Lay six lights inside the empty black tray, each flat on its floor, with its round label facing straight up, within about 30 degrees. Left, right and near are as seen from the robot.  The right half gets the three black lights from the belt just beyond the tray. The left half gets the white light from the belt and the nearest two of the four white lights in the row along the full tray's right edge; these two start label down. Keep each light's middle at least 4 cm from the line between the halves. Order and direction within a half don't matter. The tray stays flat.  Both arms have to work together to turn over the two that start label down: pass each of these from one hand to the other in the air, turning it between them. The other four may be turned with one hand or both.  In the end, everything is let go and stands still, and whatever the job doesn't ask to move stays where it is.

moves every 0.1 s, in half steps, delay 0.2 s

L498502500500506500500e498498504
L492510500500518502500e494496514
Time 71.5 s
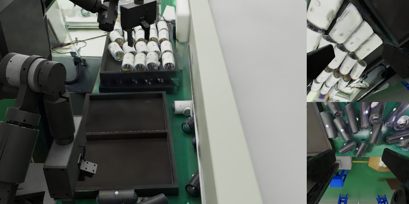C534 R457654384499600501499501400086e435626347 L484654588497600500430498429086e452625620

L486518500500534504500e489492524
L478524501500546506500e485486535
L468528499498554510500e483482539
L460532499496558512500e479482541
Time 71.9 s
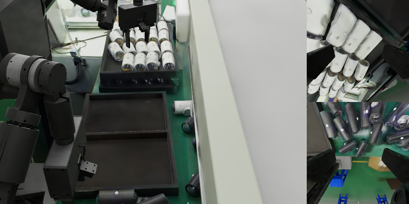C534 R457654384499600501499501400086e434626347 L482657587495600500414496449086e451623624

L454532502494554512500e479482539
L456528501494546512500e481484535
L462524501494534512500e485486527
L476514503496518508500e490492514
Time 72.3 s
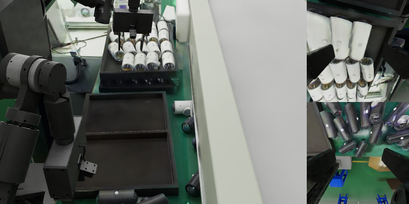C534 R457654384499600501499501400086e434626347 L473663586486599499401486490086e447620631

L490506504500506502500e496496506
L498504502
L500504502
L500502504
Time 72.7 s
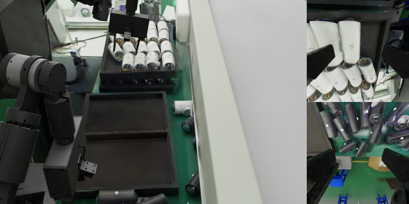C534 R457654384499600501499501400086e434626347 L470664586483599498401483499086e446618634

L498502504
L498504502
hold
hold
hold
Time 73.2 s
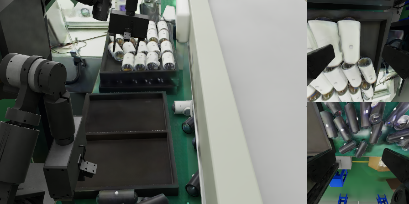C534 R457654384499600501499501400086e434626347 L469665586483599499401483499086e445618634

L500510500500498500480
L500520500500498500480
L500524498500498500493
L498524498
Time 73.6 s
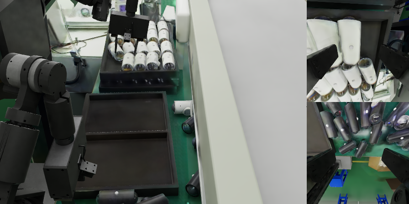C534 R457654384499600501499501400086e434626347 L469667586483599499401483498069e445619634

L498520500
L500518500
L500510500500500500478e498492506
L500502500500500500479e500488506
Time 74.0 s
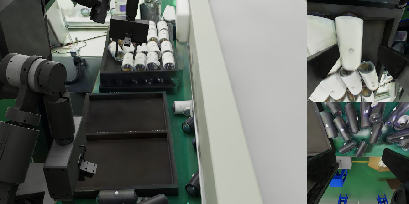C534 R457654384499600501499501400086e434626347 L469671586483599498401483497068e444621635

L500500500500500502493
hold
hold
hold
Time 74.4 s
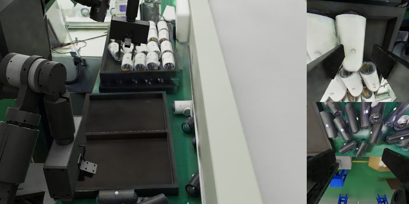C534 R457654384499600501499501400086e434626347 L470671586483599499402483497049e444620635

L490500500500500504500
L480500499500500506500
L478500499500500508500
L480500499500500508500
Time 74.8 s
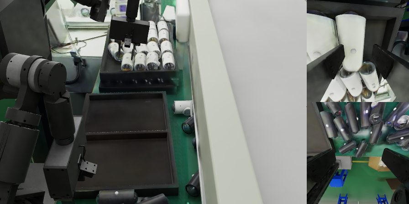C534 R457654384499600501499501400086e434626347 L468671586482598498402482497049e444620635

L500500500500500500500
L500500500500500500500
L490500500
L496496500
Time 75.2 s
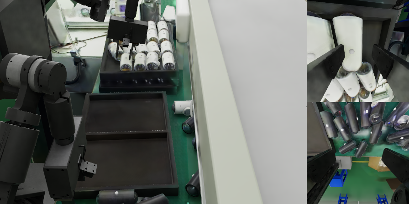C534 R457654384499600501499501400086e434626347 L467671586480598498402480496048e444620635

L500496500
hold
hold
hold
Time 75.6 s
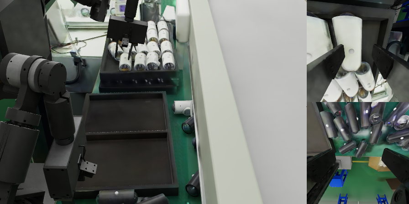C534 R457654384499600501499501400086e434626347 L466670586479598498402479496048e444620635

L500500500500500500508
L500500500500500500508
hold
hold
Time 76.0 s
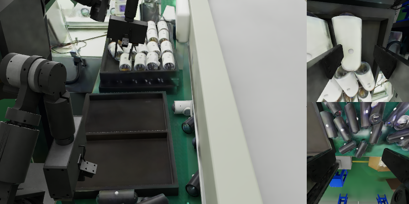C534 R457654384499600501499501400086e434626347 L466670586479598498402479496056e444620635

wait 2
L502496502514502494507
L504490502528504489507
L504486502532506487500
L504486502532506487500
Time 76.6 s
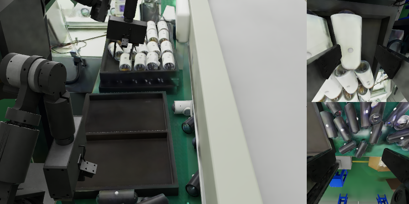C534 R457654384499600501499501400086e434626347 L466670586482598509402482495062e447618632

L506486502534506487500e543438469
L506486502532506485500
L506490500516502491520
L502496500504502498520
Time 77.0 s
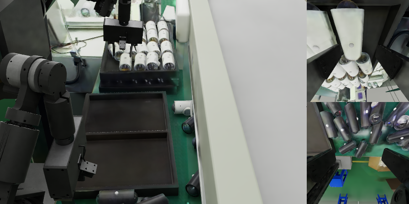C534 R457654384499600501499501400086e434626347 L467667587492594533400493496062e455611626

L500498500500500500505
hold
hold
hold
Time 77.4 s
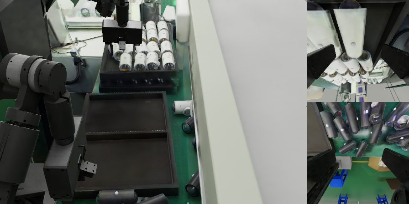C534 R457654384499600501499501400086e434626347 L467667586493594535400494496082e456611623

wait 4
L508500512500498502500e496514502
L519498533498494506500e484536509
L517498539498492508500e482540511
L507500522500494506500e490520504
L500502504
hold
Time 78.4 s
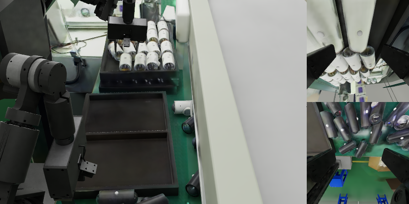C534 R457654384499600501499501400086e434626347 L470666593488593534401490492082e454615624

hold
hold
L498512500498500500475
L498524500496500500475
L498528502496500500491
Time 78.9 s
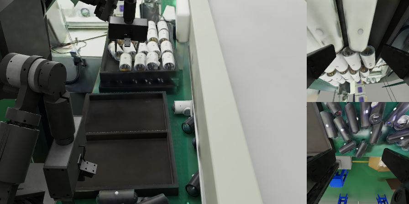C534 R457654384499600501499501400086e435626347 L470667592488593533401490492066e454616625

L498520502
L496520500e490528496
L496526500498500500500e488534496
L496530500
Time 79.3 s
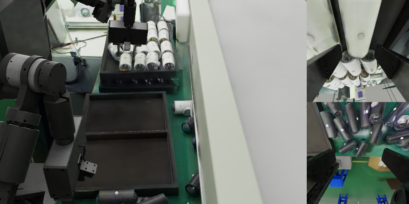C534 R457654384499600501499501400086e435626347 L470672593488594532401490492059e452619626

L498522500498500502500
L498522500
L496526500
L496516500e490526494
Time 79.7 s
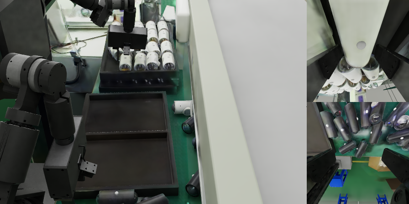C534 R457654384499600501499501400086e435626347 L469677593487594530401489493058e450624626

L500504500500500500460e494520494
L500502498500500500460
L500500500500500500460
L500500500500500500460
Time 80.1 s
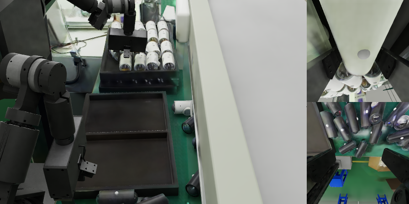C534 R457654384499600501499501400086e435626347 L469680593487594530401489493052e449627626

L500500500500500500460
L502474500
L506448498504500500490
L508438498506500500490
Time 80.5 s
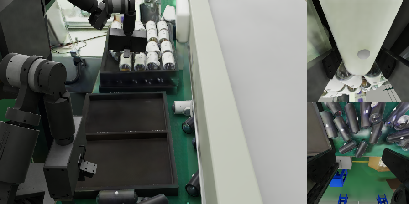C534 R457654384499600501499501400086e435626347 L469678593486594530401488493052e450626625

L508438498506502500490
L506466500
L502490500e504482504
Le500488508
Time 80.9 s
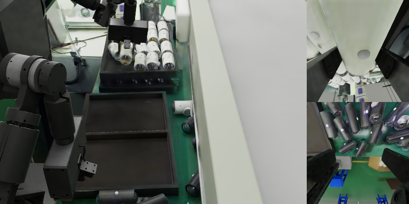C534 R457654384499600501499501400086e435626347 L470666592487593534401489493052e454621622

hold
hold
hold
R502500504e500500500
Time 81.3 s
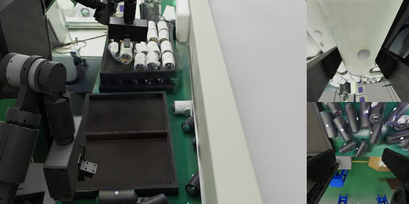C534 R457654384499600501499501400086e435626347 L470666592487593534401489493052e454620622

R504502512502506500500e502500502
R509504524506512498500e502504506
R511506538510514498500e504506508
R516508550512518500500e506504512
R520508559514524500500e508504514
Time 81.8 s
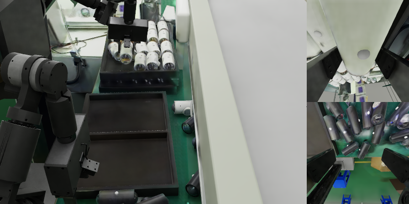C534 R459654389501600505491505400086e435626348 L470666592487593534401489493052e454620622

R520508571518528499500e511506516
R523506581520530499500e511508520
R523504587522534501500e513508522
R523502593524536503500e513508522
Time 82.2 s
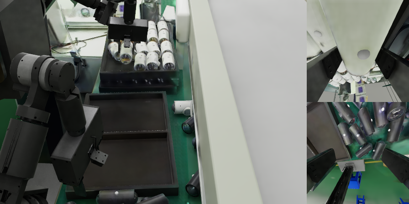C534 R464656404503599517471517406086e437627351 L470666592487593534401489493052e454620622

R523500599526538505500e513508524
R522498605528540509500e513508528
R520494607528538511500e513508528
R520490611530538513500e513508530
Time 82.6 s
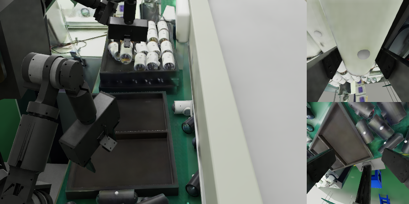C534 R469656426507594534443532424086e440629356 L470666592487593534401489493052e454620622

R516486614531540515500e513508530
R512484612531538519500e511508532
R510480610533536521500e509510532
R506474606533534523500e509508530
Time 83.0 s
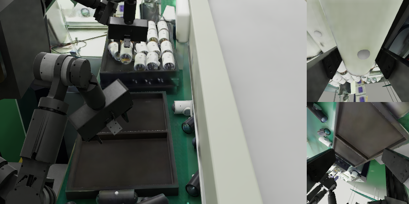C534 R473653450509584553420538454086e443631363 L470666592487593534401489493052e454620622

R501472602531532525500e509506530
R499470600531530525500e509506532
R497468594529526525500e507508530
R493468588529524527500e507506530
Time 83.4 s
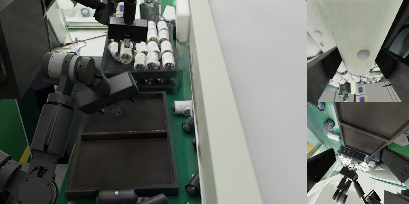C534 R474647472510571569405528485086e445632369 L470666592487593534401489493052e454620622

R491466582529522527500e505508528
R490466574525518525500e505506526
R488468566523514525500e505504526
R488470556521512523500e503504520
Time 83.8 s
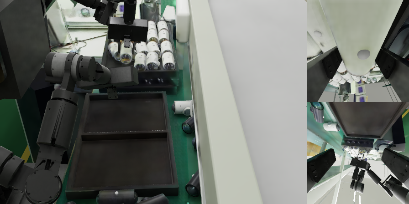C534 R472640490510558581401509506086e446634375 L470666592487593534401489493052e454620622

R488472550519510521500e503504520
R489476540515508518500e501504516
R491482532512506514500e500502512
R493486522508504510500e500502508
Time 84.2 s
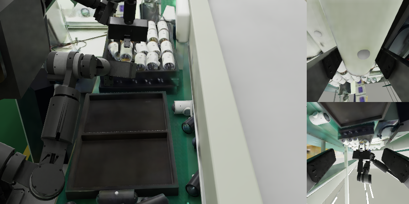C534 R470634501508548588401491514086e447634379 L470666592487593534401489493052e454620622

R496492512504502506500e500500506
R498496506e500500502
hold
hold
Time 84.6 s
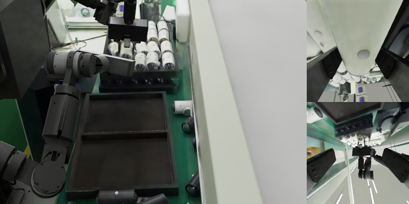C534 R469632504508544589402485516086e447635381 L470666592487593534401489493052e454620622

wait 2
L503504464486500502490e504504492
L506506370452506510490e513516468
L506482264412512515490e520526437
L498428200387516520490e521532419
L490368198381516520490e519530409
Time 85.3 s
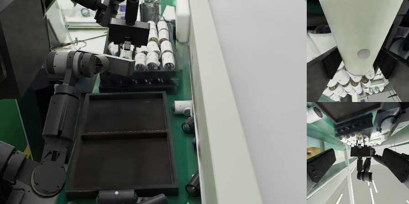C534 R469632504508544589402485516086e447635381 L471666565482598500402482503052e456622615

L488340258395510518490e513524420
L491378360432506512490e506514448
L496448450474502505490e503504478
L498492492
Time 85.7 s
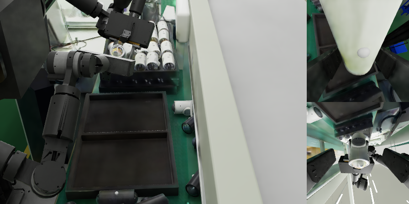C534 R469632504508544589402485516086e447635381 L469638515468570436405480526052e459627601

L500500498
hold
hold
hold
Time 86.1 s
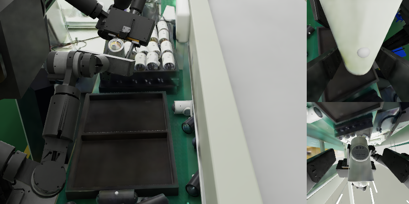C534 R469632504508544589402485516086e447635381 L469637514468569435406481526052e459628599

hold
L498506490
L495512480
Re490520514 L495514478500500502490
Re487526520 L498508486
L498508486
L495512482498500502490
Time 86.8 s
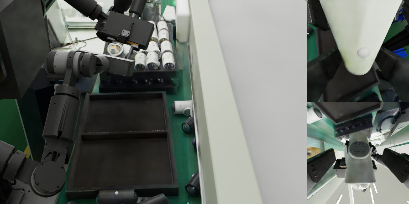C534 R469632504507544589402485516086e446636383 L468639510467569435406480527052e459629597

L495512482
Re487524520 L497510484
Re485526523 L498506492
R498502500500500500460
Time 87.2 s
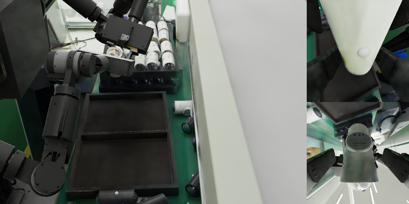C534 R469632504508544589402485516086e445638384 L468641507467568435406479526052e459631596

R500502498500500500460
R500500500500500500460
R500500500500500500460
R500500498500500500460
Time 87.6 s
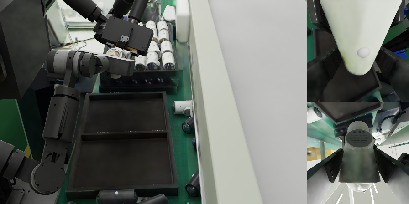C534 R469632504508544589402485516052e444640386 L468642506467568435406479527052e459631595

R500500500500500500460
L500500500500498500523
L500500500500498500523
L500500500500500500514
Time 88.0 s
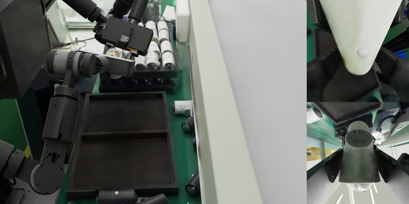C534 R469632504508545589402485516052e444640386 L468641506467568435406479526060e459631595

hold
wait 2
R498488486 L502490512500500500508
R493478474 L507480524500500500508
R493474470 L509478530
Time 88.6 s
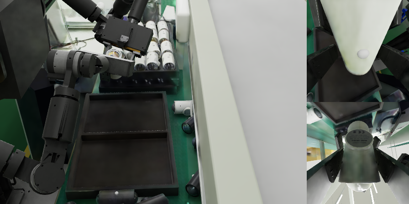C534 R468632503507545589402485515052e444640386 L468641507467568434406479526080e459631596

R493474470e498502498 L509478530
R497486484e496508506 L505488516
R498496498 L500496504
hold
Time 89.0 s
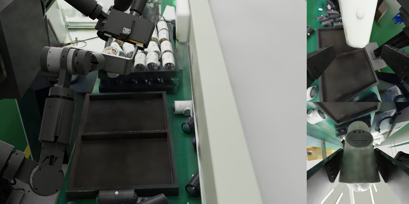C534 R468627498508545589402485516052e444639384 L469636512467568434406480526082e459628598

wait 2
R500504500500500502490e500500500
R496514506498502510490e500500502
R490526512497504522490e502498506
R487538516495504534490e502498508
R483548521491506542490e504496512
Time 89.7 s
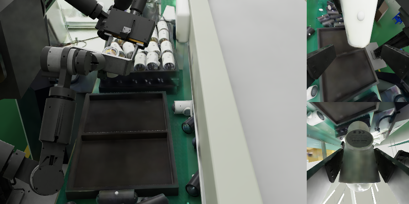C534 R467629499505546589404477518052e444640385 L469636512467568434406480526082e459628598

R477558523490508550490e504496514
R475564525488512556490e504496514
R473570525484514563490e505494516
R471574523482518567490e505494518
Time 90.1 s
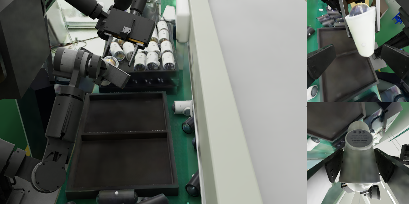C534 R462642504493552585421445527052e445639387 L469636512467568434406480526082e459628598

R471576521478522571490e505496518
R473576519476524571490e505494522
R473576517474528571490e503494520
R474574513470530571490e503494520
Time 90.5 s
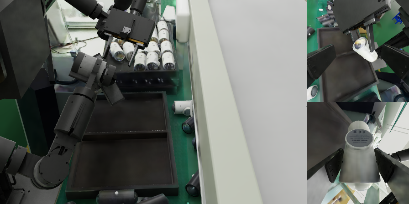C534 R456658508477557579465419547052e446638391 L469636512467568434406480526082e459628598

R478572511470532571490e503494522
R482568509470534567490e503496520
R488564506468536563490e501496520
R494562504468538561490e501496518
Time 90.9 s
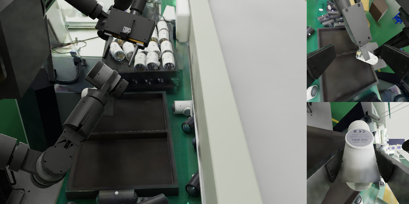C534 R451674511465558573523429567052e446637395 L469636512467568434406480526082e459628598

R496556502472536555490e501496516
R502552500474534549490e500496514
R502544500475532545490e501496516
R506538498477530539490e500498514
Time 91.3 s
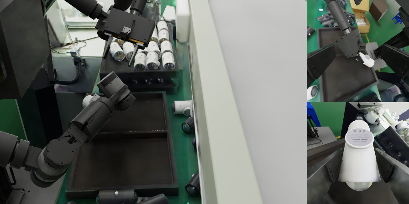C534 R450687511460558571566465566052e446636399 L469636512467568434406480526082e459628598

R508534498481526533490e500498512
R506528498485520525490e500498510
R506518500489514516490e500498508
R504510500494508510490e500498504
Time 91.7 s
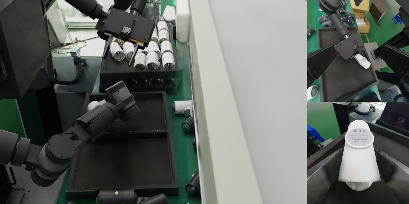C534 R452694510459558570584493554052e446636402 L469636512467568434406480526082e459628598

Re500500500
hold
hold
hold
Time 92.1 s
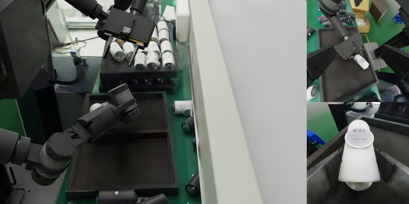C534 R452696511459558570586498551052e446635403 L469636512467568434406480526082e459628598

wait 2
R500504500
R500504500
R500504500
R500504500
R500506500
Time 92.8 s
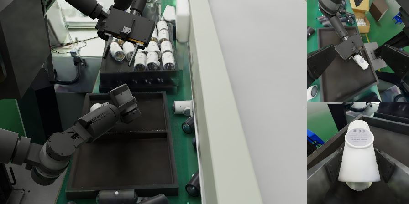C534 R452696511459558570586498551052e446636403 L469636512467568434406480526082e459628598

R500506500
R500504500
R500504500
R498504500e492512502
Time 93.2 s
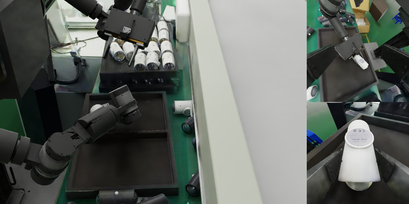C534 R452697511459558571586498551052e446636403 L469636512467568434406480526082e459628598

R498504500e492512502
R500506500
R500500500
R500500500
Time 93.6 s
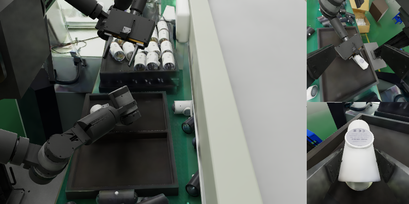C534 R452697511459558571586499551052e445637404 L469636512467568434406480526082e459628598

hold
hold
R500500500500500500518
R500500500500500500518
R500500500500500500511
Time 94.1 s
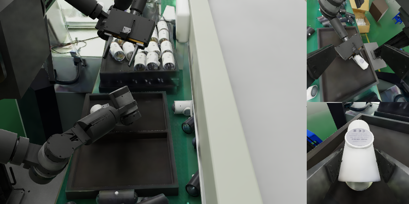C534 R452697511459558571586498551059e445638404 L469636512467568434406480526082e459628598

hold
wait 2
R500454500500500500505
R500408500500500500505
R500394500500500498508
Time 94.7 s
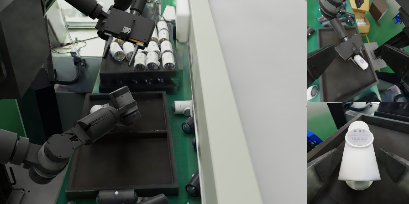C534 R451694511458558570586499551074e446635403 L469636512467568434406480526082e459628598

R500396500500500498507
R504440498e508486494
R502486498e496506502
hold
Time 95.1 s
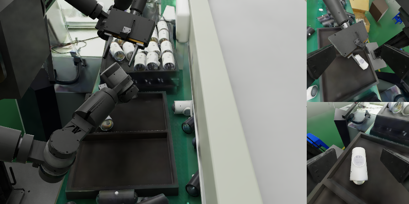C534 R452674511460558571586498551082e450629398 L469636512467568434406480526082e459628598

hold
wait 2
L506512514506498498500e498498510
L524542551518494491500e495494536
L541576603533488483500e486488568
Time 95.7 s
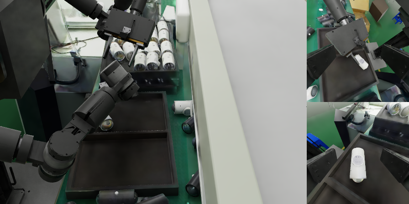C534 R453675511460558571586498551082e450630398 L470637513468569435405479525082e459627602

L549596650547482478500e477480593
L548598686555482476500e468470607
L537582705559484478500e459462605
L523564709559486482500e455456600
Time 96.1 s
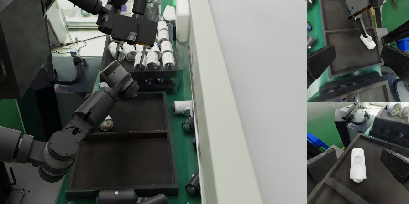C534 R453675511460558571586498551082e450630398 L480656543486590459401489509082e454623617

L510540692552488484500e453456586
L499520648540492489500e460464563
L497510592524496495500e475476537
L499504534508498500500e490490512
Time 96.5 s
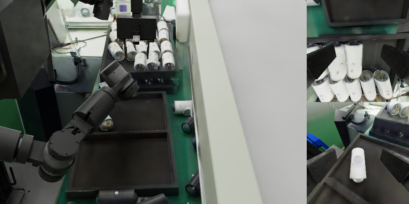C534 R453675511460558571586498551082e450630398 L482666583500600495400500498082e447616634

L500500506
hold
hold
hold
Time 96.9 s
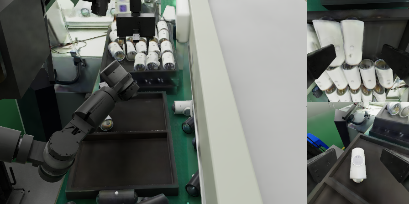C534 R453675511460558571586498551082e450630398 L482666587500600499400500498082e444614637

L500510500500500500484
L500518500500500500484
L498520500500498500494
L500520500
L500518500
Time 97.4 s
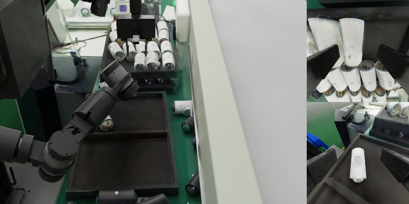C534 R453675511460558571586498551082e450630398 L482669587500600499400500497068e444615637

L500518500e496496506
L500510500502500500479e498492504
L500500500502500500479
L500500500500500500492
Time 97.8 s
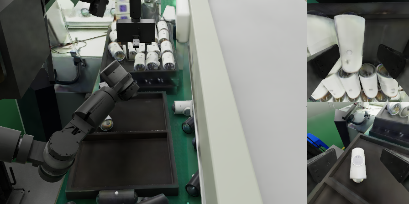C534 R453675511460558571586498551082e450630398 L482672587500600499400500497054e443615638

hold
hold
hold
hold
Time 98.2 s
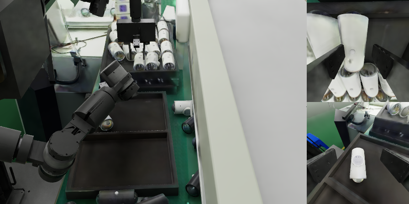C534 R453675511460558571586498551082e450630398 L482672587501600499400501497048e443615638

L488498498498500506500
L476498499498500510500
L472498499500500512500
L476498501500500510500
L478498501500500510500
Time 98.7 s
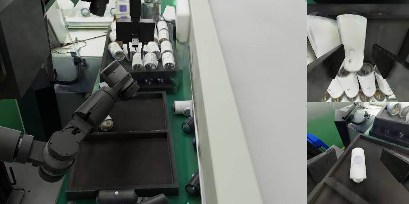C534 R452675511460558571586498551082e450630398 L479671587495600499400495497048e443614638

L500500500500500500500
L500500500500500500500
L500504502
L506502502
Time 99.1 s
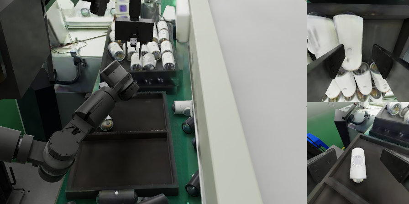C534 R452675511460558571586498551082e450630398 L478671586493600499400493497047e444614638

L502492500
L508494500
L510496500
L504498500
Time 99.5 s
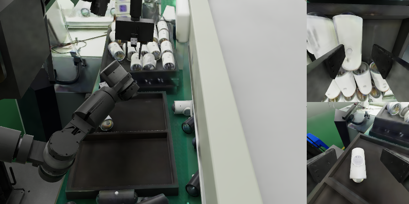C534 R452675511460558571586498551082e450630398 L478671586491600499400491497047e445614637

L500500500500500500508
L500500502500500500508
hold
hold
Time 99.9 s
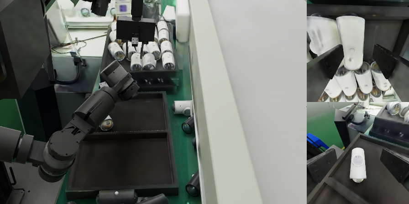C534 R452675511460558571586498551082e450630398 L479670586491600499400491497054e445614637

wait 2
L502492500498500498507
L504486500496500496507
L504484502496500494500
L504484502496498494500
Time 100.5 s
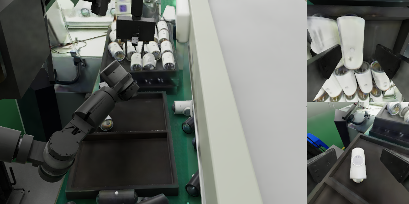C534 R452675511460558571586498551082e450630398 L479669587492600498400492497061e444613637

L502490500498498498521
L500498500500500500521
L500500500500500500506e498492504
Le498492504
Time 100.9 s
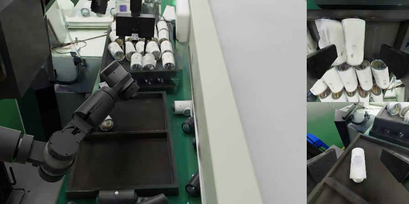C534 R452675511460558571586498551082e450630398 L480667587495600496400495497082e443612639

hold
hold
hold
hold
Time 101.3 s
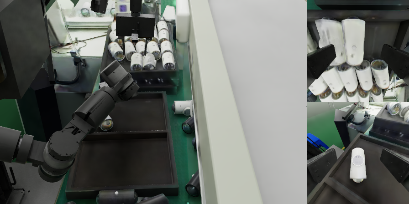C534 R452675511460558571586498551082e450630398 L480667587495600496400495497082e444611638

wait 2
L502502496514500496470
L504506490530498489470
L504506486534498489490
L506504488534500489500
L506504488534500489500e541544421
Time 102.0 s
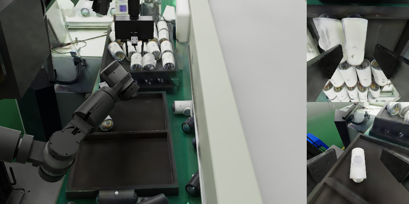C534 R452675511460558571586498551082e450630398 L480668585500599513400501494055e450614631

L506504486534498489500e535556413
L504506486532498489500
L504506488534500489500
L502510492520500493500e506534450
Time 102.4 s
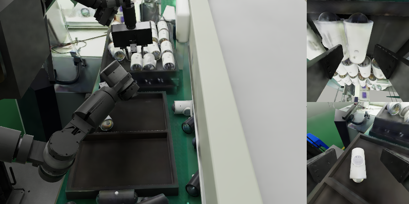C534 R452675511460558571586498551082e450630398 L481669583507592538401511494054e457620616

L500514496e493534480
L500514500
L500512500
L500512500
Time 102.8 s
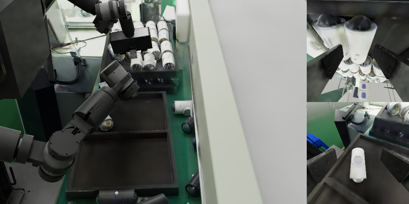C534 R452675511460558571586498551082e450630398 L481671582510588546401514494054e459626608

L500508500e492526492
L500506500e490528490
L498506498
L500502500500500502489
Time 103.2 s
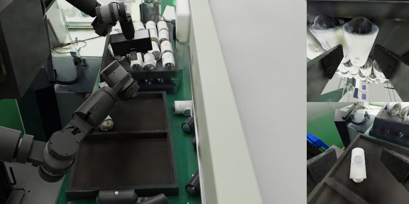C534 R452675511460558571586498551082e450630398 L481673582510588546401514494054e458628607

L500500500500500502489
hold
hold
hold
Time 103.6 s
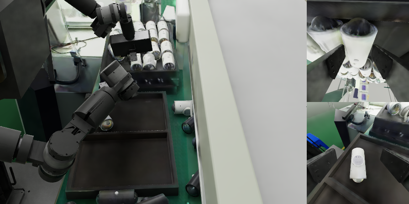C534 R452675511460558571586498551082e450630398 L481674582510588546401514494047e457629607

L496498500500500500506
L494496500
L494496500
L494498500
L494500500e494514496
L494500500e494514494
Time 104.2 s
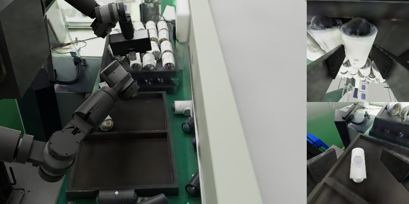C534 R452675511460558571586498551082e450630398 L480673582510588546401514494047e457630607

L494500498
L494500498
L496500500
L496500500
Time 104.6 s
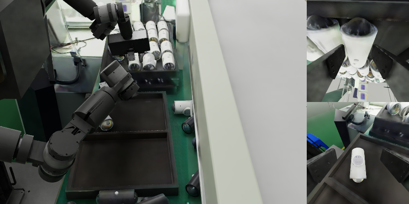C534 R452675511460558571586498551082e450630398 L479673582510588546401514494047e456632606

L496500500
L496502500
L496502500
L494502500
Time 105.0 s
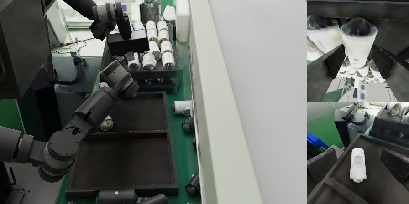C534 R452675511460558571586498551082e450630398 L478673582510588546401514494047e456632606

L496500500
L498502500
L498504500
L498502500500500500519
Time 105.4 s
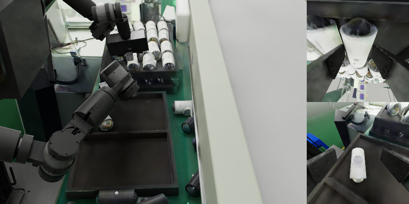C534 R452675511460558571586498551082e450630398 L477673582510588546401514494047e456633606

L500500500500500500519
L500500498500500500506
hold
hold
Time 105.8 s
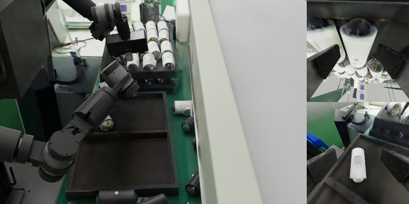C534 R452675511460558571586498551082e450630398 L477673582510588546401514494065e456633607

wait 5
L502506500490500506500
L502510498482500513500
L502512498482500515500
L504512496482500515500
L502518498490500508500
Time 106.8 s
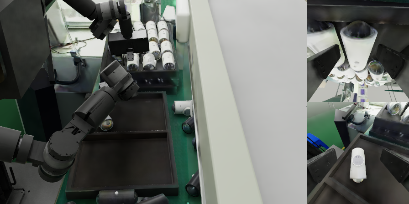C534 R452675511460558571586498551082e450630398 L478675581503593537400506494065e455632609

L500524500
L500520500
L500508500500500500460
L500500500500500500460
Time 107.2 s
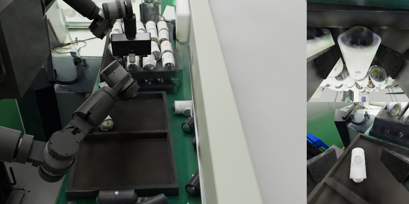C534 R452675511460558571586498551082e450630398 L478679581500595533400502494065e453633612

L500500500500500500460
L500500500500500500460
L500500500500500500460
L500474498504500500490
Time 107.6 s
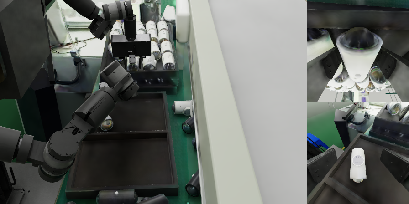C534 R452675511460558571586498551082e450630398 L478679581500595533400502494053e454633611

L498448498508500500490
L500440498510500500490
L500438496510500502490e531452481
L500466498e520462495
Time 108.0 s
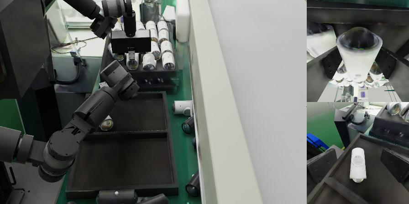C534 R452675511460558571586498551082e450630398 L477671581500593537400502494053e456630609

L502490500
hold
hold
hold
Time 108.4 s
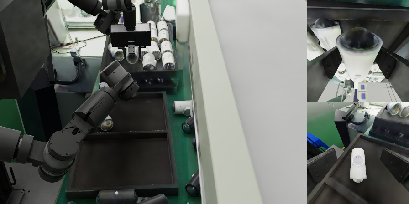C534 R452675511460558571586498551082e449631398 L478666580499592539400502493053e459625607

R503484518506506510500e496508504
R514434556525526531500e486526506
R541376587544548559500e472548505
R589340585555564584500e458564509
R640340549561572602500e448570512
R676376498560570610500e442570510
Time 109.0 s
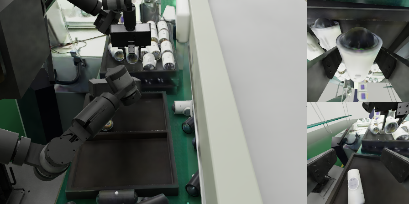C534 R463651526471519594594526524082e444639400 L478666580499592539400502493053e459625607

R685432458554562606500e442560512
R658480441543548587500e450548512
R598506453526530553500e466530507
R533506481511510520500e486512502
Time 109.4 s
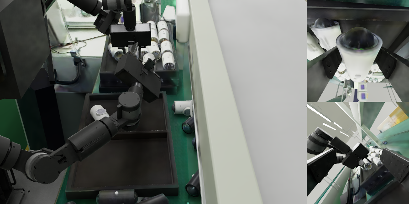C534 R500633520522476594557582508082e434650402 L478666580499592539400502493053e459625607

R504502496
hold
hold
hold
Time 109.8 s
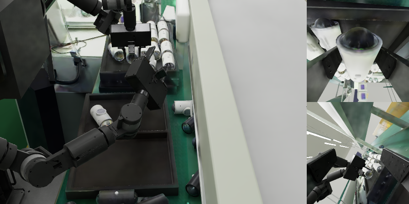C534 R505635518529474592549587509082e431653403 L478666580499592539400502493053e459625607

L500502496498500500490e500502500
L503502484490496500490e498504498
L507500466482490501490e498508492
L508500448474484501490e498512486
L512498434466482501490e497516484
L515492421458478503490e495520480
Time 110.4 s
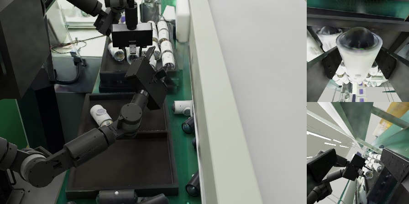C534 R505635518529474592549587509082e431653403 L479666574496596528401500486053e459627605

L519486413452474506490e493522478
L523478407446472508490e491524474
L527468401442470510490e489526470
L529458405440468512490e489528468
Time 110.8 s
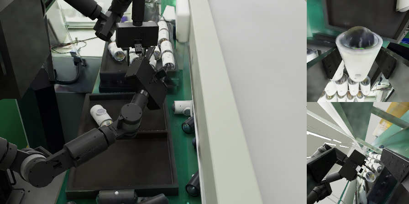C534 R505635518529474592549587509082e431653403 L483663556491599491405488470053e458631600

L533448409436466514490e485530464
L537442415435466518490e483530461
L542436427437466520490e483528459
L544434441437466520490e481526459
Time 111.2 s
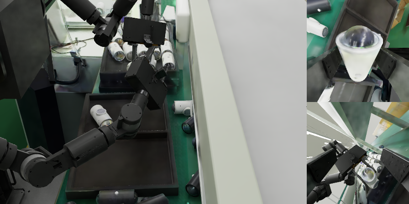C534 R505635518529474592549587509082e431653403 L490653536489582444417461459053e455637593

L545436454439468520490e479526459
L543442471445472522490e481522461
L541448483449474520490e483518463
L540454491453476520490e481516465
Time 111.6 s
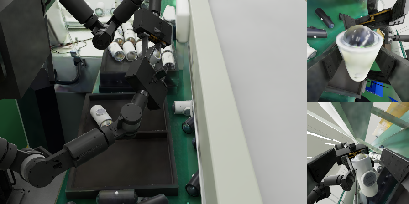C534 R505635518529474592549587509082e431653403 L500639526496548412435432466053e451642584

L536464497461478519490e485512470
L528474501468484515490e487510476
L520482503476488511490e491506480
L512490504486492506490e494504488
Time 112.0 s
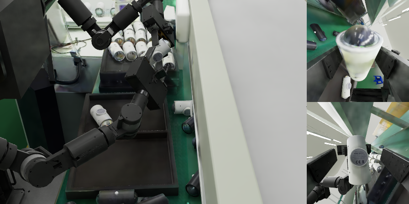C534 R505635518529474592549587509082e431653403 L507631525506520402450416480053e448645578

L506496500e498500498
hold
hold
hold
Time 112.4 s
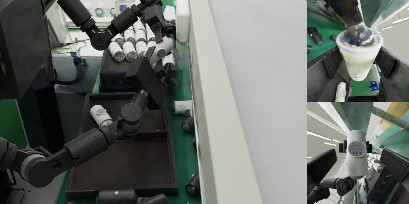C534 R505635518529474592549587509082e431653403 L509630526509514401453413483053e447646576

hold
L506500490500502500490
L511500480502504502490
L509500482
L509498482500502502490e503500520
L511498480e505500526
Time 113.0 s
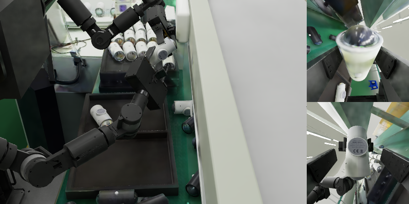C534 R505635518529474592549587509082e431653403 L511630523507515401453413483053e448645577

L509500484500502502490
Re508494490 L506500490
R500500500500500498460e508494490 L502500496
R502500500500500500460 Le500502510
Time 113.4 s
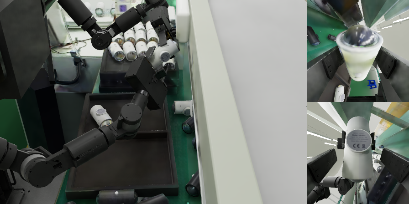C534 R504634518529473592549586510082e432653403 L512630519506515401455412484053e448644579

R500500502500500500460 Le500502510
R500500500500500500460
R500500500500502500460
R500500500500502500460
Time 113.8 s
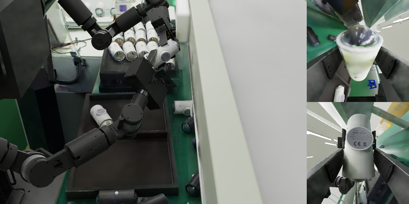C534 R505634518529473592549586510052e432653402 L513630519506515401455412484053e449644580

L500500500500500500523
L500500500500500500523
L500500500500500500514
hold
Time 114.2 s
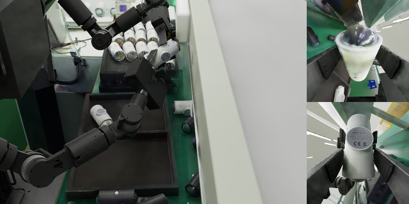C534 R505634518529473592549586509052e432653402 L513630519506515401454412484075e449644580

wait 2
R499488484 L500484510500500500508
R499478470 L501468520500500500508
R501478464 L501464524
R501480464 L501466524
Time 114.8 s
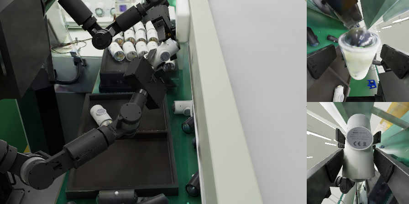C534 R504632515529473592549587509052e432653399 L513627521506514401455412485082e450643581

R499488480 L500480514e507492524
R500498494 L500494504e503498518
hold
hold
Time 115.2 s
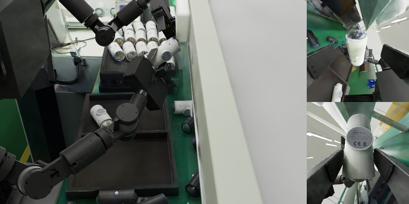C534 R505629510530473592550586509052e433652393 L512622524505514401454413485082e451641584

hold
R490504510494496494490e506494502
R461522535481488479490e516486505
R426550562467478459490e524476511
R398582575454468441490e533468517
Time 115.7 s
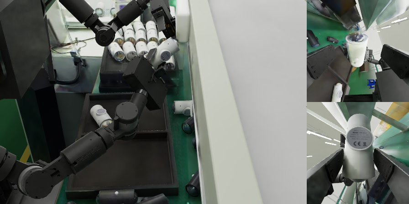C534 R501631513525478594555583505052e435650394 L512622524505514401454413485082e451641584

R388616566444462430490e537460521
R395648542435456422490e537454521
R418668509433452418490e537450525
R449672474433452422490e531452525
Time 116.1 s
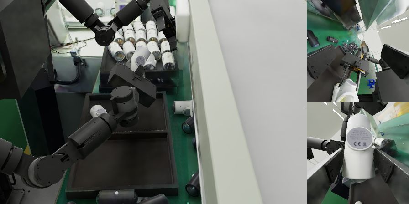C534 R478656527493515599589546499052e442643397 L512622524505514401454413485082e451641584

R482658445438456428490e527454523
R508630432444462438490e523460517
R522590437456472455490e515470516
R519550459475482473490e508482510
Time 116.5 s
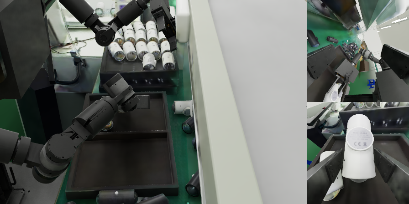C534 R472690516484565575598499522052e447634402 L512622524505514401454413485082e451641584

R507518484492494490490e504494502
hold
hold
hold
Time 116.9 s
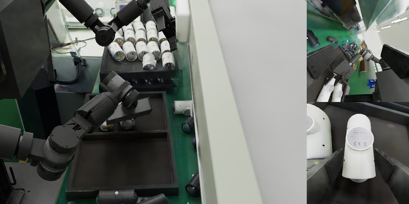C534 R474696512487574566595490530052e449631404 L512622524505514401454413485082e451641584

hold
R500500502
R500504500
R500504500
R500504500
R500504500e490514506
R500500500
R500500500
hold
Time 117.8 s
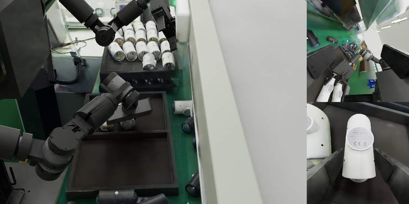C534 R474696512487573567595490529052e448632404 L512622524505514401454413485082e451641584

hold
R500500500500500500519
R500500500500500500519
R500500500500500500511
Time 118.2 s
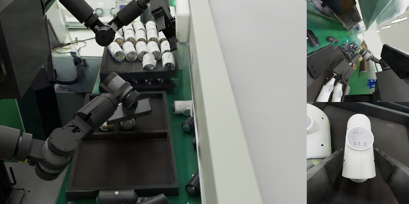C534 R474696512487573567595490529059e448633404 L512622524505514401454413485082e451641584

hold
hold
hold
R500454500500500500505
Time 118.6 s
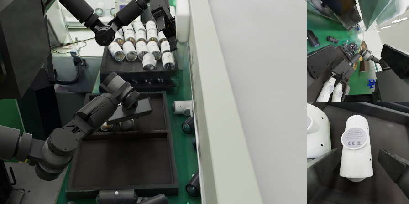C534 R474696512487573567595490529071e449632404 L512622524505514401454413485082e451641584

R500408500500500500505
R504392500500500498508
R504394498500500498506
R502442498e506488502
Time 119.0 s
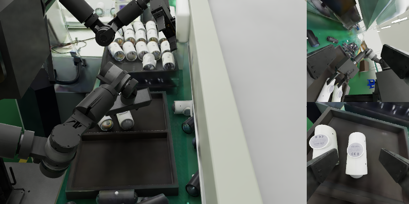C534 R474681512487574566595490530080e451628402 L512622524505514401454413485082e451641584

R502486500e496510506
hold
hold
hold
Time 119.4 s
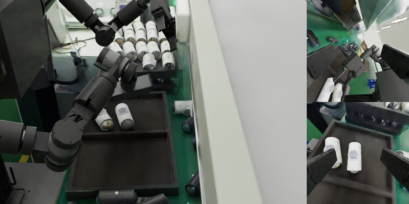C534 R475673512487573567595489530082e452625401 L512622524505514401454413485082e451641584

hold
L502508498504500502500e502498500
L504528492510500508500e502498500
L508556486520496513500e500502498
L509582484531494519500e500504496
L510604486539492521500e500504496
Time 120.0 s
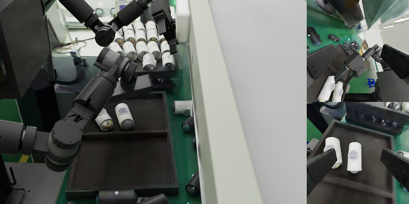C534 R475673512487573567595489530082e452625401 L513628523506523403459412477082e451641584

L510618490545488523500e498506494
L508626500549486522500e498506492
L510626510553484518500e500504490
L513622520557480514500e500504490
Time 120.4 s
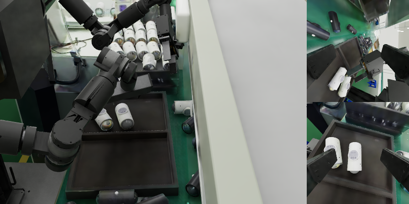C534 R475673512487573567595489530082e452625402 L516652521507554416477419446082e451642583

L513610530556480508500e498506490
L515592538552480502500e498506488
L521578539550478496500e498506488
L523560539546480490500e498506488
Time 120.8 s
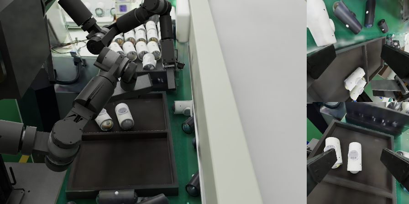C534 R475673512487573567595489530082e452625402 L519676527513584447494447415082e451643581

L523540535540484489500e498506488
L521526529532486487500e498504488
L519514521524488487500e496504492
L514508514518492489500e500502494
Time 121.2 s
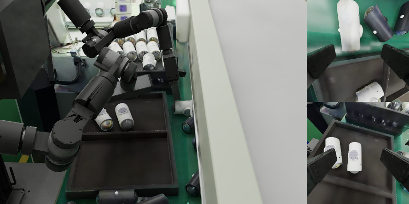C534 R475673512487573567595489530082e452625402 L524686534525594476504474403082e451644579

L510504508510496494500e500500496
L504502504e500500498
hold
hold
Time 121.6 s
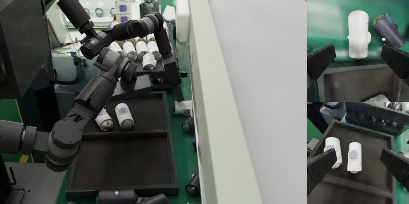C534 R475673512487573567595489530082e452625402 L526687536531594485506482402082e450645578

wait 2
L498512496502500500489
L498524494502498502489
L500526494
L500520496e505498518
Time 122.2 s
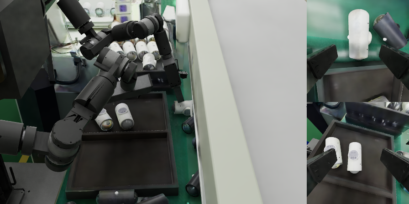C534 R475673512487573567595489530082e452625402 L526689535530594486507483402073e450645578

L498522496e505498520
L498526496502498502500
L500526494
L500522494
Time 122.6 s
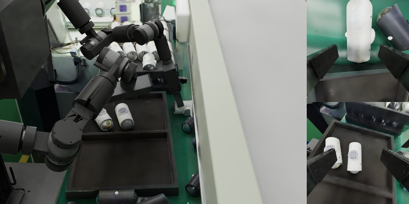C534 R475673512487573567595489530082e452625402 L525694534530595487508484402073e450645580

L500522496e502498512
L500526496e505498516
L500520500
L500506500500500500460
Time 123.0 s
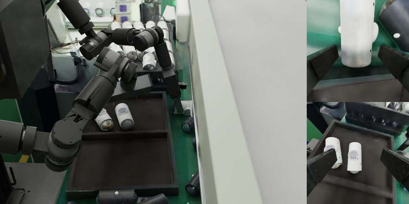C534 R475673512487573567595489530082e452625402 L525700533530595487509484402073e450645580

L500500500500500500460
L500500500500500500460
L500500500500500500460
L500500500500500500460
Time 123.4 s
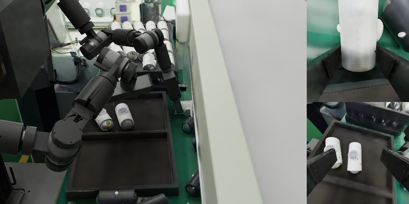C534 R475673512487573567595489530082e452625402 L525700533530595487509483402052e450645581

L498474504
L498446508
L500438510
L500436510
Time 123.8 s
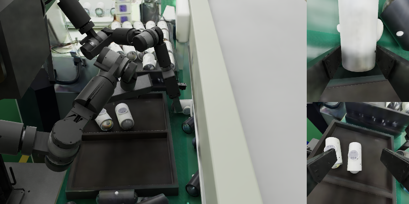C534 R475673512487573567595489530082e452625402 L525695534529595487508484402052e451644581

L500464504e514484512
L502492500e506492512
hold
hold
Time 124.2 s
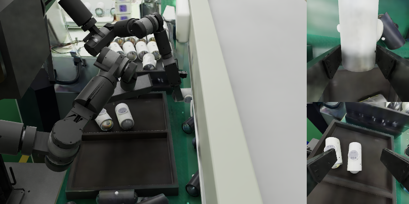C534 R475673512487573567595489530082e452625402 L525687535529595487509484402052e453641582

hold
hold
R506500500502500498500e500500498
R522500501506498486500e500504490
R542502501509498472500e499508478
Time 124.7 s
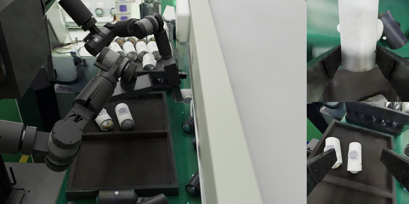C534 R475673512488573567595489530082e452625401 L525688535529595487509484402052e454641583

R558500500513496460500e497512468
R564492500516492449500e495514462
R560482500520488443500e492516454
R548470500520484437500e490516450
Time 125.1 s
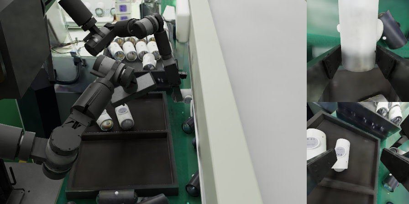C534 R486672512506567574586459531082e452627395 L525688535529595487509484402052e454641583

R528460503520482435500e488516450
R506452502522478435500e486516448
R482450503522474439500e484516448
R464450501522474445500e484514452
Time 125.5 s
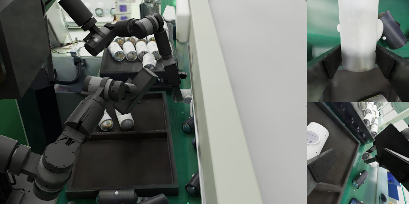C534 R493664513523547585551419531082e449630385 L525688535529595487509484402052e454641583

R452452498520478453500e485510458
R450456498517480463500e487508466
R458466497513484472500e489506476
R474482497510492486500e493504484
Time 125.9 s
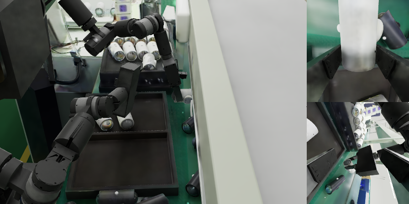C534 R483654513520526595512404524082e447633377 L525688535529595487509484402052e454641583

R490494498502498494500e498502494
hold
hold
hold
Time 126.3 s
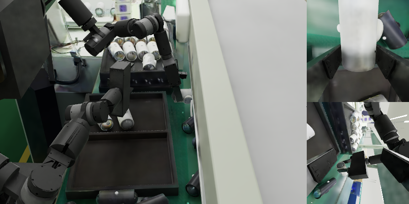C534 R480651513518521596505402520082e445633374 L525688535529595487509484402052e454641583

hold
L492496496498502502490e498502500
L471490485492512508490e496504502
L445478472484526515490e494506502
L423462461477540519490e494508502
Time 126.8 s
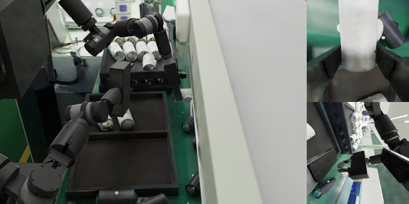C534 R480651513518521596505402520082e445633374 L523686533526595483505481402052e453641583

L408444455471550517490e492508500
L399428459466558511490e492508500
L395422469466564505490e492508500
L397416479464566499490e492508500
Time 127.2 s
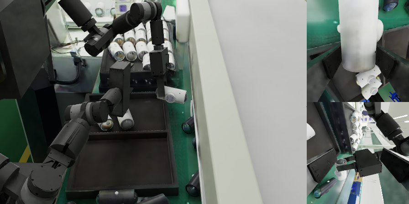C534 R480651513518521596505402520082e445633374 L504674525505591458473461412052e452643583

L408422493466562491490e492508500
L422432503472552487490e492508498
L442452508480538489490e494504498
L466474505488524492490e496502500
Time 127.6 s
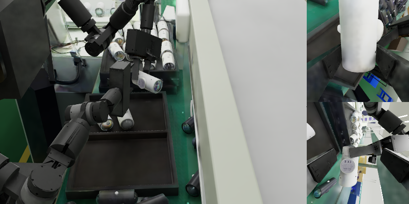C534 R480651513518521596505402520082e445633374 L484658523486579440436446445052e450644583

L488490502496510496490e498502500
hold
hold
hold
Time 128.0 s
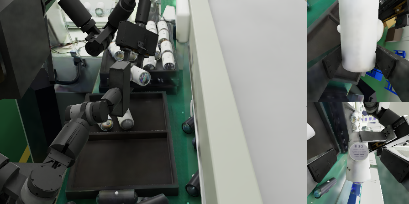C534 R480651513518521596505402520082e445633374 L480655524482576438429446455052e449645583

hold
L490498492
L481496485
L484498487498502500490
L486498486e501502518
L486496486500502500490e503498522
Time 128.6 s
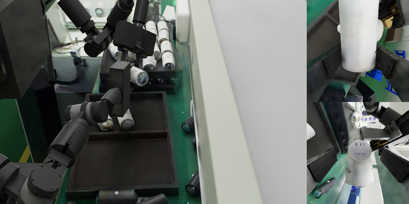C534 R480651513518521596505402520082e445633374 L477654522482575437428446456052e449646582

L486496488
L490498492500502498490
R500500500500500500460 L496500496
R500500500500500500460
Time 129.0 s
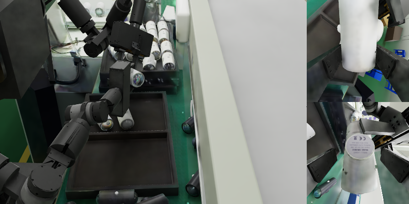C534 R480651513518521596505402520082e445633374 L474653519481576437428446457052e449646584

R500500500500500500460
R500500500502500500460
R500500500502500500460
R500500500500500500460
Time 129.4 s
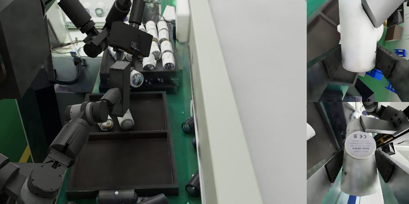C534 R480651513518521596505402520052e445633374 L474653519481576438427446457052e449646584

L500500500500500500523
L500500500500500500523
L500500500500500500514
hold
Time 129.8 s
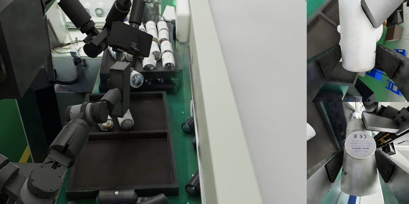C534 R480652513518521596505402521052e445634374 L474653519481576438427446457075e449646584

hold
hold
R506490490 L492486512500500500508
R511480478 L487474522500500500508
R517476471 L487470526e511486528
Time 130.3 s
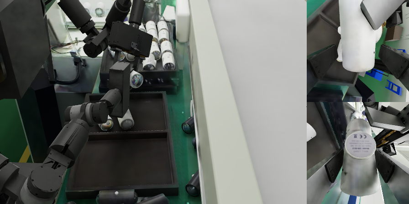C534 R480651512518521596505402521052e446632373 L473652520481575437427446458080e449645585

R515476473 L487472526e511486534
R510486486 L493484516
R504498496 L498496504
hold
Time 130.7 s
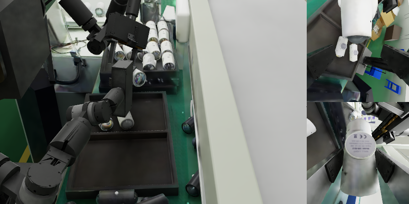C534 R483646507518521596505402520052e448626369 L471646524481575437427446458082e451644588

hold
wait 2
R508504502498502504490e504494504
R528522505494508512490e507496516
R556544508491516522490e509504530
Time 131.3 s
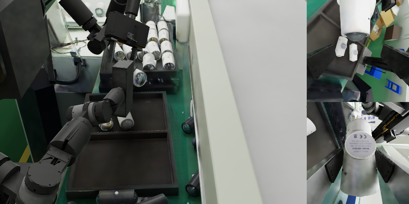C534 R484647507518522596507402521052e448625370 L471647524481575437427446458082e451643588

R574562512487524536490e510510546
R578576511486532549490e510512558
R574588510486536557490e508512566
R562594508486536560490e506510574
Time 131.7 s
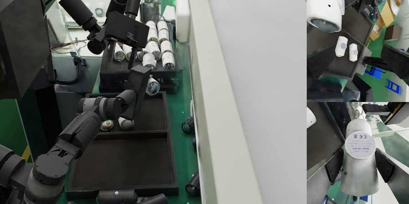C534 R499660509528536589537410525052e450626379 L471647524481575437427446458082e451643588

R540596507486538566490e503510576
R514592510488536570490e499508578
R488586512490534570490e495506576
R465574517492530566490e490506572
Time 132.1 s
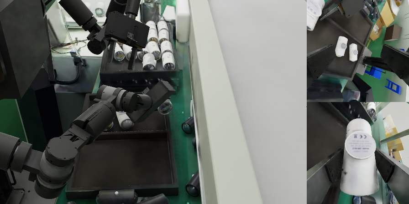C534 R508680510527559576580442516052e451628394 L471647524481575437427446458082e451643588

R451560520494524560490e488504564
R447544518494520550490e490502552
R456530513495514538490e491500538
R472516509499506522490e495500524
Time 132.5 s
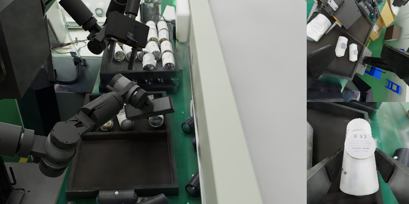C534 R500694513512572568599485498052e449629407 L471647524481575437427446458082e451643588

R488506504498502508490e498500508
hold
hold
hold
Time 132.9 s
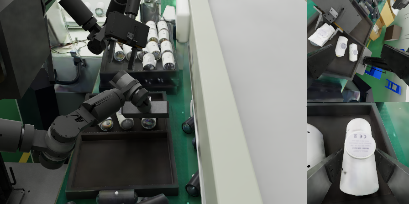C534 R496696515507574567600495496052e448629411 L471647524481575437427446458082e451643588

hold
R500502498
R500504500
R500504500
R500504500
R500506500
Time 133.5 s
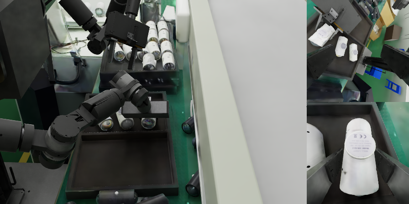C534 R496696514507574567600495495052e448629411 L471647524481575437427446458082e451643588

R500506500
R500504500
R500500500
R500500500
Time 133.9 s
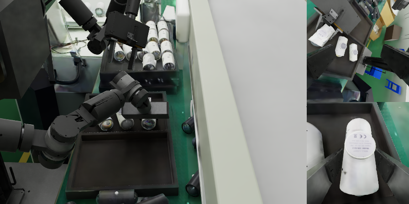C534 R496697515507574567600495495052e448630411 L471647524481575437427446458082e451643588

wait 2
R500500500500500500519
R500500500500500500519
R500500500500500500511
hold
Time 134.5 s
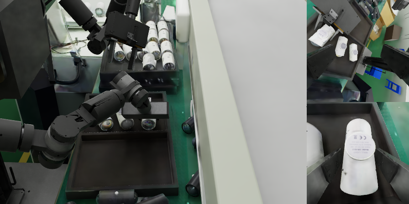C534 R496697515507574567600495495071e448630412 L471647524481575437427446458082e451643588

hold
hold
R500454500500500500506
R500408500500500500506
R504392498500500498508
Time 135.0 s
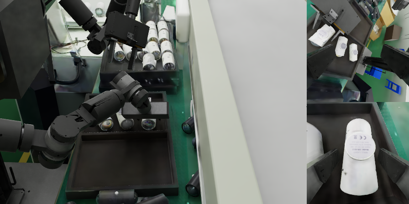C534 R495693515506574567600496496074e449627410 L471647524481575437427446458082e451643588

R504394498500500498506
R504438498e506484498
R502486500e496508504
hold
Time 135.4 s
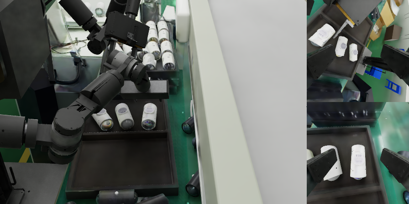C534 R496673515507573568600495495082e453621407 L471647524481575437427446458082e451643588

hold
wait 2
R502500496502504506500e500502496
R511502480511514520500e499512484
R525502463521526537500e497524466
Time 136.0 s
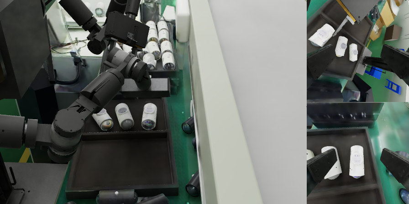C534 R496674515506573568600496495082e453622405 L471647524481575437427446458082e451643588

R538500445530536555500e492532454
R550496430538544563500e488538446
R563490414546550566500e482546435
R575484397552554566500e476546433
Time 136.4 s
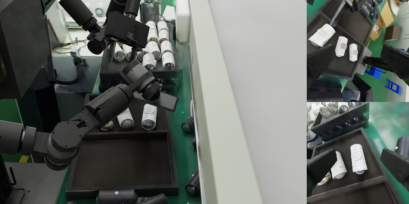C534 R503673504501558582590536474082e451628397 L471647524481575437427446458082e451643588

R582480387554554562500e472542433
R582484379550550552500e472536443
R576486379543544543500e472532449
R559490400535534531500e477522463
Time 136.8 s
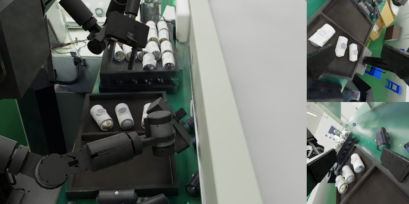C534 R521669481517526595550581469082e446637385 L471647524481575437427446458082e451643588

R534496439521520517500e485514478
R511498476506508506500e494506490
R502500496
hold
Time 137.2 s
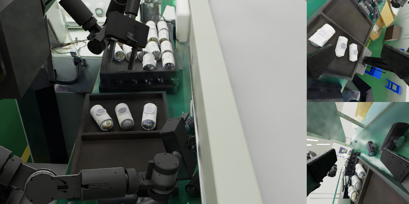C534 R529668466531513594532592477082e442640378 L471647524481575437427446458082e451643588

hold
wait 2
L504502498500498502500e500500500
L512504490502490508500e502498498
L521510479504480514500e506494494
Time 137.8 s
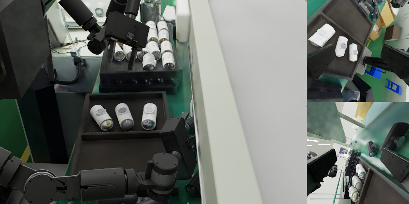C534 R529668466531513594532592477082e442641378 L471647524481575437427446457082e451643588

L533516471509474518500e508492492
L543522465513466524500e512486490
L553530460515456526500e514484488
L563540460517450525500e514484486
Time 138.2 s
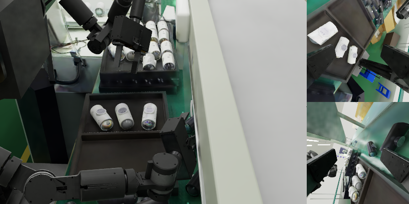C534 R529668466531513594532592477082e442641378 L478650519482577439447440440082e453641587

L569550464519446525500e513482484
L575558467523442521500e515478481
L581564473525440517500e517476479
L585568481524438513500e515476477
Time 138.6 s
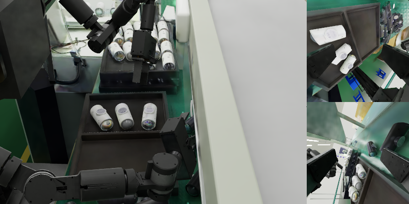C534 R529668466531513594532592477082e442641378 L492661511492583445489444418082e456638583

L590570493524438507500e515476477
L590568505524438501500e513474480
L591560515522442495500e513476480
L591552523520446491500e511476478
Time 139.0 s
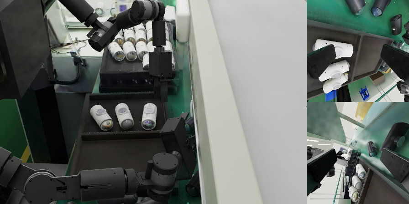C534 R529668466531513594532592477082e442641378 L511676509508592461535461415082e459633579

L585542529518450487500e511476480
L579532531515456483500e509478482
L571522530513464484500e507482484
L563514528511472484500e505482484
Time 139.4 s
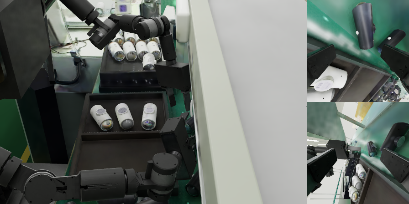C534 R529668466531513594532592477082e442641378 L530686515528594481563467429082e461628575

L551506524507478484500e504488490
L537504519504484488500e502492494
L520502511502492494500e502494496
L508500504e502496496
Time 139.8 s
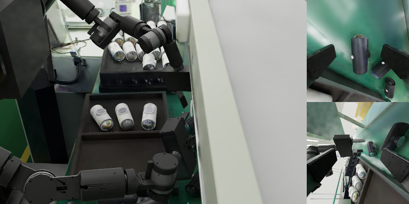C534 R529668466531513594532592477082e442641378 L541688520540591492571464439082e462625573

hold
hold
hold
hold
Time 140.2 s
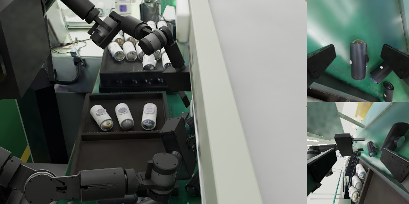C534 R529668466531513594532592477082e442641378 L542688520541591493571463440082e462625572

L504510496500500500486
L508522494500498500486
L508526494498498502495
L508522494
L508522494498498502500
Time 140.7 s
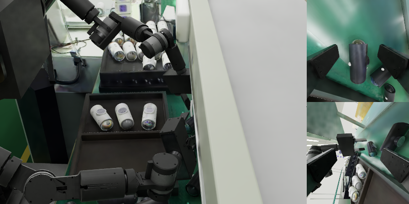C534 R529668466531513594532592477082e442641378 L543692520541591493572464441070e462624570

L508524494
L508524494498498500500
L508522492
L506522496
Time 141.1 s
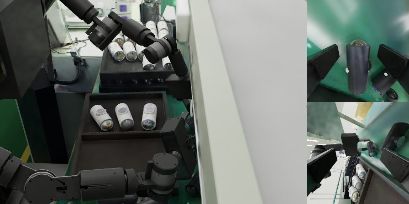C534 R529668466531513594532592477082e442641378 L545697518540591492573463442070e461623566

L506518494
L502510496498500502460
L500502498498500502460
L500500500500500500460
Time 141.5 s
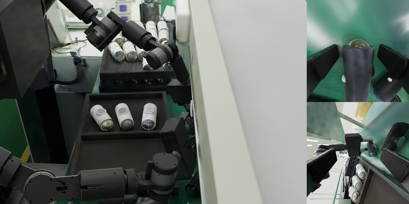C534 R529668466531513594532592477082e442641378 L546701517540591492573463443049e461621563

L500500500500500500460
L500500500500500500460
L492476506
L484452513
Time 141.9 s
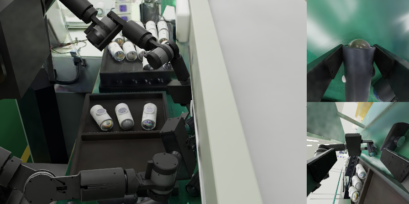C534 R529668466531513594532592477082e442641378 L546701517539592492573463443049e461622564

L483446519
L483444517
L490470510
L498494504
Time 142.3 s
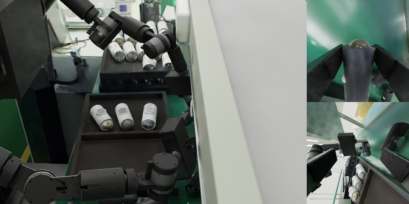C534 R529668466531513594532592477082e442641378 L542689519540591491573463442049e462624570

hold
hold
hold
hold
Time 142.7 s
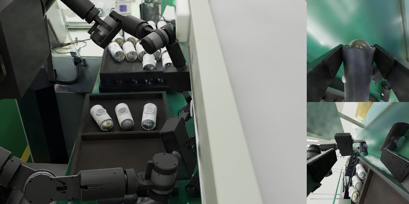C534 R529668466531513594532592477082e442641378 L542688520539591492573463442049e462625572

hold
L505498480498504494490e496508498
L512488432489520478490e486532498
L510470376479536461490e472560503
L491450344472544451490e462572503
L469426341468544451490e456572503
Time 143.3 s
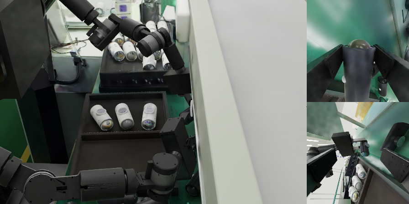C534 R529668466531513594532592477082e442641378 L544685505552583477557447437049e459631572

L456420369471536459490e460560501
L463440419479522473490e472538501
L485476470492508490490e488514500
L498496494
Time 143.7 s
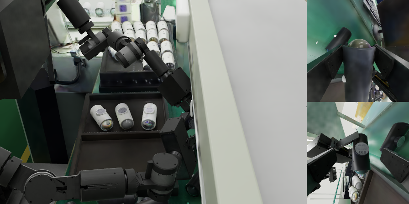C534 R529668466531513594532592477082e442641378 L537669478563557447520422440049e452642572

hold
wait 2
L504496490
L509492480
L513490478
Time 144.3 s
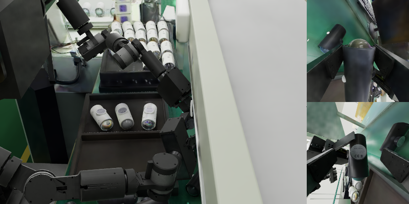C534 R529668466531513594532592477082e442641378 L537670477563557447520422440049e451643571

L509492482
L507492484
L509492480500498500490
L511490478
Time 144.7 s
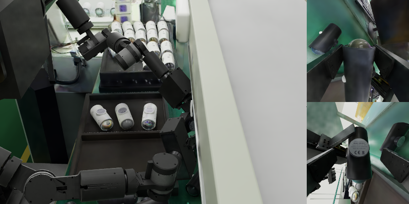C534 R529668466531513594532592477082e442641378 L539668473563557447520422440049e452640567

L509490480
R500500500500500500460 L504494490
R500500500500500500460
R500500500500500500460
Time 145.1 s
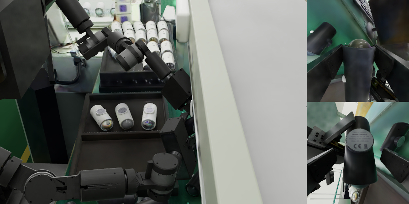C534 R529668466531513594532592477059e442641378 L541666469564556448520422440049e453637564

R500500500500500500460
R500500500500500500460
R500500500500500500460
L500500500500500500523
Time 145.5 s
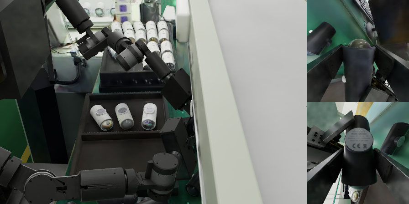C534 R529668466531513594532592477049e442641378 L541666469564556448520422440049e453637563

L500500500500500500523
L500500500500500500515
hold
hold
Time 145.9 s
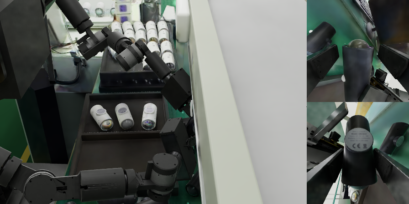C534 R529669466531514594532592476049e442641378 L541666469564556448520422440071e453637563

hold
R488488488 L506480506500500500511
R475476477 L510460510500500500511
R471476469 L512450512
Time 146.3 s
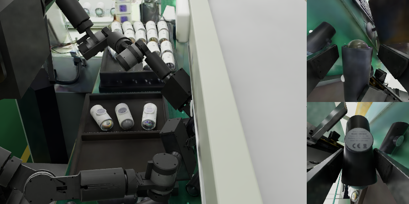C534 R527667466530514594532592477049e441641375 L541664469564556447520422441079e454636564

R471476471e480488437 L514452512
R485486480e493484460 L508472508
R500502490 L502494502
R500500500
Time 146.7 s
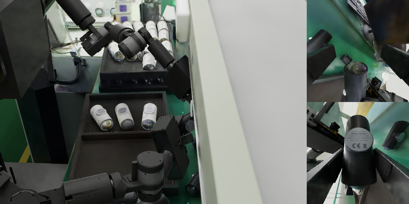C534 R522663460531514594531592476049e437641366 L544654471564555447519421441082e456632564

hold
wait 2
R492508506494496494490e502500502
R473530523477484479490e506494504
R449556536459470457490e512488506
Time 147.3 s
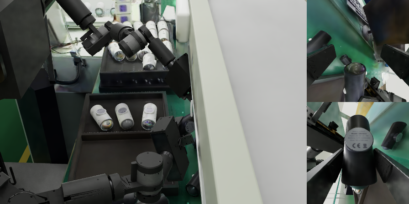C534 R522663460530515594533591475049e437640365 L544655471564556447519422441082e457632565

R433578540444458440490e516482505
R429592530438448430490e518478505
R432594514438442426490e518478507
R444588502442442428490e516480507
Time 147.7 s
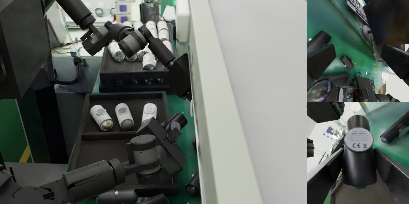C534 R509679468514543589575554463049e440637366 L544655471564556447519422441082e457632565

R458574493450444438490e514482508
R474554489462456453490e512486508
R486528492479472471490e506492504
R496512496492490488490e502496500
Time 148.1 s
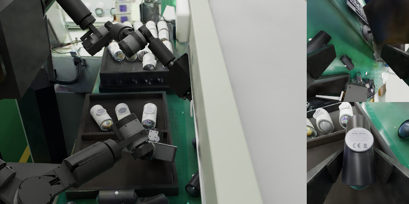C534 R499695467506569572599502489049e443634368 L544655471564556447519422441082e457632565

hold
hold
hold
hold
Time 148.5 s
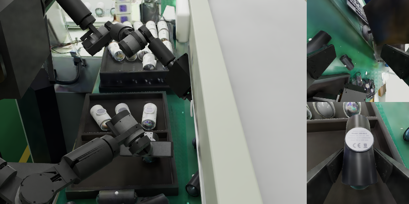C534 R498696467507571570600496494049e444633368 L544655471564556447519422441082e457632565

hold
R500504500
R500506500
R500504500
R500504500e490520508
R500506500e490522510
R498506500
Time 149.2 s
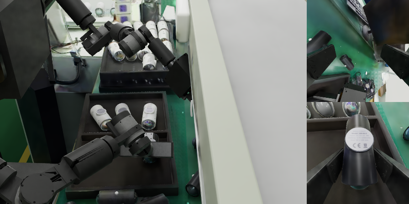C534 R498697467507571570600496494049e443633368 L544655471564556447519422441082e457632565

R498504500
R500504500
R500506500
R500504500e494514508
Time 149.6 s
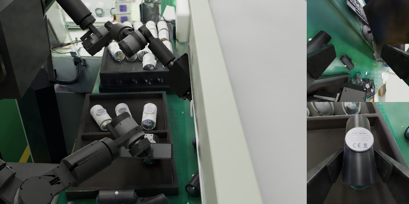C534 R498698467507572570600496494049e442636369 L544655471564556447519422441082e457632565

R500504500e492516508
R498506502
R500500500
R500500500
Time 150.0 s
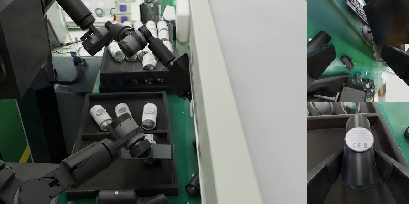C534 R498698467507571570600496493049e441638370 L544655471564556447519422441082e457632565

hold
hold
R500500500500500500519
R500500500500500500519
R500500500500500500511
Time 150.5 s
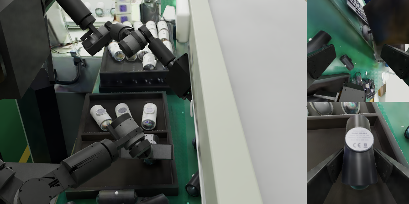C534 R498698467507571570600496493055e441638370 L544655471564556447519422441082e457632565

hold
hold
hold
R500454500500500500506
R500408500500500500506
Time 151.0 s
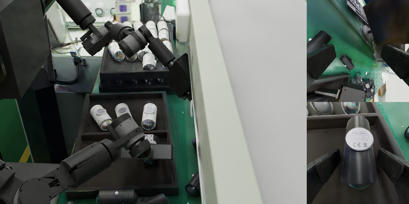C534 R498698467507571570600496493067e442637370 L544655471564556447519422441082e457632565

R504392500500500498511
R502396498500500500509
R500440498e506490500
R502484498e498508506
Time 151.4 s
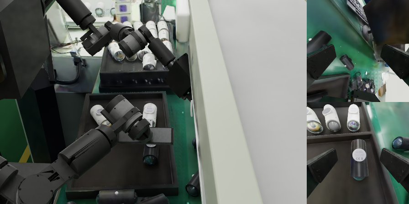C534 R498678468507571570600497494082e444632368 L544655471564556447519422441082e457632565

hold
hold
hold
L500514506508502496500e496506500
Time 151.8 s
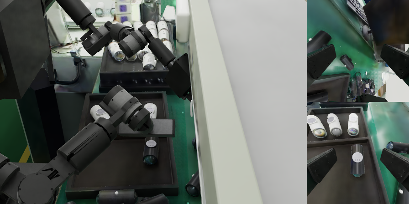C534 R498676467507571570600496494082e445631367 L544655471564556447519422441082e456633565

L505552524528510485500e490520502
L505596542551518472500e480536507
L498620552565526466500e472548507
L490616550567530466500e468548509
L485596539557526474500e472538507
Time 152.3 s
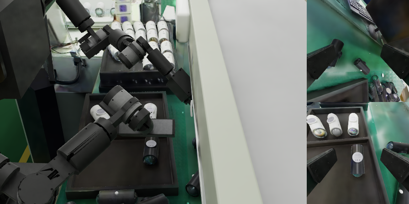C534 R498676467507571570600496494082e445631367 L544672479569559458497445416082e453638565

L487560522538518485500e482524503
L494522508512506496500e492510502
L500504502
hold
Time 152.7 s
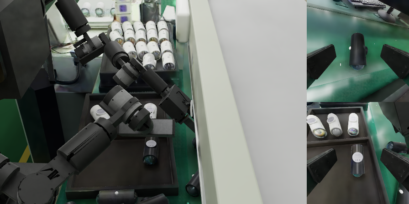C534 R498676467507571570600496494082e445631367 L542686485572561467479473406082e449644566

hold
hold
L500512496500500502486
L500522492500500504486
L500526492500500504495
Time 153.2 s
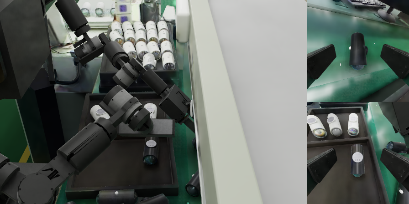C534 R498676467507571570600496494082e445631367 L542687485571562467480473406074e449644566

L500524492498500504500e489504480
L502524492498500504500e489504480
L500528490498498506500
L500526490
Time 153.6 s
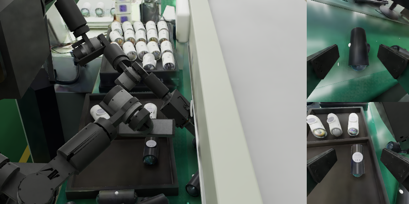C534 R498676467507571570600496494082e445631367 L543693483570563466481471406070e448644563

L500522490500500504500
L500522492
L500520492
L500512496500500500460
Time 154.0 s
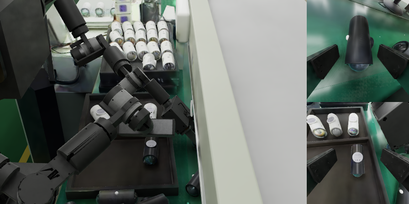C534 R498676467507571570600496494082e445631367 L542698481568566467482471406070e447643559

L500502500500500500460
L500500500500500500460
L500500500500500500460
L500500500500500500460
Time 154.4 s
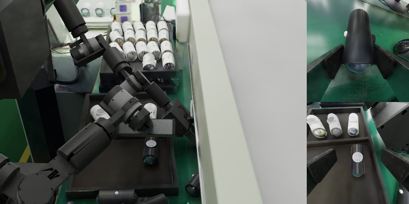C534 R498676467507571570600496494082e445631367 L542700481568566467482471406049e447643558

L500474508500498498490
L501450516498498494490
L501442518498498494490
L501444520500498494490
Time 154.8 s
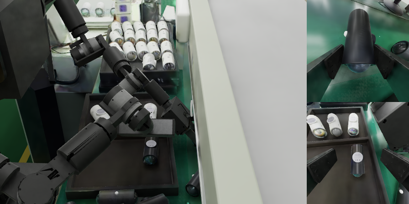C534 R498676467507571570600496494082e445631367 L543694482569564466482470406049e447643560

L500468510
L500496504
hold
hold
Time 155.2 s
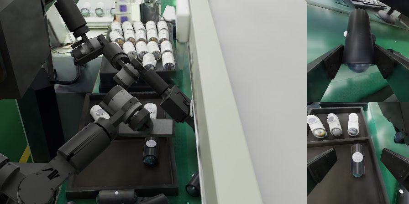C534 R498676467507571570600496494082e445631367 L543687484571562467482470406049e447645564

hold
hold
R496486506502494492500e500502500
R487450518505478474500e496506500
R479408525506462454500e494510500
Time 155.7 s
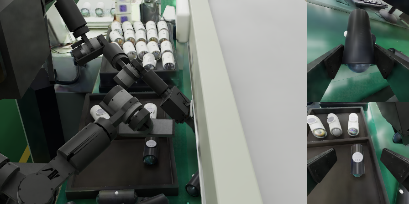C534 R498675468507571571600494496082e444631367 L542688485571562467483470406049e447645564

R477380523508456438500e494514502
R476376515510458434500e490518500
R482398505508468442500e492514500
R490434498505482462500e494510500
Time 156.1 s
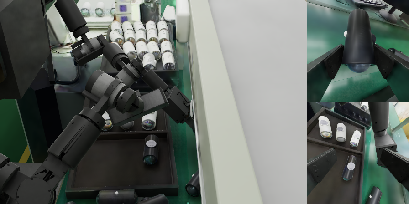C534 R493652472513562577585453524082e443633367 L542688485571562467483470406049e447645564

R496474498502494486500e498504502
R500494500
hold
hold
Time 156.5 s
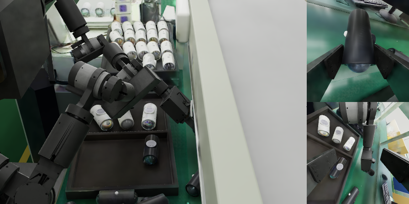C534 R492643472516558580574439529082e442635367 L542688485571562467483470406049e447645564

hold
L498500500498500502490e500500500
L494500504494496508490e500500502
L488500508489492516490e500500504
L478500511481490525490e500502508
L468496507477490533490e500504510
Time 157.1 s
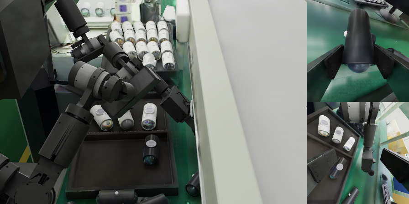C534 R492643472516558580574439529082e442635368 L541687485568565466487465407049e447645565

L456492503473492537490e500502510
L444482496469494539490e498504514
L434472488469498541490e500504514
L425456482467504541490e500502512
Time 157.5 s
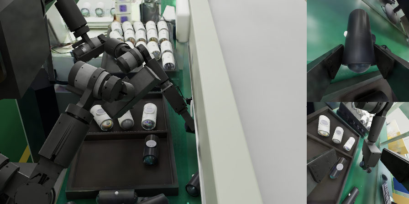C534 R492643472516558580574439529082e442635368 L532685486552573456505446416049e447646567

L419438481465510539490e498504514
L411424481463516537490e498504514
L409410483465520531490e496506514
L410404489467522523490e496504514
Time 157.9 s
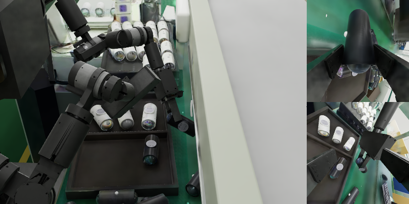C534 R492643472516558580574439529082e442635368 L514672482526571435518430431049e447647570

L410400497469524517490e496506514
L416408505472526513490e498504512
L426418510476524507490e498502510
L440432512482520505490e498502508
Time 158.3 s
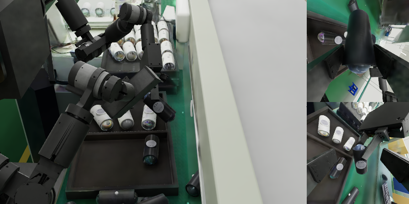C534 R492643472516558580574439529082e442635368 L496652481504556417518418445049e446648573

L454452512486514502490e498502504
L472470507492508500490e498502504
L490488502e500500502
L498496500
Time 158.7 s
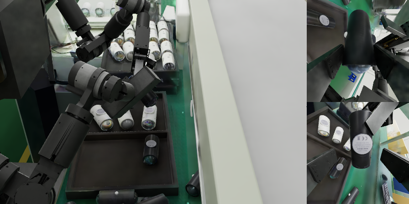C534 R492643472516558580574439529082e442635368 L486641484494548412514413452049e446648574

hold
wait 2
L496492490
L493486480
L493486478e515488520
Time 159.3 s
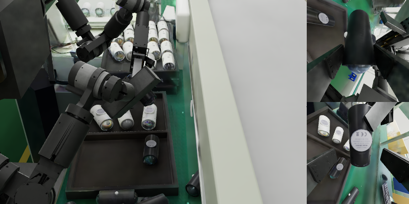C534 R492643472516558580574439529082e442635368 L486641483493548413514414451049e447648575

L496492486e517488535
Re497516516 L496492486502498498490
Re497518520 L493488482
L493488482e514486514
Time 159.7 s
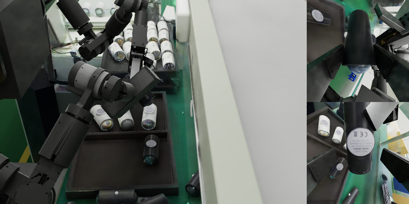C534 R492643472517558580573439529082e442636368 L485638479494549413514414451049e449645577

L495488482e517484521
R500502498500500500460 L498494492
R500502498500500500460
R500500500500500500460
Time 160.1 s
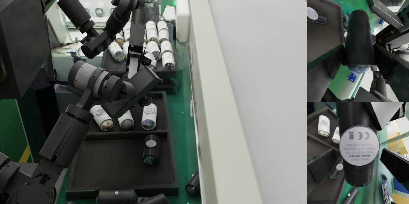C534 R492643472516558580573439529059e442637370 L483636476494549413514414451049e451643578

R500500500500500500460
R500500500500500500460
R500500500500500500460
L500500500500498500523
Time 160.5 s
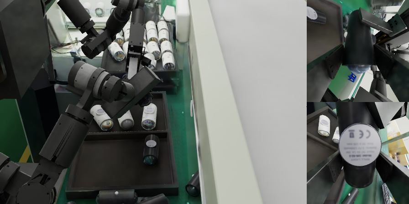C534 R492643472516558580573439529049e442637370 L483636476494549413513414451049e452643578

L500500500500498500523
L502500500500500500516
hold
hold
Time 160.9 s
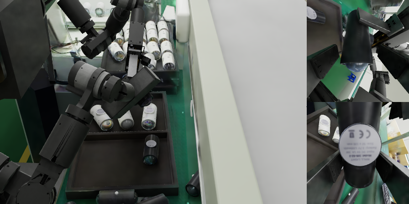C534 R492643472516558580573439530049e442637370 L483636476495548413514414452071e452643578

hold
R488490490 L508484508500500500511
R475478481 L516468513500500500511
R473476479e494508496 L518462513
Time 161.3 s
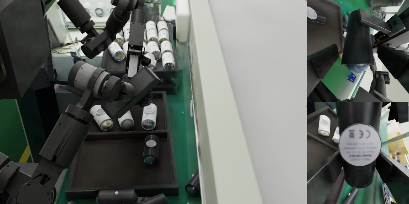C534 R491643472516558580573439530049e442638370 L484634476495548412514413452080e453642579

R473476477e494510500 L518462513e529460525
R484486489 L510478508e519472523
R498498498 L502494504
hold
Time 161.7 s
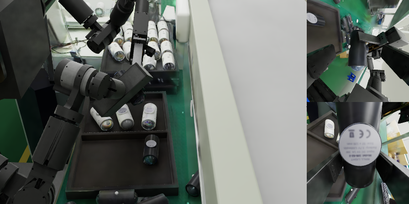C534 R486638468516558580573439530049e441638369 L488627479495548412513413452082e456637581

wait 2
R500520504494502506490e504500508
R496574514481508523490e509500528
R489636522465514539490e516504552
R479676519449520546490e516504571
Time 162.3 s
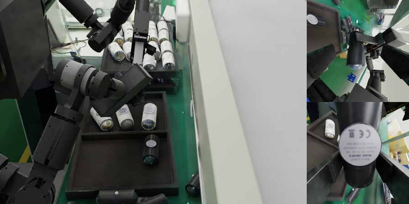C534 R486645469514564576579447530049e442639372 L487627479495548412513413452082e457636582

R468690501437526542490e517502583
R463676483433528532490e511500588
R467642471435526522490e507498584
R479596465448522512490e502496568
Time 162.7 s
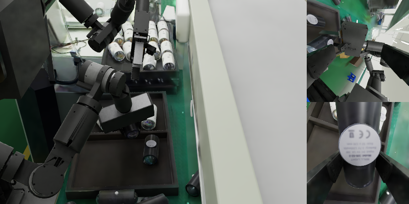C534 R480684469500592539596488527049e444639386 L487627479495548412513413452082e457636582

R487552476468512503490e499498540
R496518492488504500490e499500516
hold
hold
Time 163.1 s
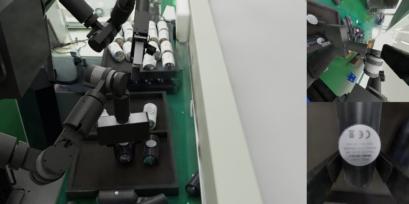C534 R476698464498599514598500518049e445639397 L487627479495548412513413452082e457636582

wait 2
R500502500
R500504500
R500506500
R500506500
R500504500
R500504500e490512508
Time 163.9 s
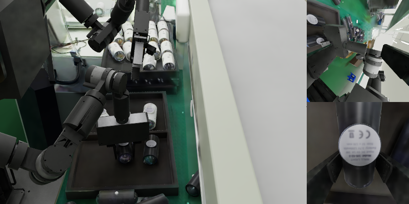C534 R476698464498599514598499518049e444639398 L487627479495548412513413452082e457636582

R500506500e490514508
R498506500
R498504500
R500504500
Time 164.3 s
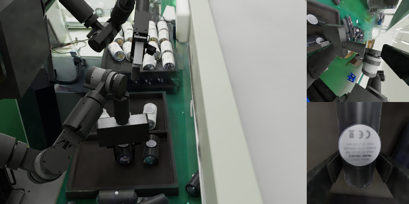C534 R476700464498599514598499518049e443641398 L487627479495548412513413452082e457636582

R500506500
R500506500
R500506500
R500504500
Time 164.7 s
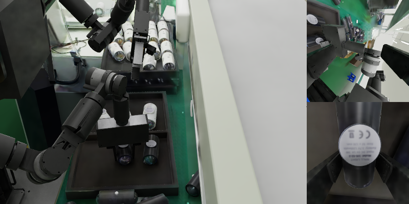C534 R476700464498599514598499518049e443641398 L487627479495548412513413452082e457636582

R500500500
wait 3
R500502500500500500519
R500502500500500500519
R500500500500500500512
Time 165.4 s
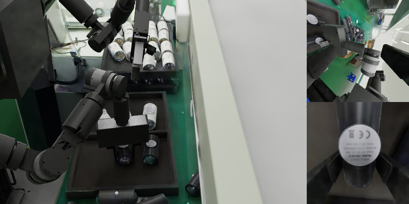C534 R476701464498599514598499518055e443641398 L487627479495548412513413452082e457636582

hold
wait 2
R500454500500500500505
R500408500500500500505
R500394500500500500511
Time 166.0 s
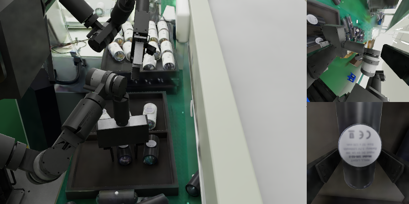C534 R476698463498599513598500518071e444639399 L487627479495548412513413452082e457636582

R500394500500500500510
R502440500
R502484502e498502512
Re494508510
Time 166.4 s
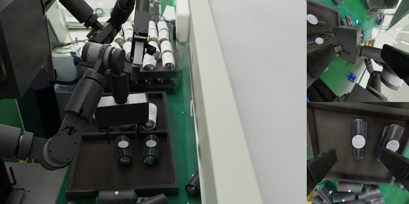C534 R477678464498599514598499518082e449633401 L487627479495548412513413452082e457636582

hold
hold
hold
hold
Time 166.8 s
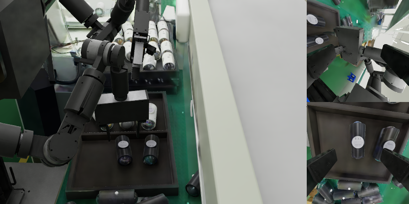C534 R476678464498599514598499518082e449633401 L487627479495548412513413452082e457636582

hold
R514502498504506500500e500502494
R556506494516522501500e499506480
R609512480528540503500e499510464
R651518455536554501500e498512452
R675526418538562497500e494514444
R674534386534564493500e492514444
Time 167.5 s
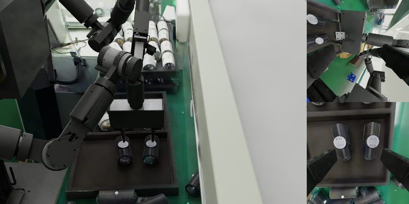C534 R498680460503595532600500491082e448635395 L487627479495548412513413452082e457636582

R646538371526558493500e490512450
R610538378518546495500e493508460
R561526422510528496500e495504478
R521510469504510498500e496504490
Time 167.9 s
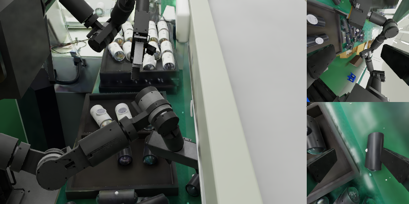C534 R529688434524586545587501450082e447637386 L487627479495548412513413452082e457636582

R504500494
hold
hold
hold
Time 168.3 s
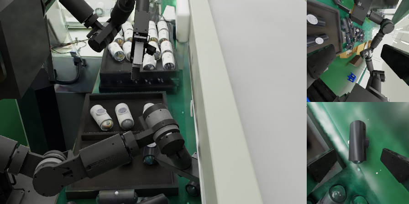C534 R532690430527585545585501447082e446637383 L487627479495548412513413452082e457636582

R500512504500502502486
R502524506498502504486
R502528506498500506495
R500528506498500506500
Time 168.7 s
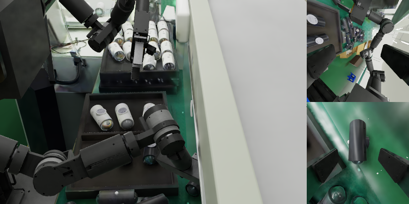C534 R532692431526586545584503446070e447637384 L487627479495548412513413452082e457636582

R500524508500502506500
R500526506500502506500
R500524504
R500522502
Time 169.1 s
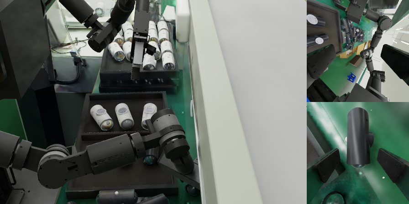C534 R532698432523587544583506445069e448635387 L487627479495548412513413452082e457636582

R500512502500500500460
R500502502500500500460
R500500500500500500460
R500500500500500500460
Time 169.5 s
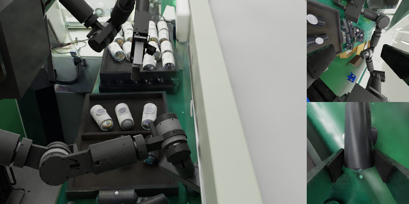C534 R532700432522587544583506445048e448635388 L487627479495548412513413452082e457636582

R500500500500500500460
R500476498504500496490
R500454496508500494490
R500446492510500494490
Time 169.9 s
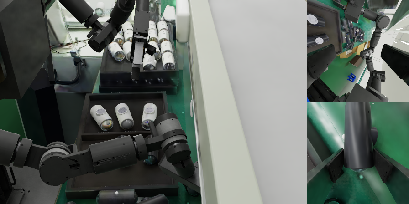C534 R532698433523586545584506446048e448636387 L487627479495548412513413452082e457636582

R502446494512500494490
R500472496506502498490
R500492498
hold
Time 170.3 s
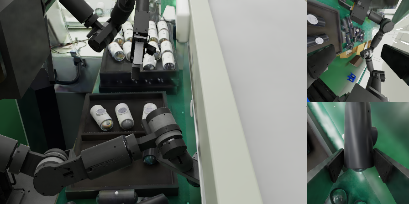C534 R533689432527582550584506445048e446637383 L487627479495548412513413452082e457636582

hold
hold
L500506498500502502500e500502498
L496522496500506502500e496508496
L492540494498512502500e490516492
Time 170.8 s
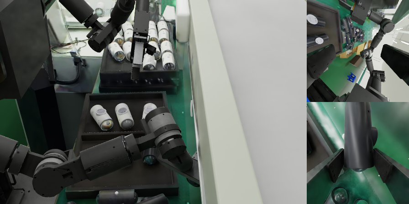C534 R532689432527582550583506445048e446637383 L487628479494548412514414452082e456637581

L486556492496518506500e484522489
L478564491492520506500e482526487
L470568489488522508500e476530487
L466566487486522508500e475528485
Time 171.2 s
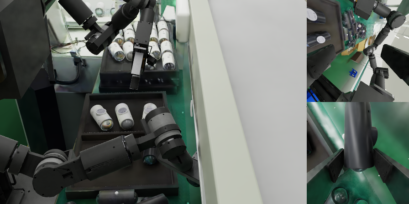C534 R532689432527582550583506445048e446637383 L485639478483545412509412453082e454640579

L464560487484520509500e475526485
L466552489482516509500e478524487
L468542489484514507500e480520489
L474530491486510506500e484516489
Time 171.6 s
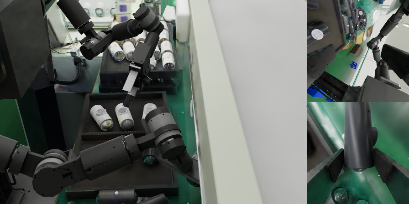C534 R532689432527582550583506445048e446637383 L478652475467533412508408462082e449646577

L484514495490504504500e490510494
L494504500e496504500
hold
hold
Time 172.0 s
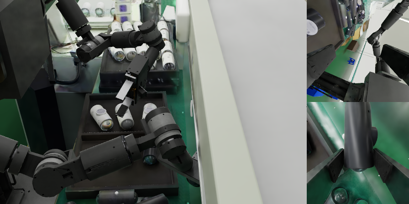C534 R532689432527582550583506445048e446637383 L473656474462526411509406468082e446649575

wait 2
R498494504502496496490e498502494
R490478514504484488490e493506484
R477458529507468480490e489506470
R457444543509456474490e483508459
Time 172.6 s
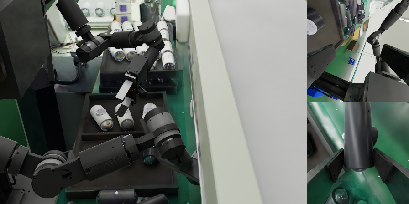C534 R532686433528580553587503450048e445638380 L473656474462526411509406468082e446649575

R430436554509446468490e476510449
R398436563511436466490e470512445
R372446564511432468490e468508445
R350456561513432472490e468506445
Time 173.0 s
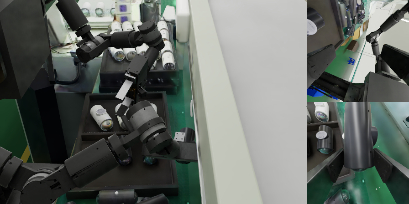C534 R517672445521570569598483488048e441640371 L473656474462526411509406468082e446649575

R340468551513436476490e466504449
R349476539511444482490e471502459
R377486526510456488490e479500469
R424492513506474494490e487500482
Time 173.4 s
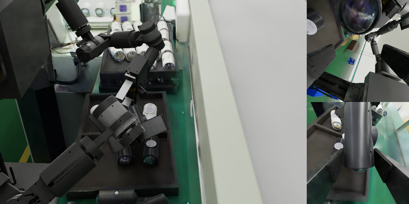C534 R484665457497561579587463532048e435641362 L473656474462526411509406468082e446649575

R472498503502492498490e494500494
R496500500
hold
hold
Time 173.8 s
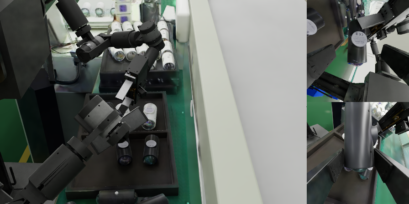C534 R474664458490559580582460540048e433641359 L473656474462526411509406468082e446649575

hold
R510498506
R518496513
R521494515
R516494511498500500490 Le513490520
R514496512 Le515488524
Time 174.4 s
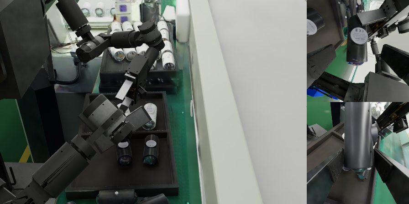C534 R478663460490559580582460540048e435640360 L473656474462526411509406468082e446649576

R516496511
R516496511
R514496510
R512496508498500498490 Le513488520
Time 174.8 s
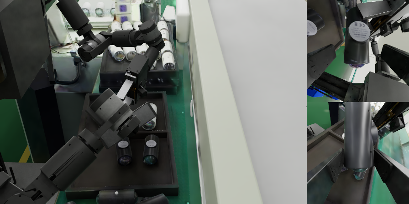C534 R481662462490560579582460540048e438638363 L474656474462526411509405469082e448648578

R504498504e502508514 L500502500502500500460e513488518
Re498512512 L500502500502500500460
L500500498500500500460
L500500500500500500460
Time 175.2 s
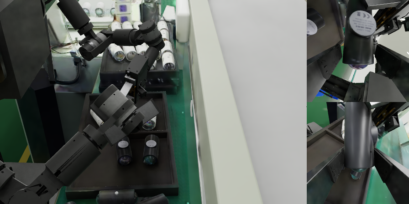C534 R483662463491561579582460541048e439638365 L473656474462527411509406468049e448647580

L500500500500500500460
L500500500500500500460
R500500500500500500523
R500500500500500500523
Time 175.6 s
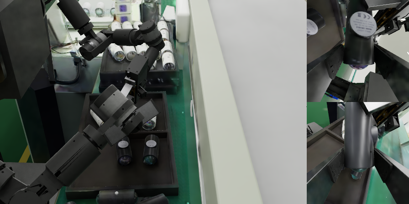C534 R483662463491561579582460541048e439639366 L473657474462527411509406468049e449647580

R500500500500500500515
hold
hold
hold
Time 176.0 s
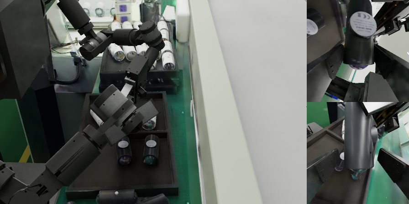C534 R483662463491561579582460541071e439638366 L473657474462527411509406468049e449647581

R506492488500500500511 L494490510
R511482478500500500511 L489482522
R515478473 L487482528
R515478471 L487480528
R509488484 L493488516
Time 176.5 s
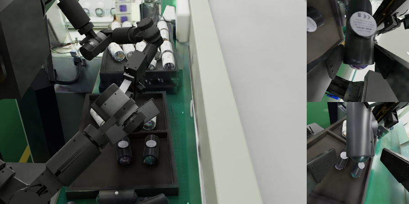C534 R484659460490560579582460541081e440637365 L472653477462526411509406468049e448647583

R502498496 L498500504
hold
hold
hold
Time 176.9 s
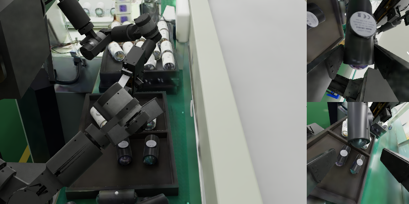C534 R486657458491560579582459540081e440636364 L471652480462527411509406468049e447648586

L496508498502502496490e500500498
L488528494504506486490e498502496
L476554493507512472490e494506492
L468576493513518460490e492510488
L464590493514524447490e492510486
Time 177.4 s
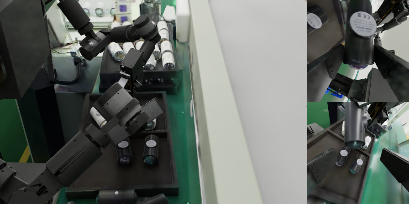C534 R486657458491560579582459540081e440636364 L469658479462534414496406465049e447649585

L462594493512530440490e487514484
L464594495512536438490e485514480
L466588497512540436490e485514480
L472574495508542434490e483514483
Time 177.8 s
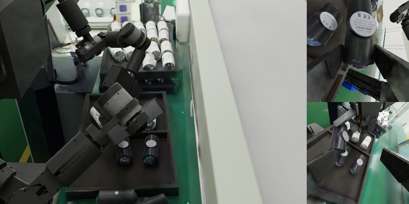C534 R486657458491560579582459540081e440636364 L461678477464558427449422463049e444652582

L480560495504540436490e483516483
L484544491504540442490e483514483
L488530490502536448490e485510482
L492520490501530456490e488510488
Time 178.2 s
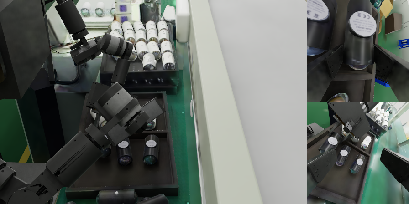C534 R486657458491560579582459540081e440636364 L455692476476576440410459484049e441655578

L492512490501524468490e490508490
L498506494499512482490e494504494
L498502498500504494490e498502500
hold
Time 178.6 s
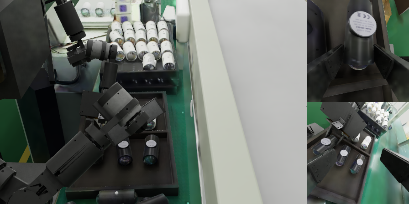C534 R486657458491560579582459540081e440636364 L454694474485581443402483500049e439656575

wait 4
L500502500
L500504500
L500504500e480512487
L500506500e475516483
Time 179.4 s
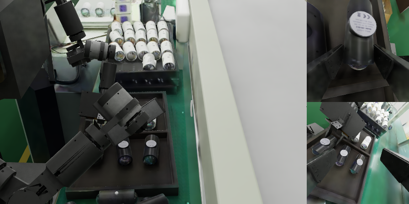C534 R486657458491560579582459540081e440636364 L454695474486581443401483501049e438657575

L500504498
L500504500
L500504500
L500506500e486508490
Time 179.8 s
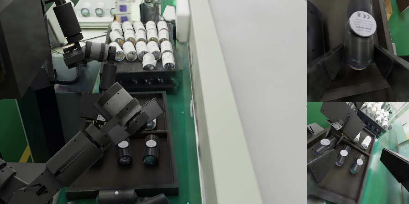C534 R486657458491560579582459540081e440636364 L454696474485581444401483501049e435659573

L500506500e484510489
L498504498
L500504500
L500504500
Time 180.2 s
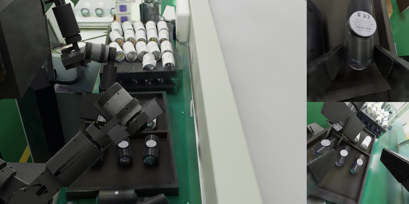C534 R486657458491560579582459540081e440636364 L454697474485581444401483501049e434659572

L500506500
L500506500
L500504500
L500504500e490506492
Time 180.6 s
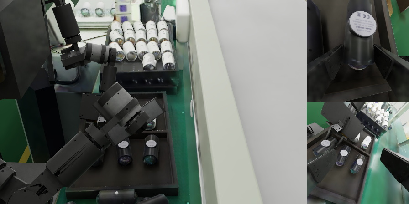C534 R486657458491560579582459540081e440636364 L454698474486581443401483501049e433660572

L500506500e488506492
L500500500
L500500500
hold
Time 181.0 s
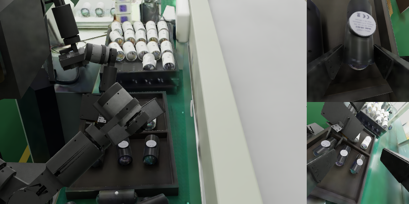C534 R486657458491560579582459540081e440636364 L454698474486581443401483501049e432660571

hold
L500500500500500500520
L500502500500500500520
L500502500500500500512
hold
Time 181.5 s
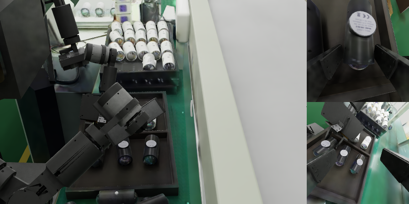C534 R486657458491560579582459540081e440636364 L454698474486581443401483501068e432660571

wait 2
L500456500500500500505
L500414500500500500505
L502400500500500500511
L500402502500500500510
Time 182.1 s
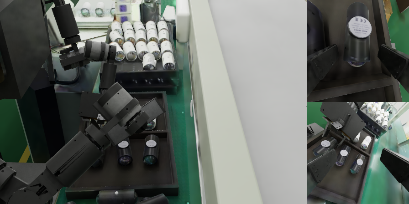C534 R486657458491560579582459540081e440636364 L454689474486581443401483501073e434658569

L500400498
L500398498e558442486
L500442500e542460501
L504486502
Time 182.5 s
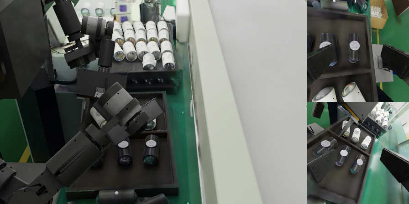C534 R486657458491560579582459540081e440636364 L453667474485581443402482500082e441651564

hold
hold
hold
hold
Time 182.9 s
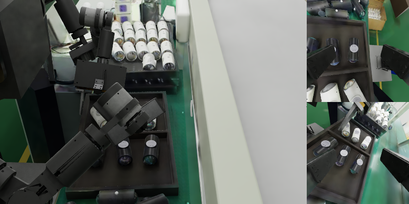C534 R486657458491560579582459540081e440636364 L454665474486581442401483501082e445648564

hold
hold
hold
hold
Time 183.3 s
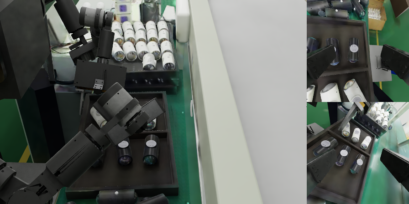C534 R486657458491560579582459540081e440636364 L454665474486581442401483501082e445648564

hold
hold
hold
hold
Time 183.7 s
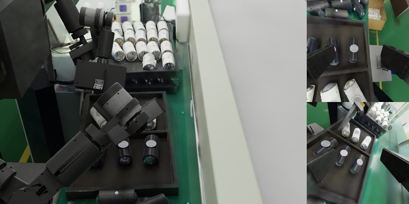C534 R486657458491560579582459540081e440636364 L454665474486581442401483501082e445648564

hold
hold
hold
hold
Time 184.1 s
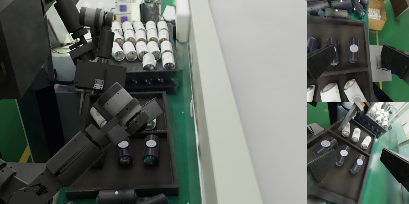C534 R486657458491560579582459540081e440636364 L454665474486581442401483501082e445648564

done
